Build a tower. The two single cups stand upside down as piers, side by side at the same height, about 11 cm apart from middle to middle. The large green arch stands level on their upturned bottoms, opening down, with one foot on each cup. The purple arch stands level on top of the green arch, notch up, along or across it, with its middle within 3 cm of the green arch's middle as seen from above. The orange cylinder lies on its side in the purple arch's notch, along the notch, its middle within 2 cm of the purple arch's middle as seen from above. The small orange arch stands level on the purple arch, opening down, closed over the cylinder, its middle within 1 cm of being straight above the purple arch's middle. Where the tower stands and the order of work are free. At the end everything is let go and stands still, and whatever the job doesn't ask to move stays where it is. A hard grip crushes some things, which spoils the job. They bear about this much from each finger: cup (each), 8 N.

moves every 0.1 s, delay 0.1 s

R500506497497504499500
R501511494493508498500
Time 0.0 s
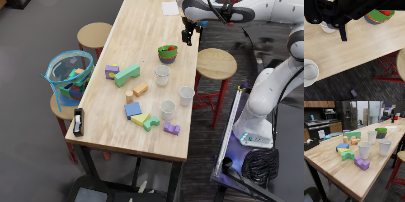C553 R547706498526596504450517415089e629641431

R501520490488514497500
R501526488484518496500
R500530489482521496500
R499531489481522495500
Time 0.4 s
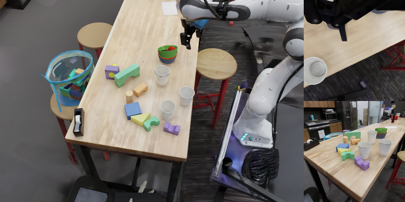C553 R547711495528596494442512419089e626641432

R499531490481523495500
R498530490481523495500
R498529490481523495500
R498528489481522495500
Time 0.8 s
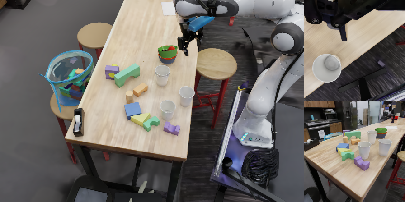C553 R547722492527592470426500432089e619641438

R498529489481522495500
R498529489481522494500
R499530488481523494500
R499530488481523494500
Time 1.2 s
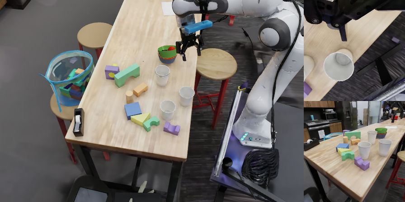C553 R547733489521582446412492453089e612642445

R499530488481523495500
R500530488481523495500
R500530488480523495500
R499529489480523495500
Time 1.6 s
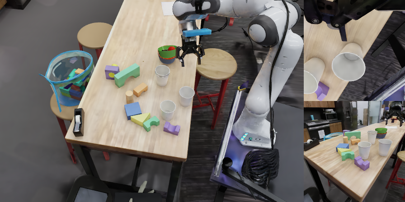C553 R547743487510569429404489475089e606645451

R499529489480523494500
R498529489480522494500
R498529489480522494500
R498529489480522495500
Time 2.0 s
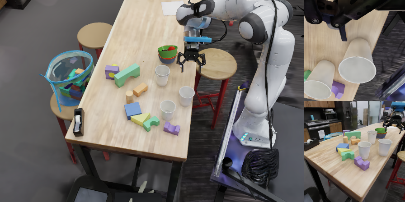C553 R547752484498556417401490496089e601647457

R497527486482520495500
R496523485484518496500
R496518485487515496500
R495511488491511497500
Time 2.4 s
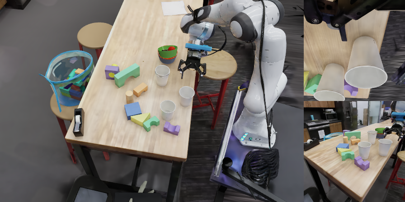C553 R547763480481540410402496519089e596652465

R495506489495507498500
R494502490497505498500
R494500490499504499500
R494501489500503499500
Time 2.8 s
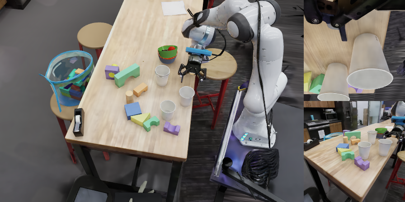C553 R546766477476534409403499525089e594654467

R494502488
R493502487
R493501487
R494500490
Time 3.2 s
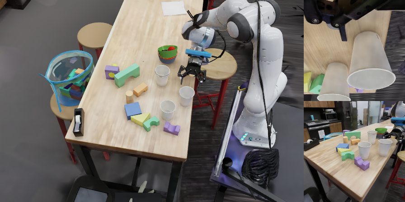C553 R546767475476533409403499526089e594654467

R495498492
R496497495
R496496496
R496496496
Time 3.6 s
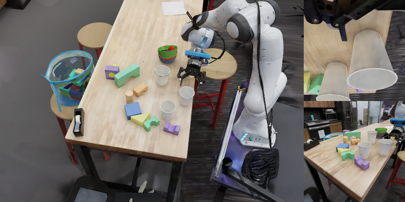C553 R545768473476533409403500525089e594654467

R496496496
R496496496
R497496497
R499497498
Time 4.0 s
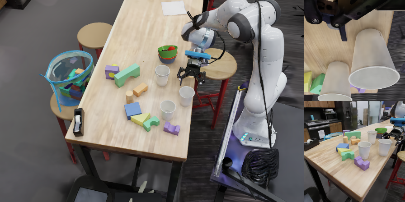C553 R544768473475534409404499526089e594653466

hold
hold
hold
hold
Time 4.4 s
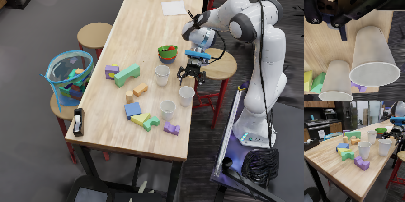C553 R544767472474535410404499527089e595652465

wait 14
R499500502
R496503492
R492506482
R490510475
R491512470
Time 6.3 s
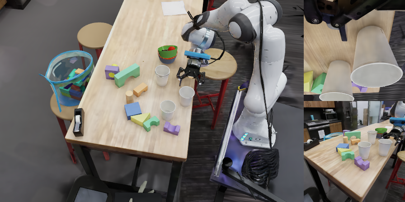C553 R543768471474534410404500527089e595652465

R494511471
R496509475500500500500
R498506481
R499505484
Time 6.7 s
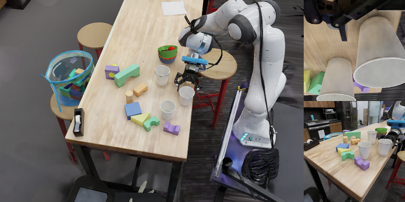C553 R540771465475534409404501527089e593652464

R499505485
R499505485
R499505484
R499505483
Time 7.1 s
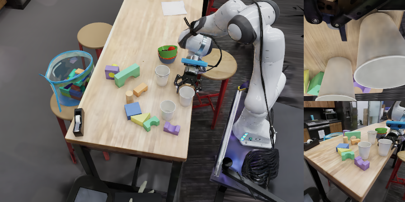C553 R540772462475534409404501527089e593652463

R499504485
R500503487501500501481
R501502490501500501481
R502501492501500501483
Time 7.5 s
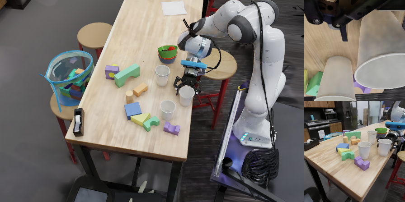C553 R539773460475534409404502527082e592652463

R502500492501500501493
R501500492
R501499493
R501498495
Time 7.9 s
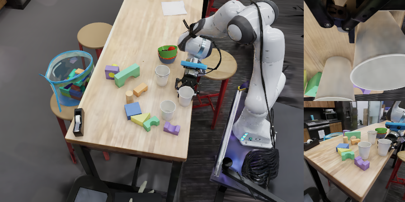C553 R539774460475534409404502528070e592652463

R501497497
R500497499
R500497500
hold
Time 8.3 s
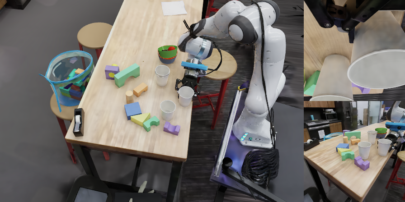C553 R540773458474534410404500527070e593652462

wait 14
R498501499
R496501498
R496456498
R496412498
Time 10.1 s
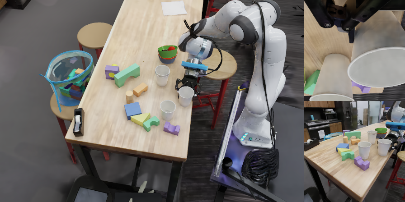C553 R539773458474534410404501528070e595651461

R494403498505499501500
R495410499512499501500
R492435493520498500500
R488457484524498499500
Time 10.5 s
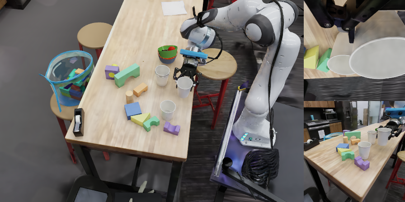C553 R535751459473538411404499529070e606645451

R482476478527497498500
R479486476529497498500
R477490478529497498500
R477491481530498499500
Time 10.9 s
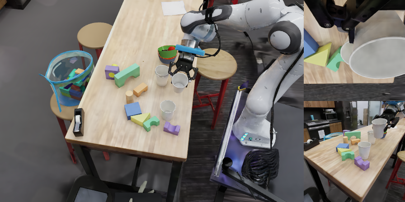C553 R528742456474556421404494527070e619641439

R476492483530498499500
R476493484530498499500
R475494485529498499500
R474495485529499499500
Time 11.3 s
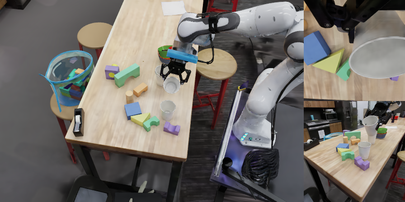C553 R517740450476579443403487522070e626641429

R473496486529499499500
R472496487529498499500
R470496487529498499500
R468495488529498499500
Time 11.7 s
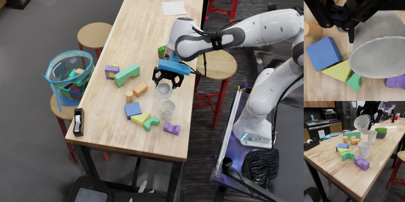C553 R508740445478592469403482518070e628642424

R465495488529498499500
R463496489528498499500
R461498491528498499500
R460500492527498498500
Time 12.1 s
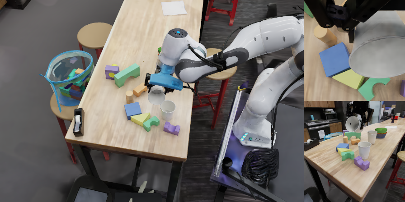C553 R499739440478598498403479511070e625642420

R458501491527498498500
R456500490526498498500
R455500490526498499500
R456501490526499498500
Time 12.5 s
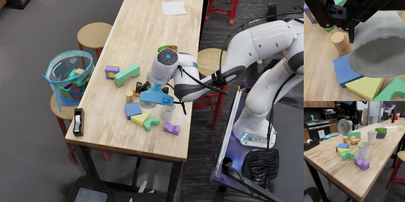C553 R489739436479594527403477503070e616642420

R456501490526499498500
R455500489525500498500
R453501489524500499500
R451503489523500499500
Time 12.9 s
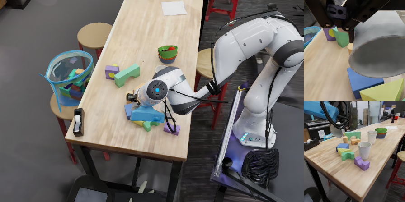C553 R480740433479582554402479494070e601644427

R451508487523500498500
R452511486524501497500
R453514486525501497500
R454514486526502497500
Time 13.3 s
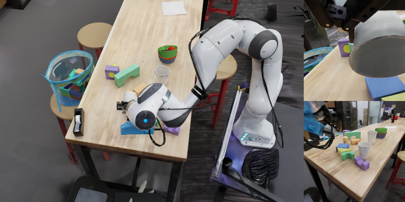C553 R470740429478567571403481488070e582651437

R455515487527502498500
R456514488528502498500
R458514488528502498500
R459514489529502498500
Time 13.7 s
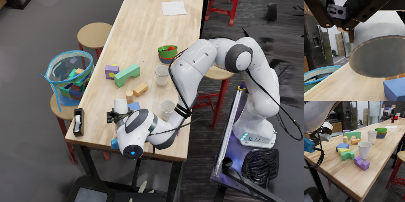C553 R458745424477543587403485482070e561668430

R461515489529502497500
R463515490530502497500
R466516490530503497500
R468517490530503497500
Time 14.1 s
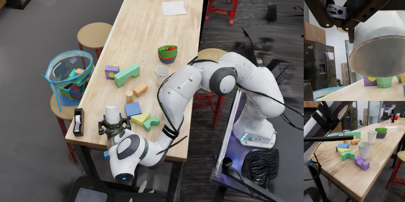C553 R448751421476518595403491477070e550686418

R474514491526504497500
R479510492522504498500
R486502495515504498500
R492494497510504498500
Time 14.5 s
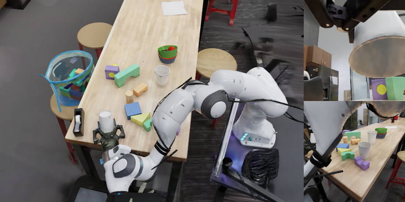C553 R441759418476496597403497475070e546704408

R495489499506504498500
R497486500505504498500
R498486500505503498500
R499489500505502498500
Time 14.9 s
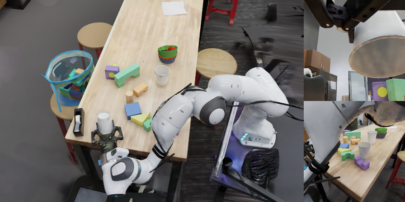C553 R440759418477494597403498477070e546710405

R499493499504502499500
R500497499503501499500
hold
hold
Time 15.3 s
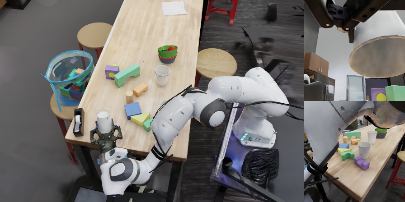C553 R440756417479490597402500479070e546712404

hold
hold
hold
hold
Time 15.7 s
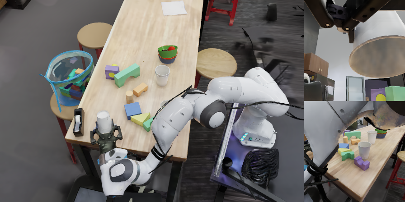C553 R440757417479489597402500479070e546713403

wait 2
R500507501
R500512501
R500516501
R500517501
R499516501
R499515501
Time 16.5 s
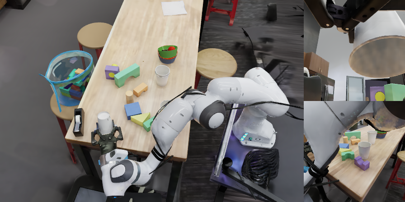C553 R440760418479489597402502479070e546714403

R498514500
R498514499
R497514499498499502500
R497512498498499503500
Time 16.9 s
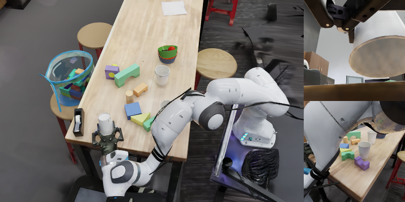C553 R441762418480489597402503480070e546716403

R497509498498499503510
R496507498499499503510
R496506499499499503508
R497505499499499502500
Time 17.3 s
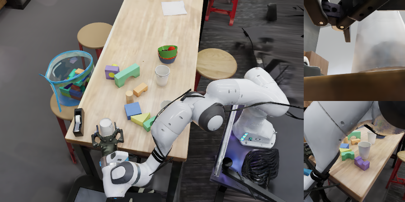C553 R441764418480489597402502480080e546718403

R497505499499499502500
R497505499
R498504499
R499502500
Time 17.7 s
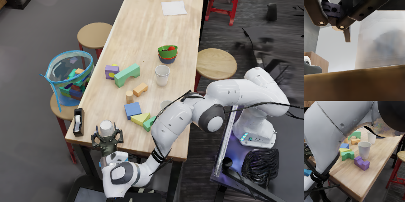C553 R440765418479489597402501479080e546719403

hold
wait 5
R501486498
R501471496
R504449493498500500500
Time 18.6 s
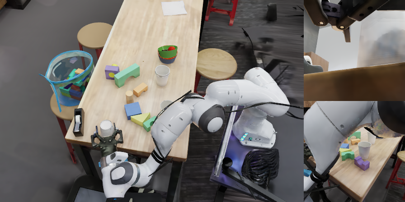C553 R440764418479489597402500479080e546718402

R507430492496500500500
R518434499488500499500
R528446506481501499500
R536461513476500499509
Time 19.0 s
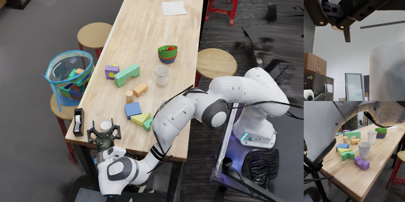C553 R439749416480495598402495480080e547708404

R538471518474499501509
R541478522474498502508
R544481523475498503500
R547483522475498504500
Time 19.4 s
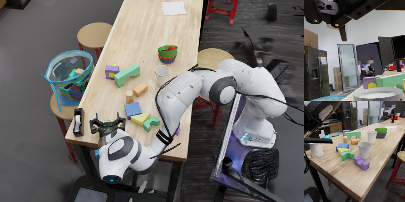C553 R446741419483523596402488485089e551686414

R549483521475498504500
R551484521475499504500
R553485522476499505500
R555487522477500505500
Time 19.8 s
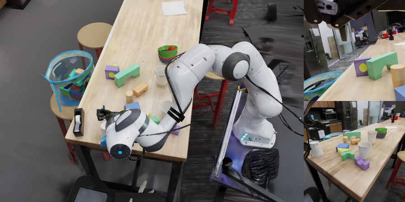C553 R453738423482546587402481490089e560669426

R556489523477500505500
R557491523477500505500
R558492523478501505500
R560493524479501504500
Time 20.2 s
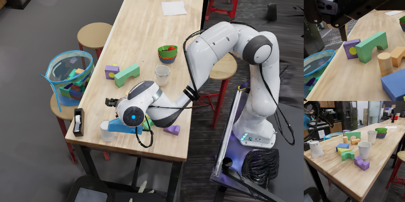C553 R463734428478571567404472498089e580653433

R560494524479501503500
R560496525479500503500
R559498526479501503500
R558500527479501504500
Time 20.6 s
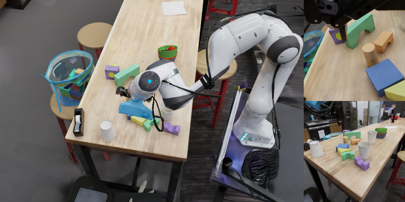C553 R473732432475586544405469508089e601644429

R558503526479502504500
R557507523478501504500
R556510519477501504500
R554512516477501504500
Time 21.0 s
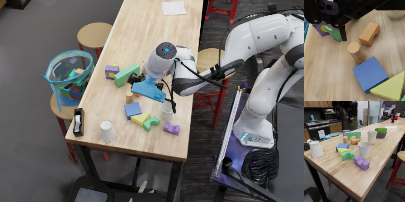C553 R484731440471593522407467518089e618642424

R553514514476500503500
R552517512475500503500
R550519510475500503500
R548521508474500504500
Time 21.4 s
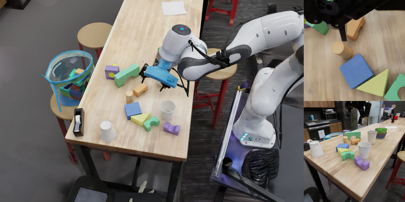C553 R495732446467594497409469528089e629642426

R547522506474500504500
R546524503473499503500
R546525501472499503500
R543526498472498503500
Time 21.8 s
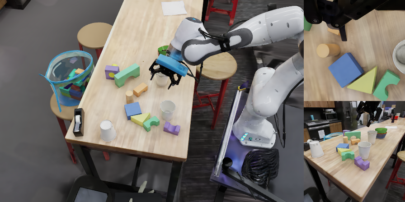C553 R505737453461588474412472538089e635642431

R540526497471498503500
R537527494471498503500
R533529494471499504500
R528532493471499504500
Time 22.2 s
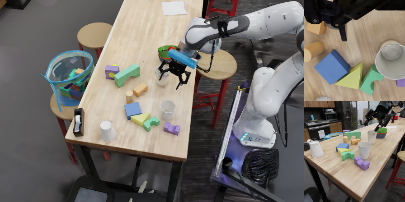C553 R515744456457576451413480545089e636642436

R524534493471499503500
R521536493471498503500
R517538494471498503500
R510537492473498503500
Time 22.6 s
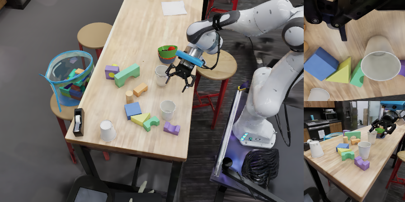C553 R523753457453557433414489551089e627642443

R503534491477499502500
R499531489481498501500
R497522488486498500500
R496514486491497500500
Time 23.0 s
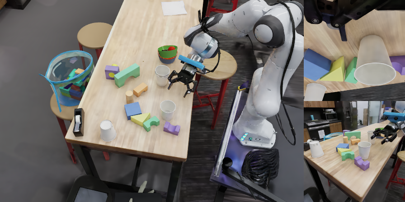C553 R525762457450540423415497553089e609644449

R495507485494498500500
R494501483495498501500
R495498481495499501500
R495499480495499501500
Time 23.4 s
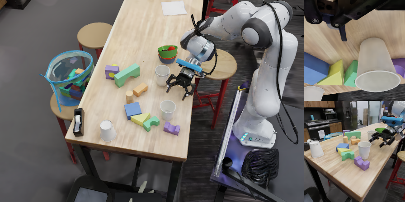C553 R523766456451538421415499552089e600646451

R496500479495499501500
R497501479495499500500
R499501481495499500500
R500500483496499500500
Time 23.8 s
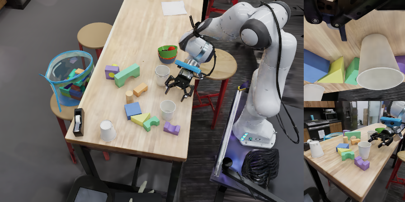C553 R522767454451537421415498552089e599646450

R501498485496499500500
R502497486496499500500
R502497486496499500500
R502497486496499500500
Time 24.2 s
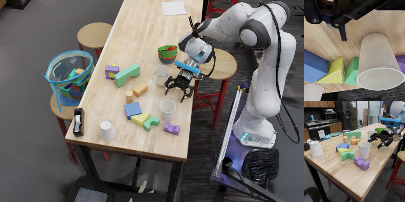C553 R521767453451537421414499552089e598646450

R502498488496499500500
R502499491
R503499495
R502499499
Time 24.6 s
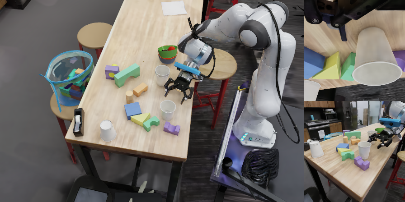C553 R521767450453534419414500550089e597646450

R501499501
R501499502
hold
hold
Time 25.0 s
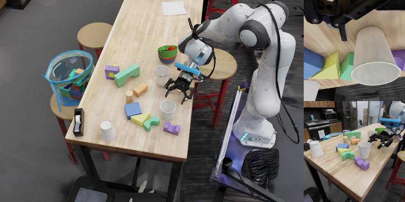C553 R522767450452534419414501551089e597646450

hold
hold
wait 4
R494504491
R489509482
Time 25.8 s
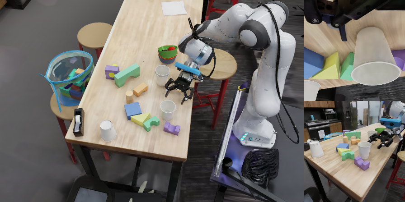C553 R522767450452534419414501551089e597646450

R490509483
R489514481502500500500
R489517482503500499500
R489517482503500499500
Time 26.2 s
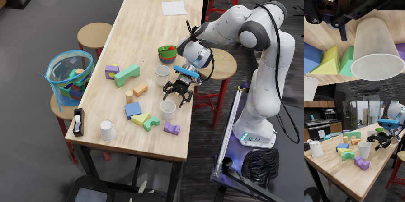C553 R519767445452532418414501551089e596647449

R490517484503500499500
R492514489503500499500
R493513492503500499500
R494512493
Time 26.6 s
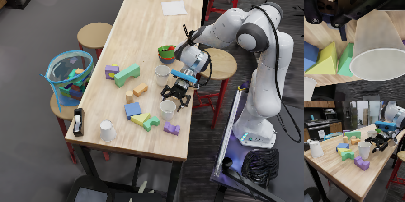C553 R516770440452532418414501551089e594647448

R494511493
R494512492
R494512492
R494512492
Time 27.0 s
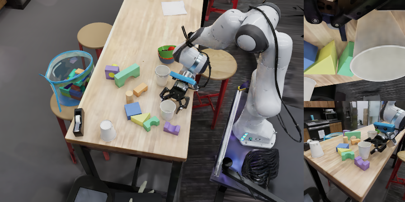C553 R515771438452532418414501551089e592648448

R496511494503500499481
R497509497503500499481
R498508499503500499483
R498507500502500499493
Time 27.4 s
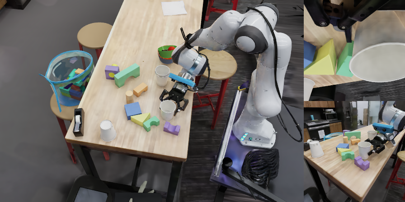C553 R514772436452532418414501551073e591648448

R498507500
R498507500
R498506500
R498504500
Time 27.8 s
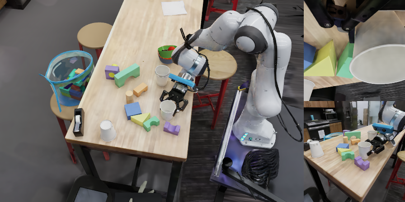C553 R514773436452533419414501551070e591648447

R499502500
R499501502
R499500502
R499499503
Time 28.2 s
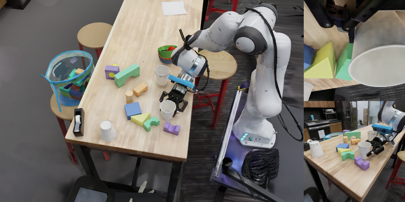C553 R514774435452534419414501551070e590648447

R499499502
hold
hold
hold
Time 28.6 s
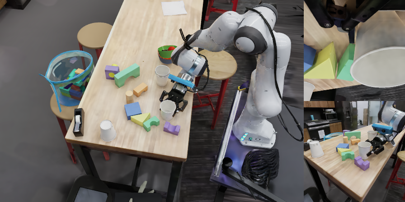C553 R514774436452534419414500551070e590648447

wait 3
R500456500
R500412499
R498413497506500499500
R497428496513501498500
R499455491520501496500
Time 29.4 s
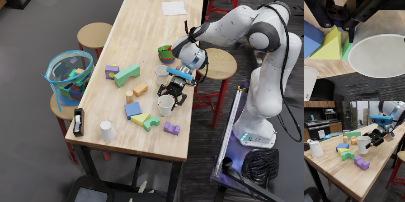C553 R510759437453536419413500550070e603644445

R501477486524500494500
R500491484526499492500
R497496486527500492500
R496498489528500493500
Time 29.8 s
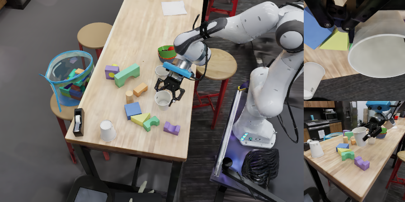C553 R507751435456556430413492549070e621641441

R495498491528500493500
R494499493528500493500
R493498494528501493500
R491498496528501494500
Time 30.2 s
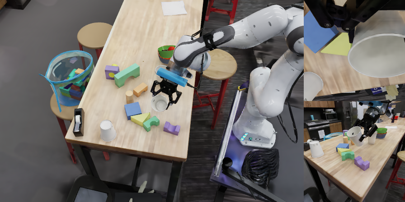C553 R504751431462576448411486544070e625641437

R489497497528501494500
R487497499528501495500
R486498500527501495500
R484499501527501494500
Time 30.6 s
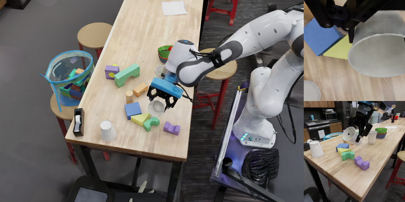C553 R501751428468590471410481538070e625641433

R483501501527501494500
R481502501528501494500
R481503500527501494500
R481503499527501493500
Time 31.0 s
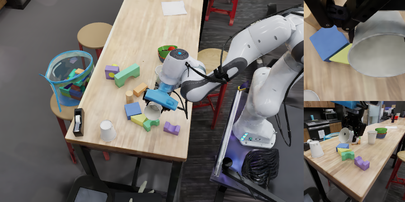C553 R497751426474596497408476531070e621641428

R481502500527501493500
R480501500527501493500
R480501500527501493500
R479501499527501493500
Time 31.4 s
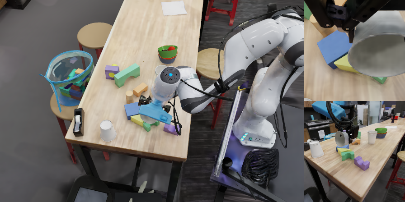C553 R493752425480595524406474523070e612642426

R478501498527501493500
R476501497527501494500
R475501496526501494500
R475501494526501494500
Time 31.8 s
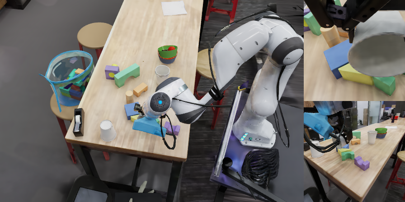C553 R489753424487585550404476515070e599644428

R475502492526501494500
R474502491526501494500
R474502491526500494500
R474502491526500494500
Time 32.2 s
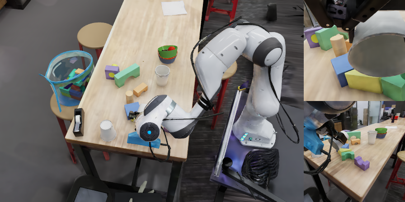C553 R485753422492569572402480509070e582652429

R474502493526500495500
R475502493527501495500
R475501493527501495500
R476500492527501495500
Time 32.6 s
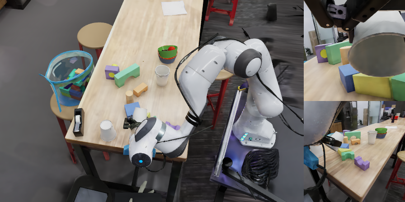C553 R481755420494551586401484503070e568662424

R476500492527501494500
R476499492527501493500
R476499492527501493500
R477499492526501493500
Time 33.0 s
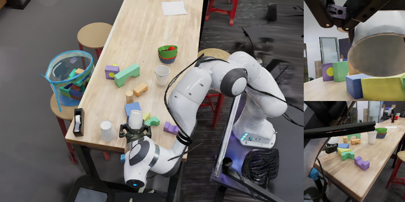C553 R476756418495525597401489498070e557676414

R478499492526501493500
R481498493522501494500
R483497494519502495500
R487495497512502496500
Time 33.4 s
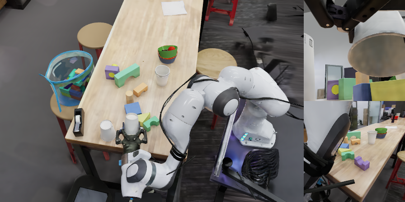C553 R471758415495497600400497494070e552693403

R490492499506502497500
R492490500502502498500
R493488501
R494488501
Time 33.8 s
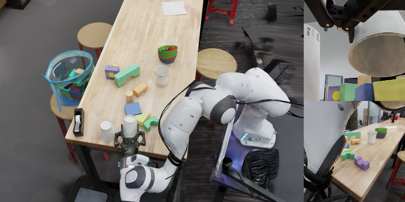C553 R470760414495490599400499495070e551699400

R495490501
R496493501
R498496501
hold
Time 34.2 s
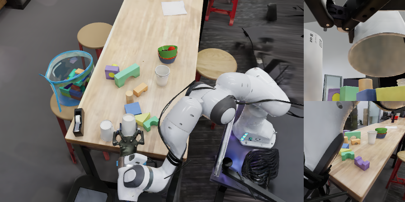C553 R468757414496490599400500496070e551699400

hold
hold
hold
R501508502
R502514503
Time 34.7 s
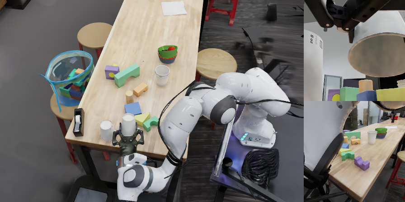C553 R468757414496490599400500496070e551699400

R503518504
R502517504
R501515503
R500513502
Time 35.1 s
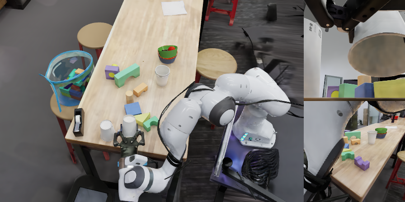C553 R469760415496489599400502496070e550701400

R499512501499500503500
R499513501499500503500
R499513501499500503500
R499512500499500503500
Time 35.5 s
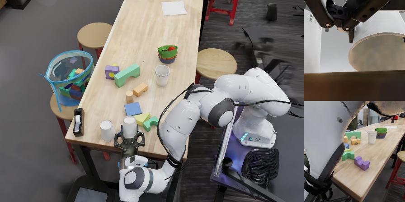C553 R469763415496488599400503497070e550703399

R499509500499500503510
R498506499499500503510
R498504499499499503508
R499502498499499503500
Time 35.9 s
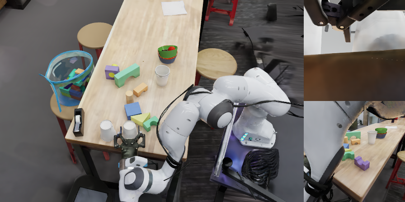C553 R469765416497488599400503497080e549705399

R499502498499499503500
R499502498499499503500
R499502498499499503500
R499502499
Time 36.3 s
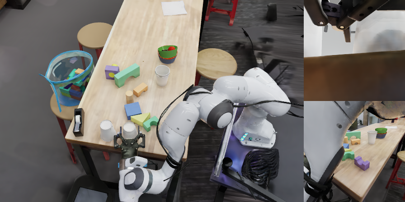C553 R469765415497488599400501497080e549705399

R499502500
R500502500
R500502501
hold
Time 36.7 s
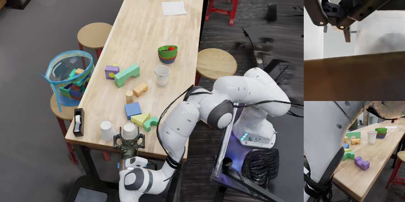C553 R469766415496489599400500496080e549705399

hold
hold
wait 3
R502486498
R501471495
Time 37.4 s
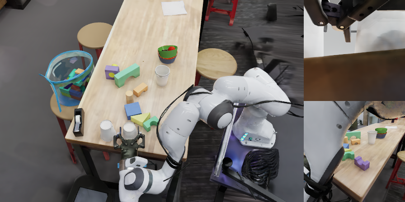C553 R469766415496489599400500496080e550705399

R501448494499499498500
R502429494499498496500
R502431506497493490500
R504442518495488484500
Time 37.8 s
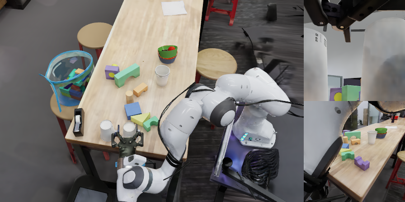C553 R467755413495491599400499495080e551699400

R504459530493484480480
R506471539493481477480
R508478544493480477482
R510480545493479477492
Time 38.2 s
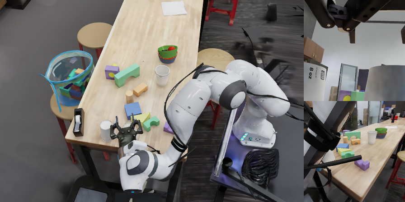C553 R464745419483501599402514483064e557680407

R511481543494478477500
R511481541495477477500
R510482539495476478500
R510483538496476478500
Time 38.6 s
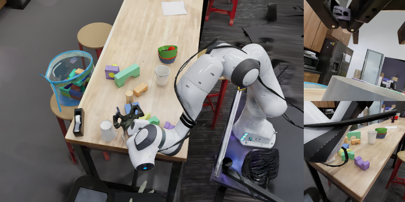C553 R463743431468518593412530464060e568663419

R510484538496476479500
R511486537496476479500
R511488537497477479500
R511489538497477479500
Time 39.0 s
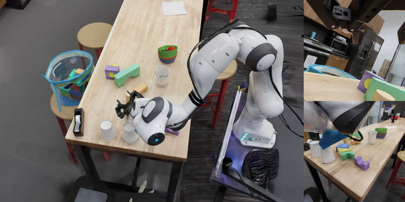C553 R461741442455535582428541444060e581652428

R511491538497478480500
R511494537497478480500
R512497536497479479500
R512499535496479478500
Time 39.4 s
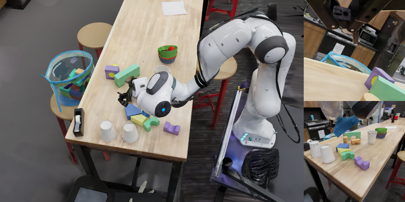C553 R460739453447550569450547427060e592646433

R512501534495480478500
R511502533495480479500
R510504533495479479500
R508506532496479479500
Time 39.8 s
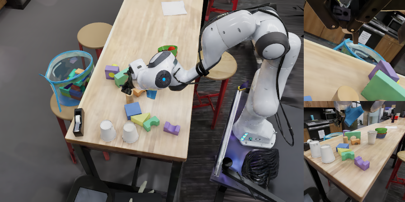C553 R460739465448566554474547416060e597645437

R507507532496479479500
R505507531495479479500
R502509530495478479500
R499512530494478479500
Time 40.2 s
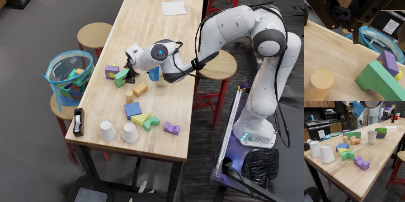C553 R462740476454580539498542409060e597645440

R497515532494477478500
R497518533494477477500
R496519532494477477500
R495519529493478477500
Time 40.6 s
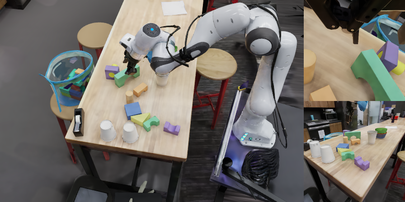C553 R462741485462589526519535408060e594646443

R494521527492478478500
R494521524492480479500
R494518517493484484500
R494517513494486486500
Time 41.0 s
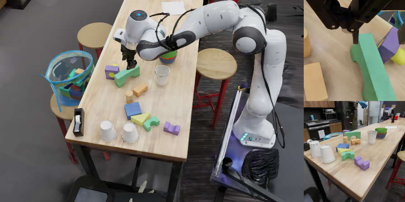C553 R462745496479597513543521412060e584652450

R496515509494487487500
R497513508494488488500
R498511507495489489500
R499509506495491491500
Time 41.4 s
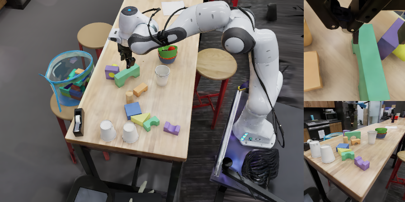C553 R460749500489599507554512417060e578657455

R500509505496492492500
R501509505496492492500
R502508505496492492500
R502508505496493493500
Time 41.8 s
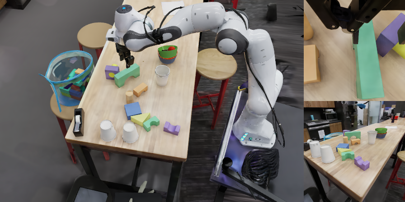C553 R460751503495600504559506420060e573661458

R502506503497495494500
R503505501497496496500
R503503499498496497500
R505502499498497497500
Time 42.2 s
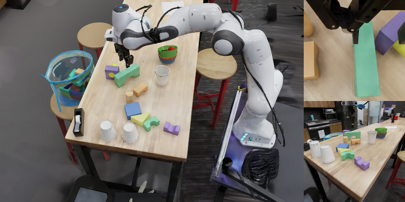C553 R459752504497600502561503421060e571664460

R506501498498497497500
R506502498498497497500
R505502499499498497500
R503502500
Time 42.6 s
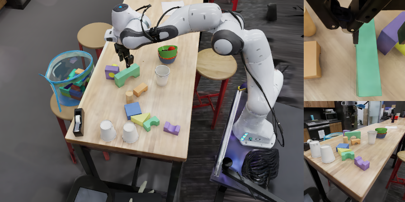C553 R460752504499600500563501422060e571665460

R501501501
hold
hold
hold
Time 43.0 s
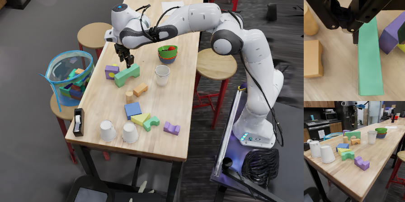C553 R460753503500600500563500423060e571665461

hold
hold
hold
hold
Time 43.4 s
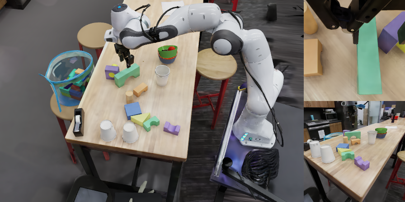C553 R460753504500600500564500423060e570665461

R503511497500500500500
R505522495500499500500
R505521495
R504526496
R503526497
R503525498
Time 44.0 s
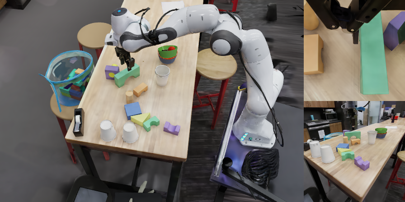C553 R461758503502600500564498423060e570666461

R503523498
R503516499
R503513499
R503511500
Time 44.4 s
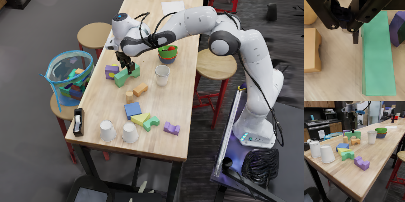C553 R461764502502600499565498424060e569667462

R502511500
R502512500
R502513500
R502513501
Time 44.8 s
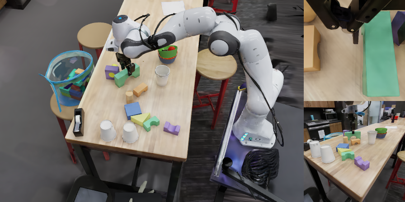C553 R461767502502600499565498424060e568668462

R503510501
R503507501
R503504501501500502460
R503502501501500502460
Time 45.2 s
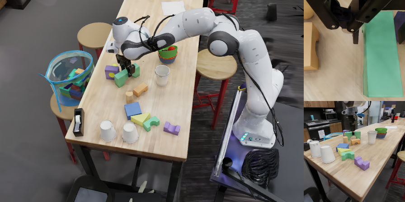C553 R461769502502600499565498424059e568668462

R503502501501500502460
R504502500501500502460
R504500500501500501462
R505498499501500500469
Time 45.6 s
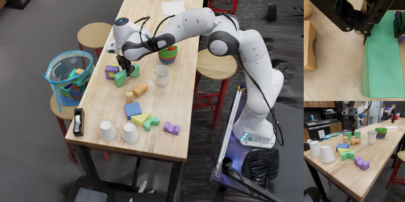C553 R461770502500600500565500424032e568668462

R504498499500500500469
R503498500500500500469
R502499500
hold
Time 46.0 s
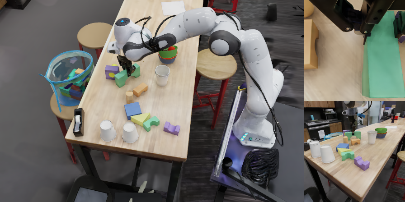C553 R462770502500600500565500424032e569667462

hold
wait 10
R499486498
R498472496500501500490
R498457480500506500490
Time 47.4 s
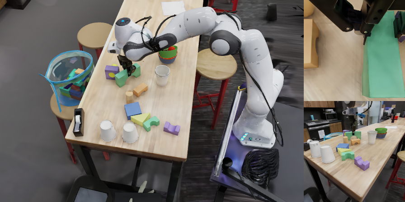C553 R462769502499600501565501424032e570666461

R498447463499511499490
R499451452499514498490
R500459449499514498490
R501469451499514498490
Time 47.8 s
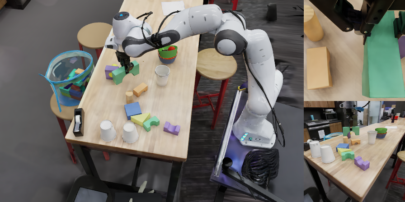C553 R460757496498600501560502420032e572662458

R504483465499511498490
R506487466499511497490
R506488464499512497490
R505485458499513497490
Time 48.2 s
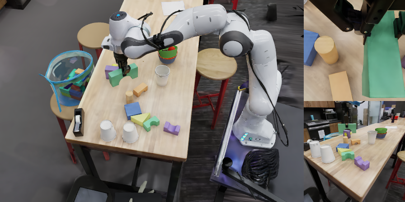C553 R458748483498600501551502414032e574659452

R505487464500511498490
R506486461500511498490
R507486460500512498490
R507485456500513498490
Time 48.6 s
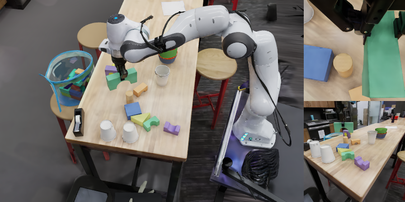C553 R457744472498600500543501410032e575657449

R507488464500510498490
R507488463500511498490
R506489461500512497490
R506488456499513497490
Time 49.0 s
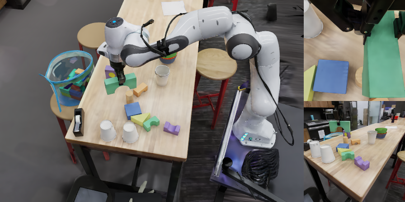C553 R457740460498600501533501405032e577655445

R505491464500510497490
R504491463500510498490
R503490462500512498490
R503490457500513498490
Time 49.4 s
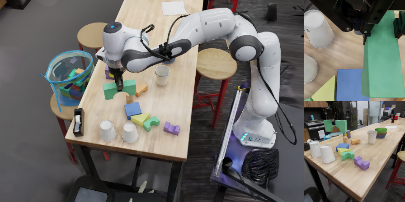C553 R457737448498600500524501403032e577654442

R503491465500511498490
R502492463500511498490
R501493462500512497490
R501494457500513497490
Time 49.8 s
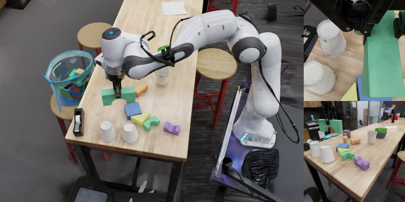C553 R457735436498600500514500401032e578654439

R500495465501510497490
R498499465501510498490
R497502469501510498490
R496505471501510498490
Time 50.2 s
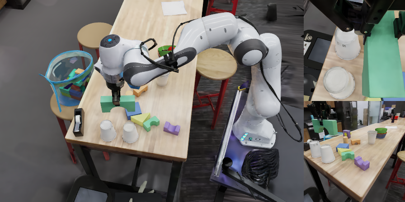C553 R457734424498600499505499400032e577654436

R495506473501509498490
R494507478501508498490
R493507483502507498490
R493507487502506498490
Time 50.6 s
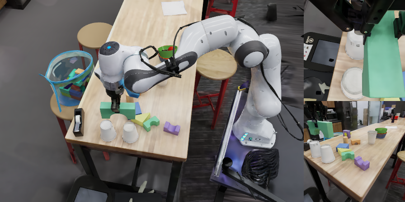C553 R458735416499600499498499400032e577654434

R493507490502506499490
R493506491502505499490
R492506492502505499490
R492506491502504499490
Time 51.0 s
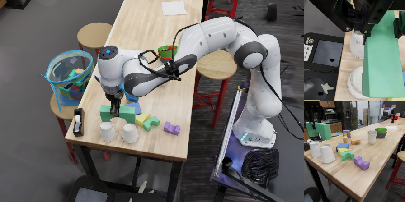C553 R458737413500600498494498400032e576655433

R491506492502504500490
R491505494502503500490
R491503497502503500490
R492503499503502500490
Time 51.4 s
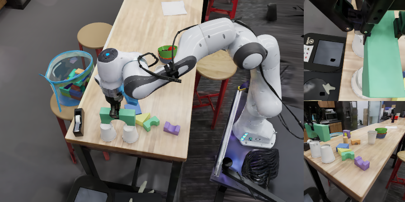C553 R458738411500600498492498400032e575655433

R492502499503502500490
R492502499502502500490
R493502498
R495502500
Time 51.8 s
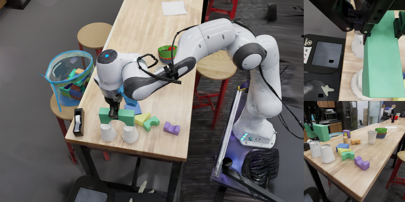C553 R457738411499600499491499400032e575656433

R498501501
hold
R503498501
R503498501
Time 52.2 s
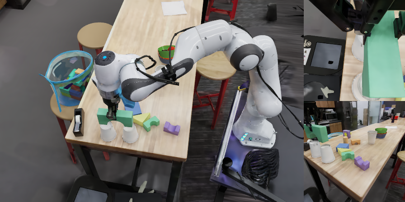C553 R455739410499600500490500401032e573657433

R503498501
R502499501
R502500501
R502500501
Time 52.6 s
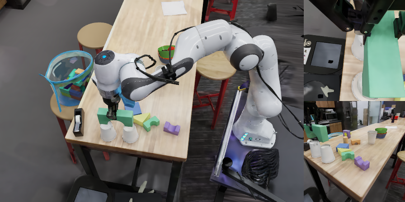C553 R455739410500600500489500401032e573657433

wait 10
R503505500
R503509500
R502512500500499500490
R500511500
R498510500
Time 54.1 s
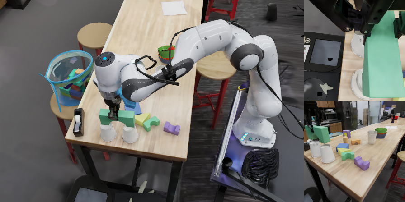C553 R457740411501600500490500401032e573657433

R496510499
R495511499
R495511499
R494509500
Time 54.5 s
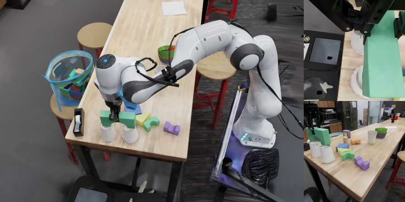C553 R458743410502600500490500401032e573657433

R494507500
R493504500
R493503500
R493503500
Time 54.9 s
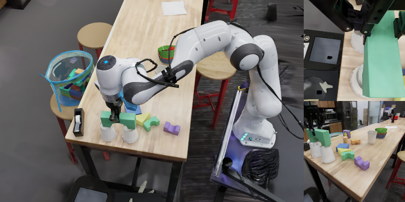C553 R458744410502600500490500401032e573657433

R493503500500499502523
R494503500500499502523
R496503500500499501523
R497502500500499501516
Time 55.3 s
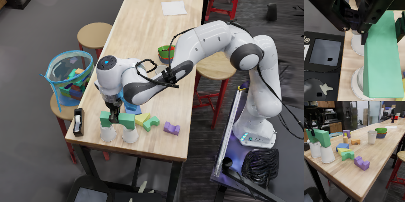C553 R457745410501600500490500400038e573657433

R498502500500500500507
R499502500
hold
hold
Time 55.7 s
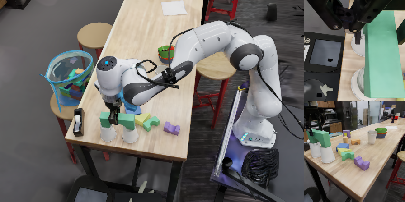C553 R456745410500600500490500400054e573657433

hold
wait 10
R499485500
R500472500
R512462501500493499534
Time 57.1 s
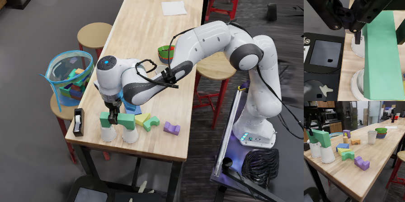C553 R455744411499600500490500400054e573657433

R527456502501486499534
R542468503500479498532
R554481503500476498523
R550494502499482497514
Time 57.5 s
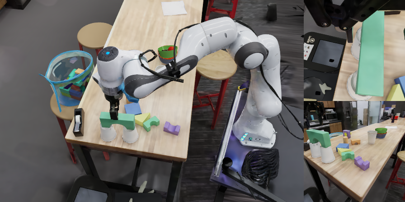C553 R457734412498600501500501400074e576655433

R554507503499481497506
R555514504498479498500
R546514503498483499500
R548516504498482500500
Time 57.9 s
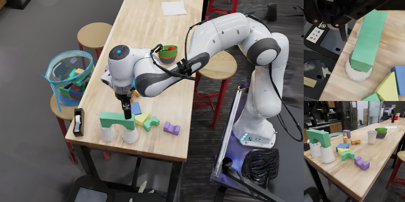C553 R469734413500600502523502403088e586649432

R551518503498480500500
R544515502498483500500
R547517503499482501500
R550519503499480501500
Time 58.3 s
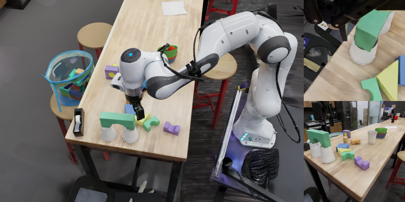C553 R479739414501600501540501409088e594646432

R543516502499484501500
R546518503499482501500
R548520504498480501500
R541516504498484501500
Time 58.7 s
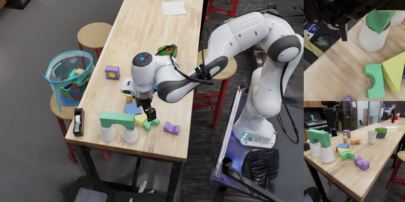C553 R488744414501600502557501418088e602643431

R544518505499483501500
R546520506499480501500
R539517505499484501500
R542519505498483501500
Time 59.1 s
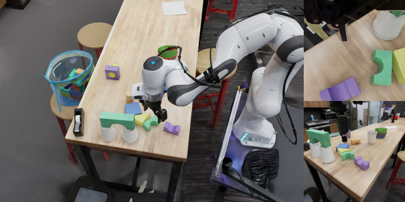C553 R498749415501600502571500430088e609642430

R542519505498482501500
R538517504498484501500
R537516503498485501500
R534514502498487502500
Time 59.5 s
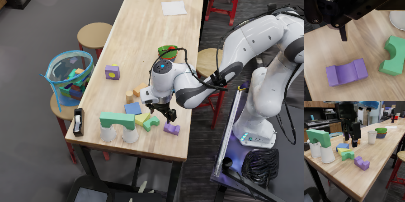C553 R506754417501600502581500442088e614641429

R531512501498488502500
R528510501499489502500
R525508501499491501500
R522506500498493501500
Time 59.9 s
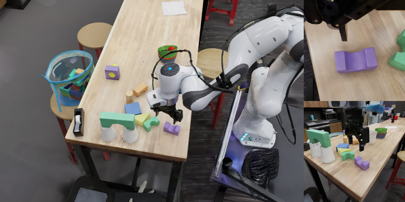C553 R513759418501600502589500454088e619641429

R519506500498494501500
R518505500498495501500
R518506500498495501500
R518505500498495502500
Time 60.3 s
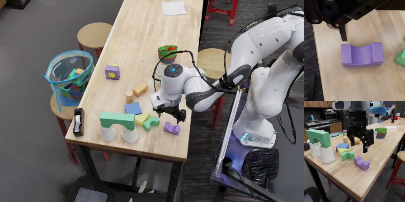C553 R516760418501600502591499459088e621641429

R515504500498496502500
R513502499498498502500
R511501499
R510500498
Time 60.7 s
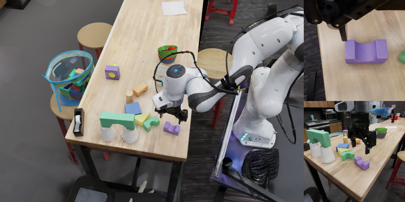C553 R518762418501600502593500463088e623641429

R509500498
R509501498
R508500499
R506500500
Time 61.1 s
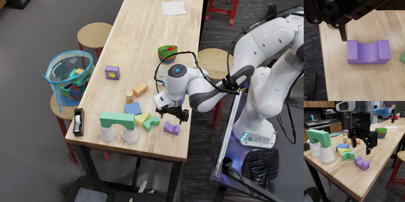C553 R519762418500600501593500463088e624641428

R503499500
hold
hold
hold
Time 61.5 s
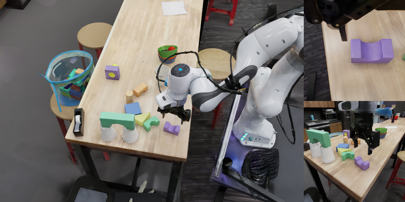C553 R520761418499600500593501463088e626641428

R498501500
R498501500
R498501500
R498501500
R498501500
R498501500
R498501500
R498501500
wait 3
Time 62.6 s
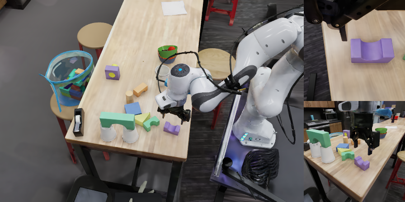C553 R520762418499600500593501463088e626641428

hold
hold
hold
hold
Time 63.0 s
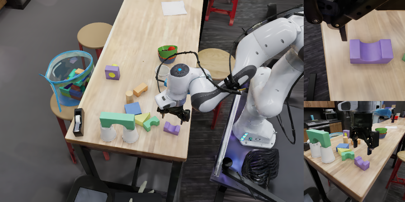C553 R520762418499600500593501463088e625641428

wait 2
R502511500
R503522500501499499500
R503531500
R503534500
R504531500
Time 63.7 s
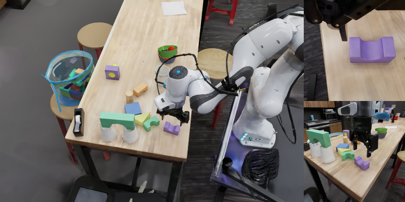C553 R520766418500600499593499463088e622641429

R504526501
R504517501
R504513501
R503511501
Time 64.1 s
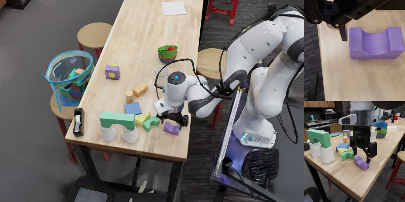C553 R520773417501600499593498463088e616641429

R504511502
R504512502
R504513502
R504512502
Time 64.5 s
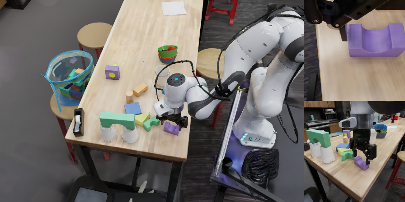C553 R520775417501600499593498464088e614641429

R504509502
R504506502
R504503502502500501460
R504502502502500501460
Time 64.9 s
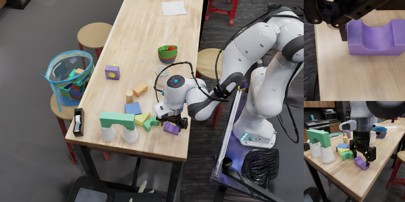C553 R520778417501600499593498464088e612642430

R504501502502500501460
R504501501501501501460
R503500501501501501460
R503499501500500501460
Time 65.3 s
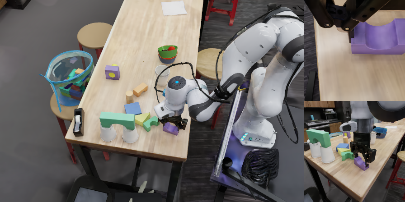C553 R520779418501600500593499464070e612642429

R503499501500500500460
R502499501
R502499501
hold
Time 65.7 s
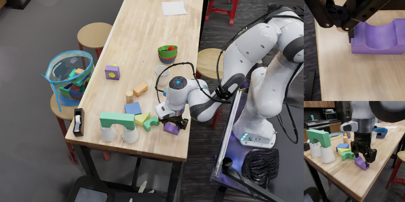C553 R521779418500600500593500464070e613641429

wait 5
R499485499
R499471499
R493449498500498500490
R487432497499496500490
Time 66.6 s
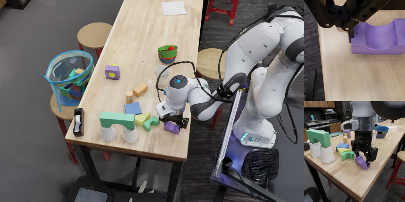C553 R521776418501600501593500464070e616641429

R478423495499494501490
R472421493498493500490
R463427491498492500490
R456433489497492499490
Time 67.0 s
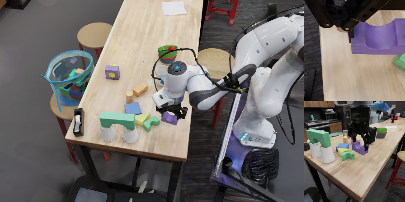C553 R516754418499600503595502468070e625641428

R446443488497492498490
R438450489498492497490
R435464490498492497490
R435477492499493496490
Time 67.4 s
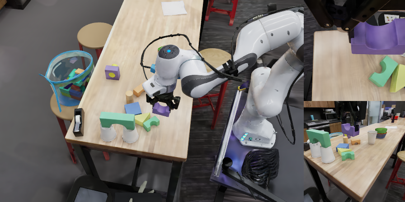C553 R504734416497600501597503475070e623641429

R437486494499494496490
R450494496500495496490
R450496496500495497490
R448496495500495497490
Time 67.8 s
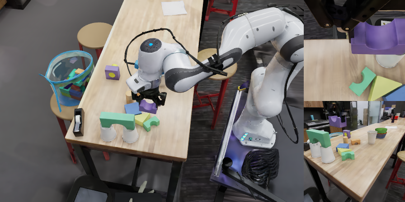C553 R491728414498600500598502479070e610642430

R444495494500494498490
R453497494500495498490
R450502493500495498490
R447505492500495498490
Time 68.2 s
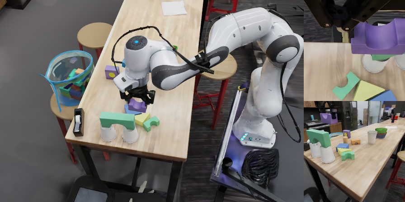C553 R479725414498600500598502483070e599644431

R444506492500494498490
R451507493500495497490
R455513493501496497490
R460517494501496498490
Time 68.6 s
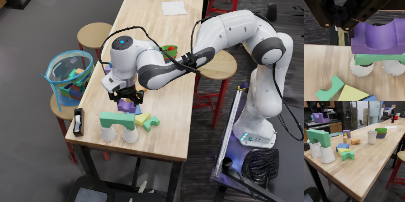C553 R468725412499600500599501486070e588648432

R464518494501496498490
R469518495501496498490
R474515496500497498490
R480515496
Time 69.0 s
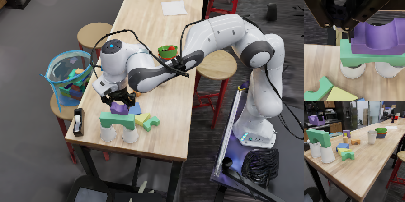C553 R461728411499600500599501488070e580652432

R485515497
R488516497
R490517498
R490518498
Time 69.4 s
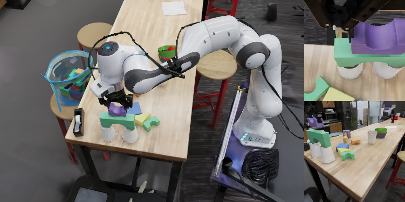C553 R459731411500600499599500489070e577654432

R489517498
R489515498
R489513498
R489511498
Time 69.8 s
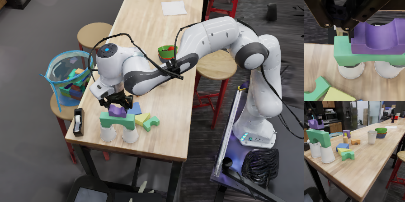C553 R459733411501600499599498489070e576655432

R489510498
R490509498501498501519
R492506498501499501519
R494503499500500501519
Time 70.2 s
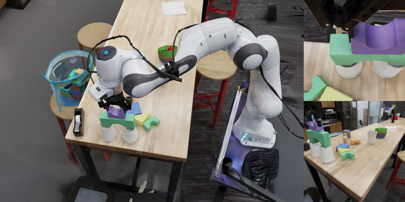C553 R457735411501600500600499490073e575656432

R497500500500500500513
R499498501
R501498501
R502499501
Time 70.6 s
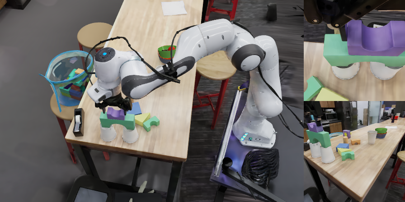C553 R456735410500600500600500490089e574656432

R503500501
R503500501
R503500501
R503500501
R503500501
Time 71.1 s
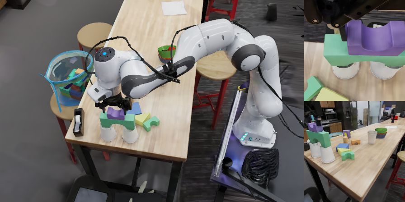C553 R456735411500600500600500490089e574656432

R502499500
hold
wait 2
R501484501
R501470501
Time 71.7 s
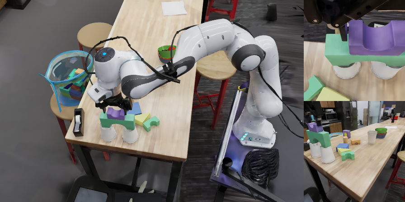C553 R456736411501600500600499490089e574656432

R505467514505495502475
R510470527509490503475
R511480527509490503477
R515495533510488503487
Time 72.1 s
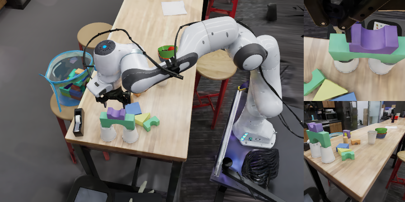C553 R456727415499600505600501495072e576655432

R519508538512486503500
R518513535511488503500
R519518537512487504500
R520519539513485505500
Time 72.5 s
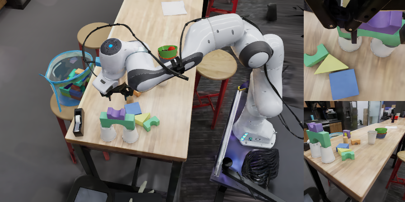C553 R459726425496599516600503508064e580652432

R519517533511486504500
R522519534511485504500
R522521536512484505500
R520519531511486505500
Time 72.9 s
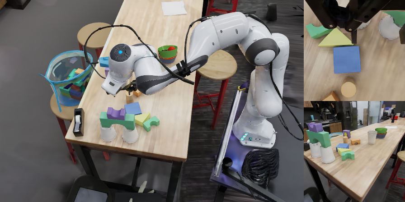C553 R461730434492596526598503520064e585649433

R522523531511485505500
R522525531512484505500
R521523527510486505500
R520524523509487504500
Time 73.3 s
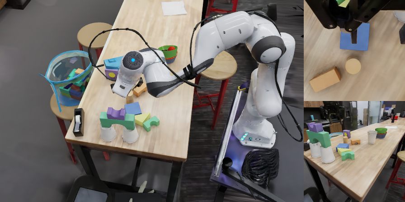C553 R465737446483591539593503535064e591647434

R518522518508488504500
R516520514507488503500
R514517511505490503500
R513514507504492503500
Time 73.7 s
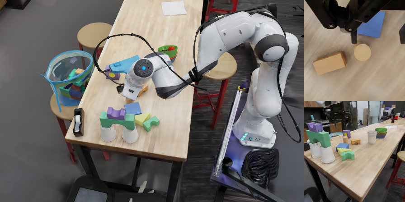C553 R468743453477586545589500546064e594646434

R511512505503494503500
R510511503502495503500
R510510501501496504500
R509510501501496504500
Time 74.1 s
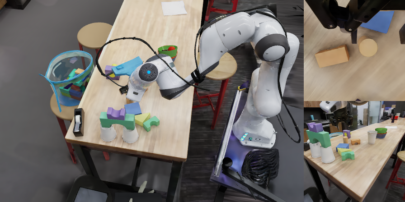C553 R469747456473584548586498552064e595645435

R509510501501496504500
R509509500501497503500
R509507498499498503500
R508505496498499503500
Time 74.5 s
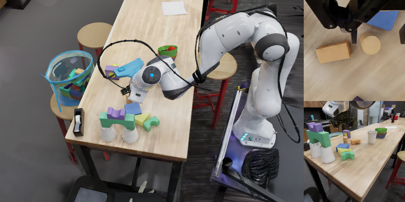C553 R469749457471582550584497555064e595645435

R507504496498499503500
R507503496498500503500
R507503496498500503500
R507503496498500503500
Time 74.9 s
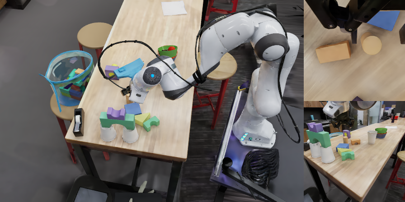C553 R470749457471582550583496555064e595645435

R507502497
R506501497
R503499497
R501499498
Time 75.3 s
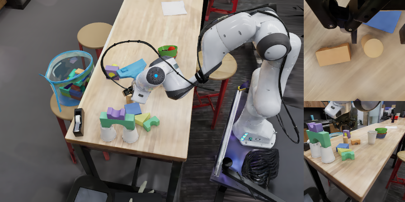C553 R471750457469582548583499555064e597645435

hold
hold
hold
hold
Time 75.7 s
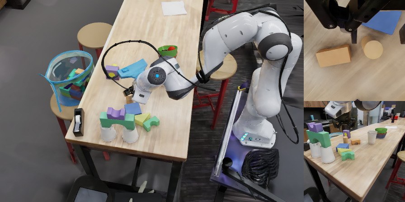C553 R472750456468582548583500555064e597645435

R498501500
R498501500
R498501500
R498501500
R498501500
R498501500
R498501500
R498501500
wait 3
R498499500
hold
hold
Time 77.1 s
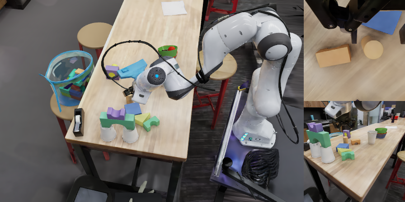C553 R472750456468582548583500555064e597645435

hold
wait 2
R496510505
R491520511
R487528515
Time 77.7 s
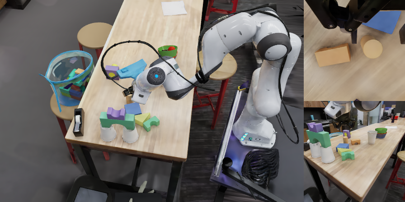C553 R471750457468582548583499555064e596645435

R485530516
R486528515
R487522512
R490514508
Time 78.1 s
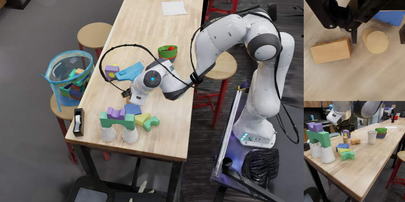C553 R468759461470582549583498555064e590647437

R492510506
R493507506
R494507506
R495508507
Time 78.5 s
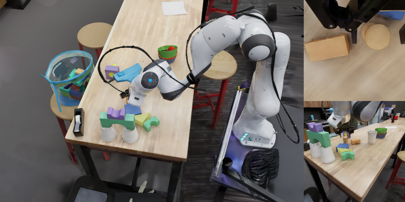C553 R466762463470582549583498555064e586649438

R495509507
R495509507
R496507505
R496504503
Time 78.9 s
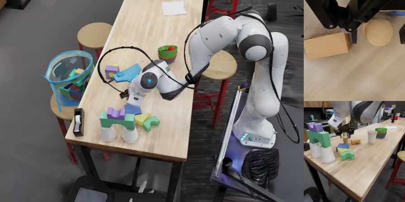C553 R465764464470582549583498555064e584650439

R497502502
R498500502499500502460
R499500502499500502460
R499500501499500501460
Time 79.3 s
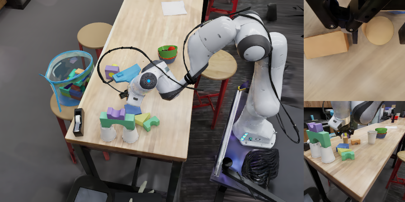C553 R465765465469582549583498555057e584651439

R500501501499500501460
R501501500499500501460
R501501499499500500467
R502501499500500500468
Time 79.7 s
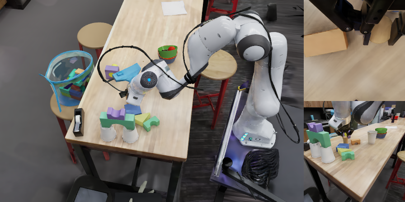C553 R464765465468582548583500555032e584651439

R502501498500500500468
R502501498500500500468
R502501499
R502501499
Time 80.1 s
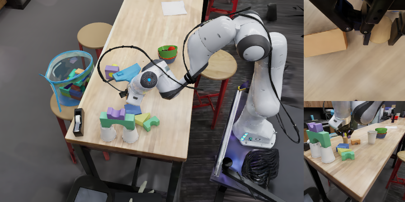C553 R464765465468582548583500555032e583651439

R502500500
R502500500
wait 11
R501485500
R501471500
R500455496496502498490
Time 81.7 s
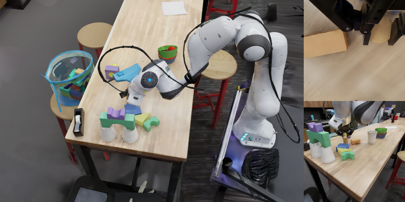C553 R464764465468582548583501555032e585650439

R501443491492503496490
R500445484486504494490
R497452478481505493490
R495462475478506492490
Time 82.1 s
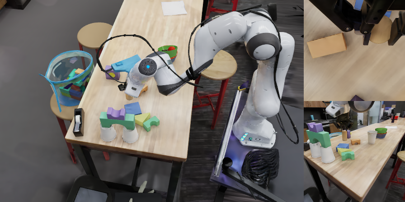C553 R465750463471586541586505551032e591647438

R493470475476506492490
R490473475475506491490
R489473474474505491490
R488472473474505492490
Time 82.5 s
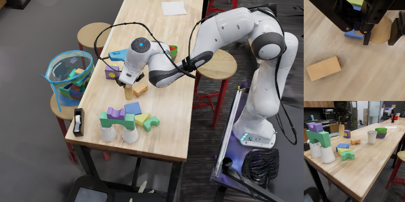C553 R465742457478594525590510542032e594646437

R486472471473505492490
R484473470473504492490
R483474469472504493490
R481474468472504493490
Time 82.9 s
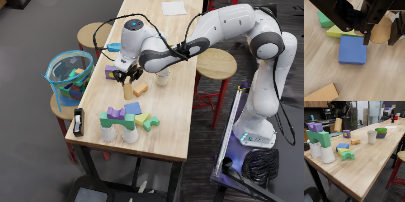C553 R466733450486599503594513530032e593646438

R481474467472504493490
R481473467471504494490
R481473466471504494490
R481473465471504494490
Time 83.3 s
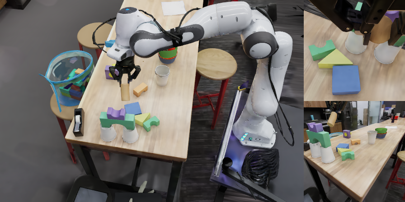C553 R464724442491597476598513517032e588648440

R482473464471505494490
R481476462471505494490
R482479461471506494490
R482488462471506494490
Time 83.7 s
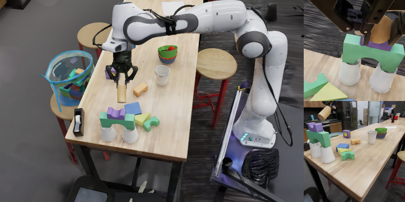C553 R462718433494588453599510506032e584651443

R483494465472505495490
R486497474478503497490
R488501480481502497490
R490502483483502498490
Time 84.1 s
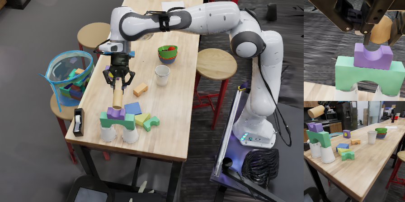C553 R459719424494576435600505497032e581653446

R492502484483502498490
R494501486485502499490
R495500489487501500490
R495499490488500500490
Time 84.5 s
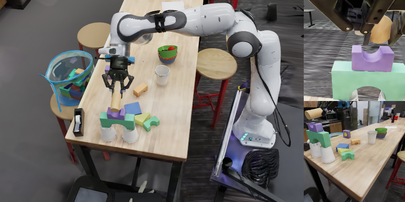C553 R458722422494568427600501492032e578655447

R495499490488500501490
R495500490488500501490
R495500491489500502490
R495497493491499502490
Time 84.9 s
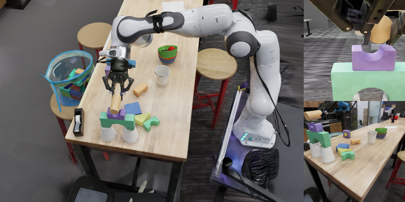C553 R458724420493563423599498490032e577656448

R495495494493498503490
R495492495494498504490
R495491494494498504490
R495491495494498504490
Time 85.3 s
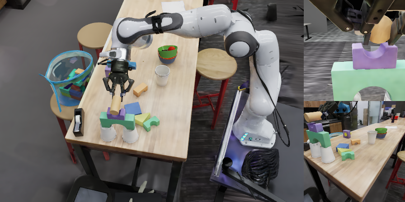C553 R458725420493562422599496489032e577656449

R495492495494498504490
R496494497496498504490
R497496498497498503490
R498498499
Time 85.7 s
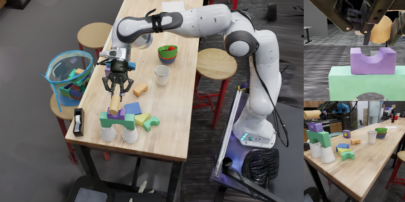C553 R457723419492559419599499490032e577656449

R498498499
R498498500
R498498500
R498498500
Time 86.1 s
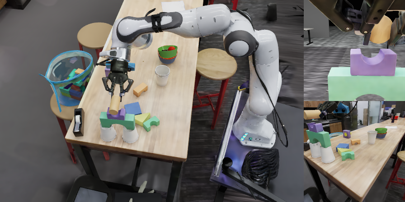C553 R457723419492557418600500491032e577656450

hold
hold
hold
hold
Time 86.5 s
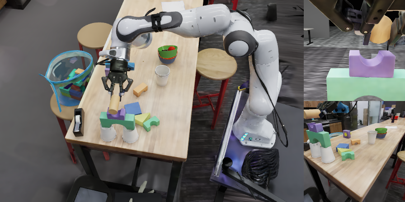C553 R457723419492557418600501491032e576657450

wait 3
R502508499
R503514499501501499490
R503515499
R503518499
R503519499
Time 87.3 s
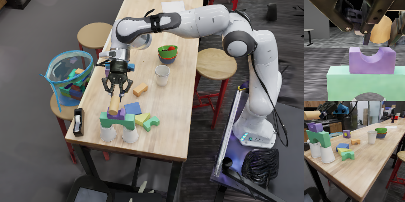C553 R457725419493557418600499491032e576657450

R503519499
R502516499
R502515499
R502515499
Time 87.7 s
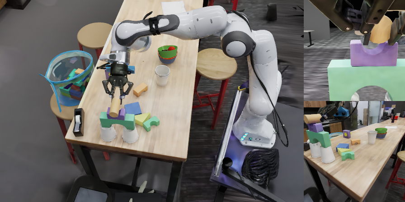C553 R457728418494556418600498491032e575658451

R502516499502502502490
R502516500
R502513500
R502510499
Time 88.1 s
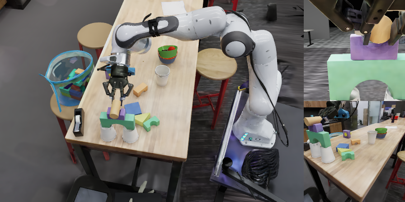C553 R457731418494557418600498491032e574658451

R501507499501501502522
R501506499501501502522
R501505499501501502522
R501505499501501502516
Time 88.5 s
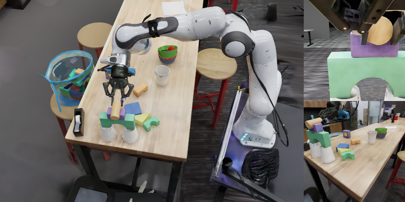C553 R457732418493557418600498491042e574658451

R501504499501501502507
R502502499
R502500499
R503498500
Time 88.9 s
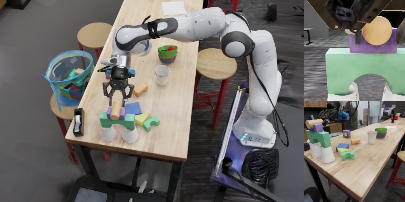C553 R457734418492557418600499490054e574658451

R503497500
R503497501
R502498501
hold
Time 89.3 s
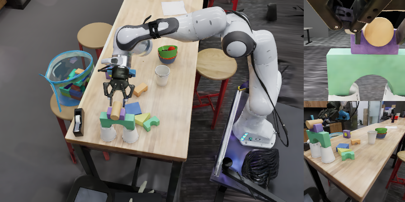C553 R457733418492557419599500490054e575658450

hold
hold
hold
hold
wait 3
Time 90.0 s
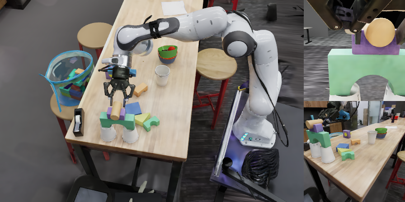C553 R458733418492558419599500490054e576657450

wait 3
R500489508
R501478517
R506476530505496501535
R511477540509491502535
R512485534510491502533
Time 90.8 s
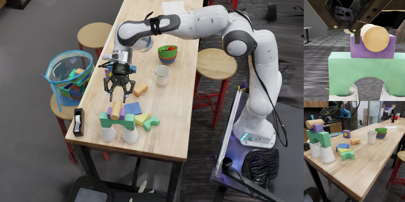C553 R458729423491558419599501490060e576657451

R513498534513488503524
R515511535516485504515
R518520538519482505506
R518523541520481505500
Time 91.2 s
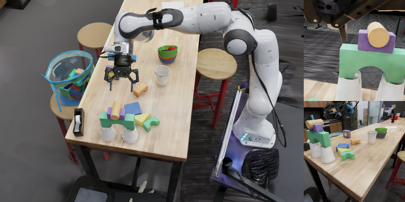C553 R462729434496568427600507501089e577657452

R517525542520480505500
R517525542521480506500
R515525541521481506500
R514526541521481506500
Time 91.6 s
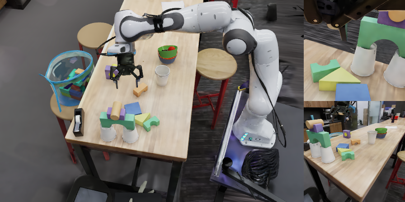C553 R467737446504581441597511521089e577657452

R514528540521481507500
R516529539522481507500
R518530539522482507500
R520528538522482507500
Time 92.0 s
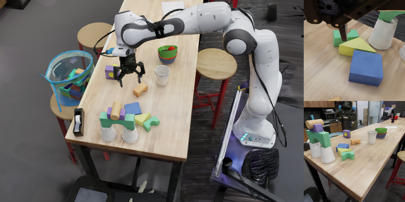C553 R470745458507591459591512540089e578656452

R521527538522482507500
R520524535521483506500
R517517527516486505500
R515513522514488504500
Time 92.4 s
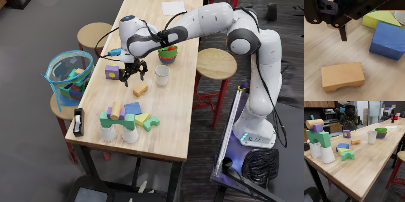C553 R474754469506597478582508557089e581654450

R513510520513490504500
R512509518512491504500
R511507515511492503500
R510505512509493502500
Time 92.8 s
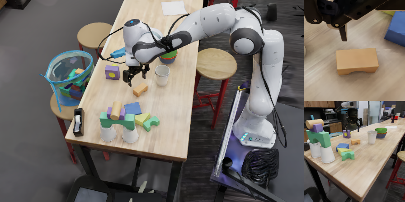C553 R477759475503599488576505565089e583652449

R508503510508494502500
R506502510507494502500
R506502509507495502500
R506503509507495502500
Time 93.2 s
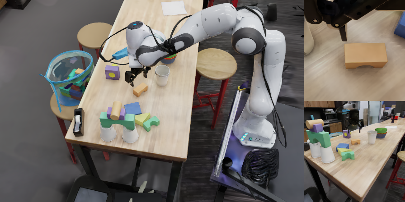C553 R479761478502600494573503568089e584651449

R505502508507495502500
R504500506506496501500
R503498504504497501500
R502497502504498500500
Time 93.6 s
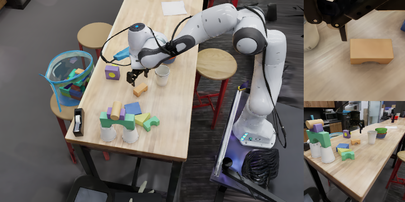C553 R480762480501600497571501571089e585651448

R502497502503498500500
R502497501503498500500
R502497501503498500500
R501497501503499500500
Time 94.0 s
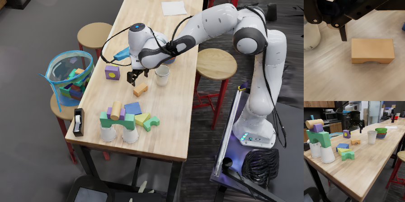C553 R480762480501600498570501571089e585651448

R501498500
hold
hold
hold
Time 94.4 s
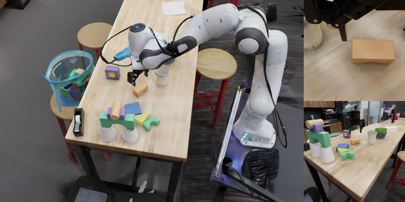C553 R480761480501600500569499573089e586650447

hold
hold
hold
R499511500
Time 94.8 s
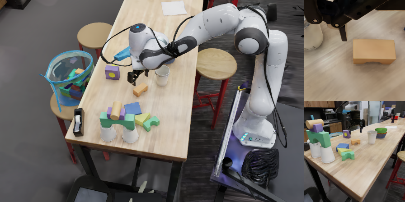C553 R481762480501600500569499572089e586650447

R499523500500501501500
R499522500
R498527500
R497526501
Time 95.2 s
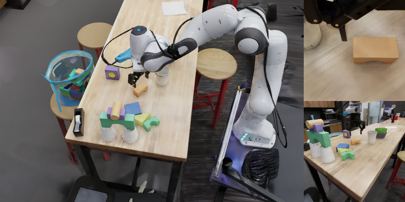C553 R481765480500600501570500571089e586651448

R496526501
R496524501
R496518501
R496515501
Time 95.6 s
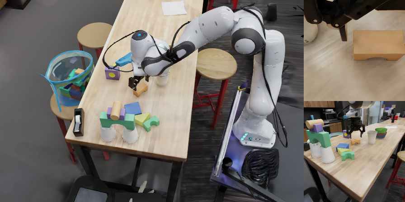C553 R481771480500600501570500571089e584652449

R496513502
R496513502e493507511
R496514502e493507512
R496515501
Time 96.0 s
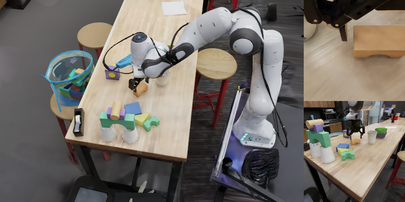C553 R481775480500600501570499571089e582653450

R496514501
R496511500
R496507500
R496505499498500500460
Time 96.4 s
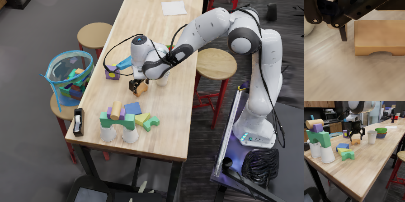C553 R481777480500600502570499571089e581654451

R496504500498500500460
R496503500498500500460
R496503501499500500460
R496502501499500500460
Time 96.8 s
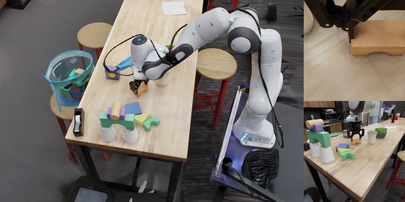C553 R481778480500600501570499571070e581654452

R496501501500500500460
R497501500500500500460
R498501500
hold
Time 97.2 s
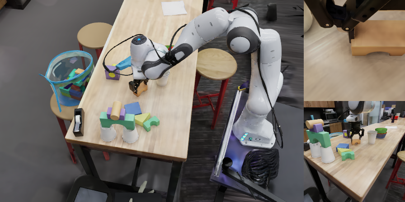C553 R481778480500600500570500571070e581654452

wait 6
R500487499
R500473498500501499490
R498452489500506499490
R496433481500512500490
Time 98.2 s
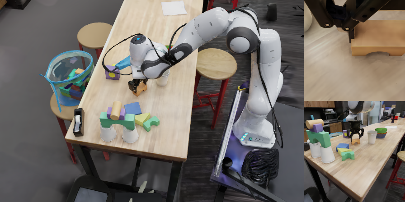C553 R480776480500600500571500571070e581654452

R494421469500517500490
R494417460499519500490
R499438466499514501490
R498444463498515501490
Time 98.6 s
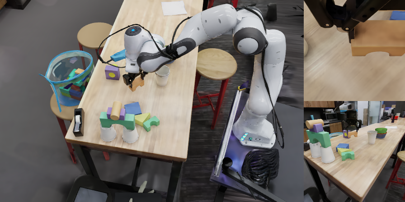C553 R475758473500600502580499560070e585651448

R497447460498517500490
R493443453498520500490
R489438446498520500490
R488437441498521501490
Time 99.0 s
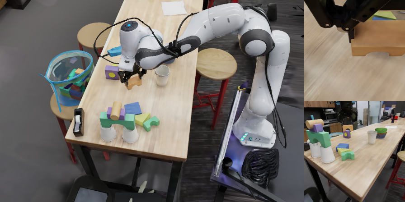C553 R472744462500600502589499545070e588649443

R487438440498521501490
R487442439498521500490
R486446439498521500490
R485455444498519500490
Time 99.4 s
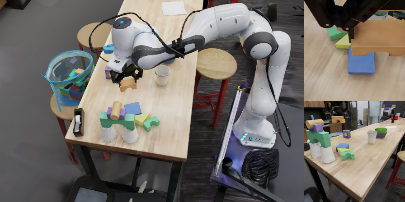C553 R467728444500600502597500526070e587649439

R484464451498517500490
R484472457499515499490
R487480471499510499490
R487486471499510499490
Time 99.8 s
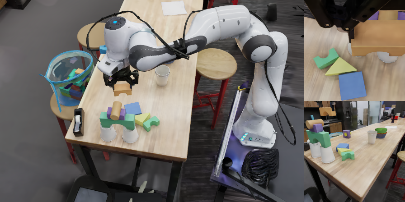C553 R463718429499600500600500509070e584650437

R488489471500510499490
R489490471500509499490
R490490472500508500490
R492490476500506500490
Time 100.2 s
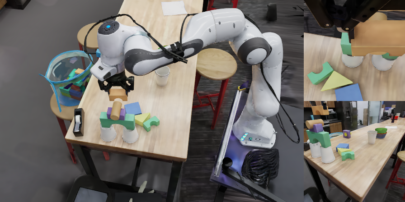C553 R460717420500600500600500499070e579653436

R494491482500505500490
R496493486500504500490
R497494488500504500490
R498494489501503500490
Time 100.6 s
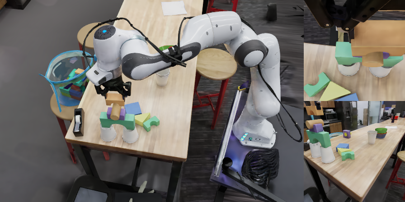C553 R457717415500600499600500493070e576655434

R499494489501503500490
R499494489
R500494489500502500490
R500493493
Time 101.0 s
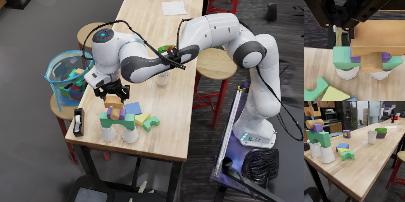C553 R456718412500600500599500490070e574656434

R501492496
R502491497
R502491498
R503491498
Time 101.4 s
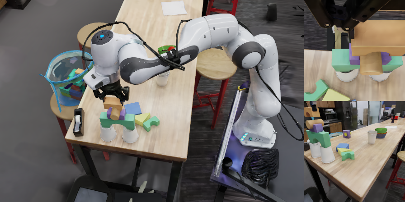C553 R456718411500600499599500489070e574656434

R503491498
R503492498
R502494498
R502497499
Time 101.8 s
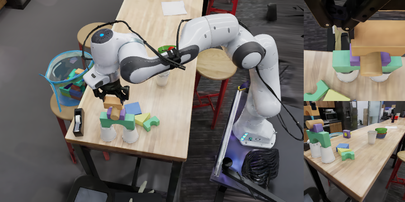C553 R456717411500600499599500489070e574656433

R502499500
R502500501
R502500501
R501500501
R501500501
R501500501
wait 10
R502509501
R502515500
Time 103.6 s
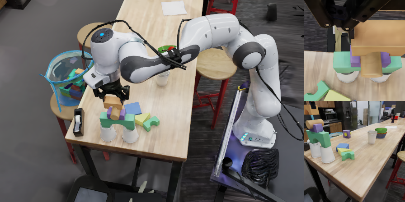C553 R456716410500600500599500489070e574656433

R502518500
R499516500
R498514501
R497511501
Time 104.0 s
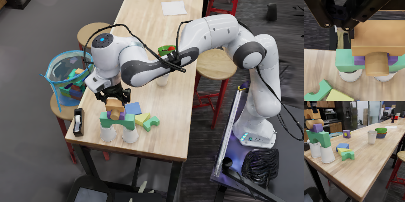C553 R458721410502600500599498489070e574656433

R497510501
R496510501
R496510501
R496509501
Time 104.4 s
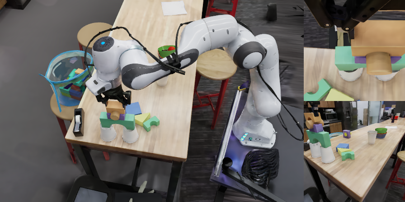C553 R458724410502600500599498489070e574656433

R496506501
R496504500
R496501500500500502519
R496500500500500502519
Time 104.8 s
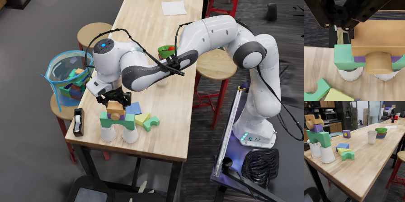C553 R458726410502600500599498489070e574656433

R496500500500500502519
R496500500499500502513
R497501500
R498501500
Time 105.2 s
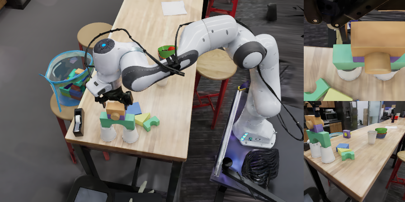C553 R457726410501600501599499489089e575656433

hold
hold
hold
hold
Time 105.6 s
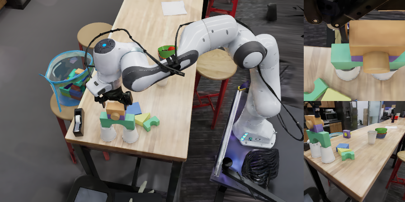C553 R457726410500600500599500489089e575656433

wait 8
R500485499
R500470499
R500448499
R500431499
R499432498
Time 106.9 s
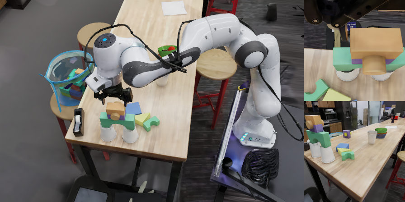C553 R457721411499600500599501489089e576655433

R498441498
R496465498
R494485498
R492499498
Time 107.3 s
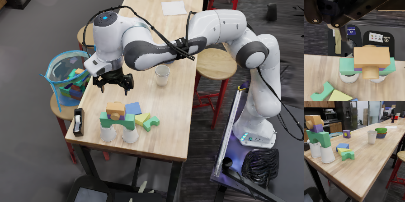C553 R459700410498600500599502488089e576655432

R491505499500499497500
R492505499
R493503499
R493500500
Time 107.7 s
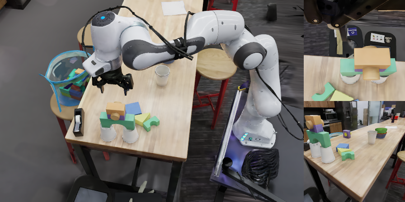C553 R459701410500600499599500489089e574656432

R493495502
R494492503
R497491503
R499493502
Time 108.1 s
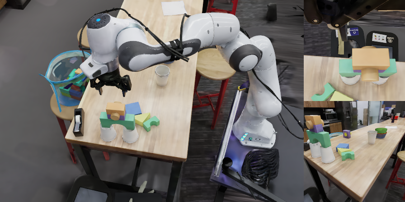C553 R457702410501600499599498489089e571659432

R500497502
hold
R501502501
R501502501
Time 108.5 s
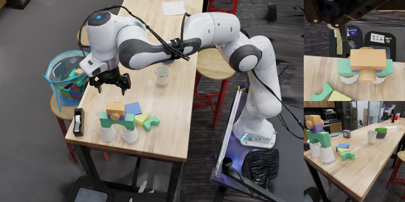C553 R456700410500600500599500489089e570659432

R501502501
R501502501
R501502500
R502502500
R502501500
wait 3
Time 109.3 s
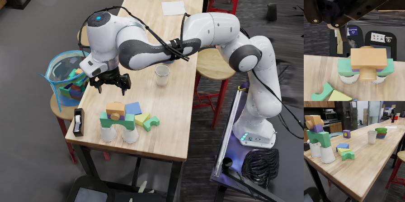C553 R457701410501600500599499489089e570659432

hold
hold
hold
hold
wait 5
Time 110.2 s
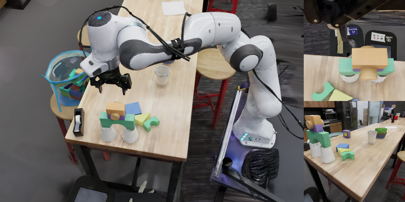C553 R457701410501600500599499489089e571658432

hold
hold
hold
hold
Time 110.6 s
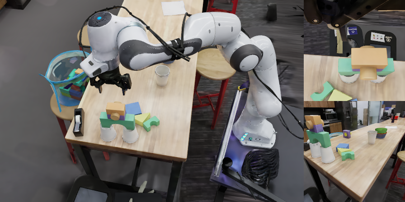C553 R457701410500600500599500489089e571658432

done
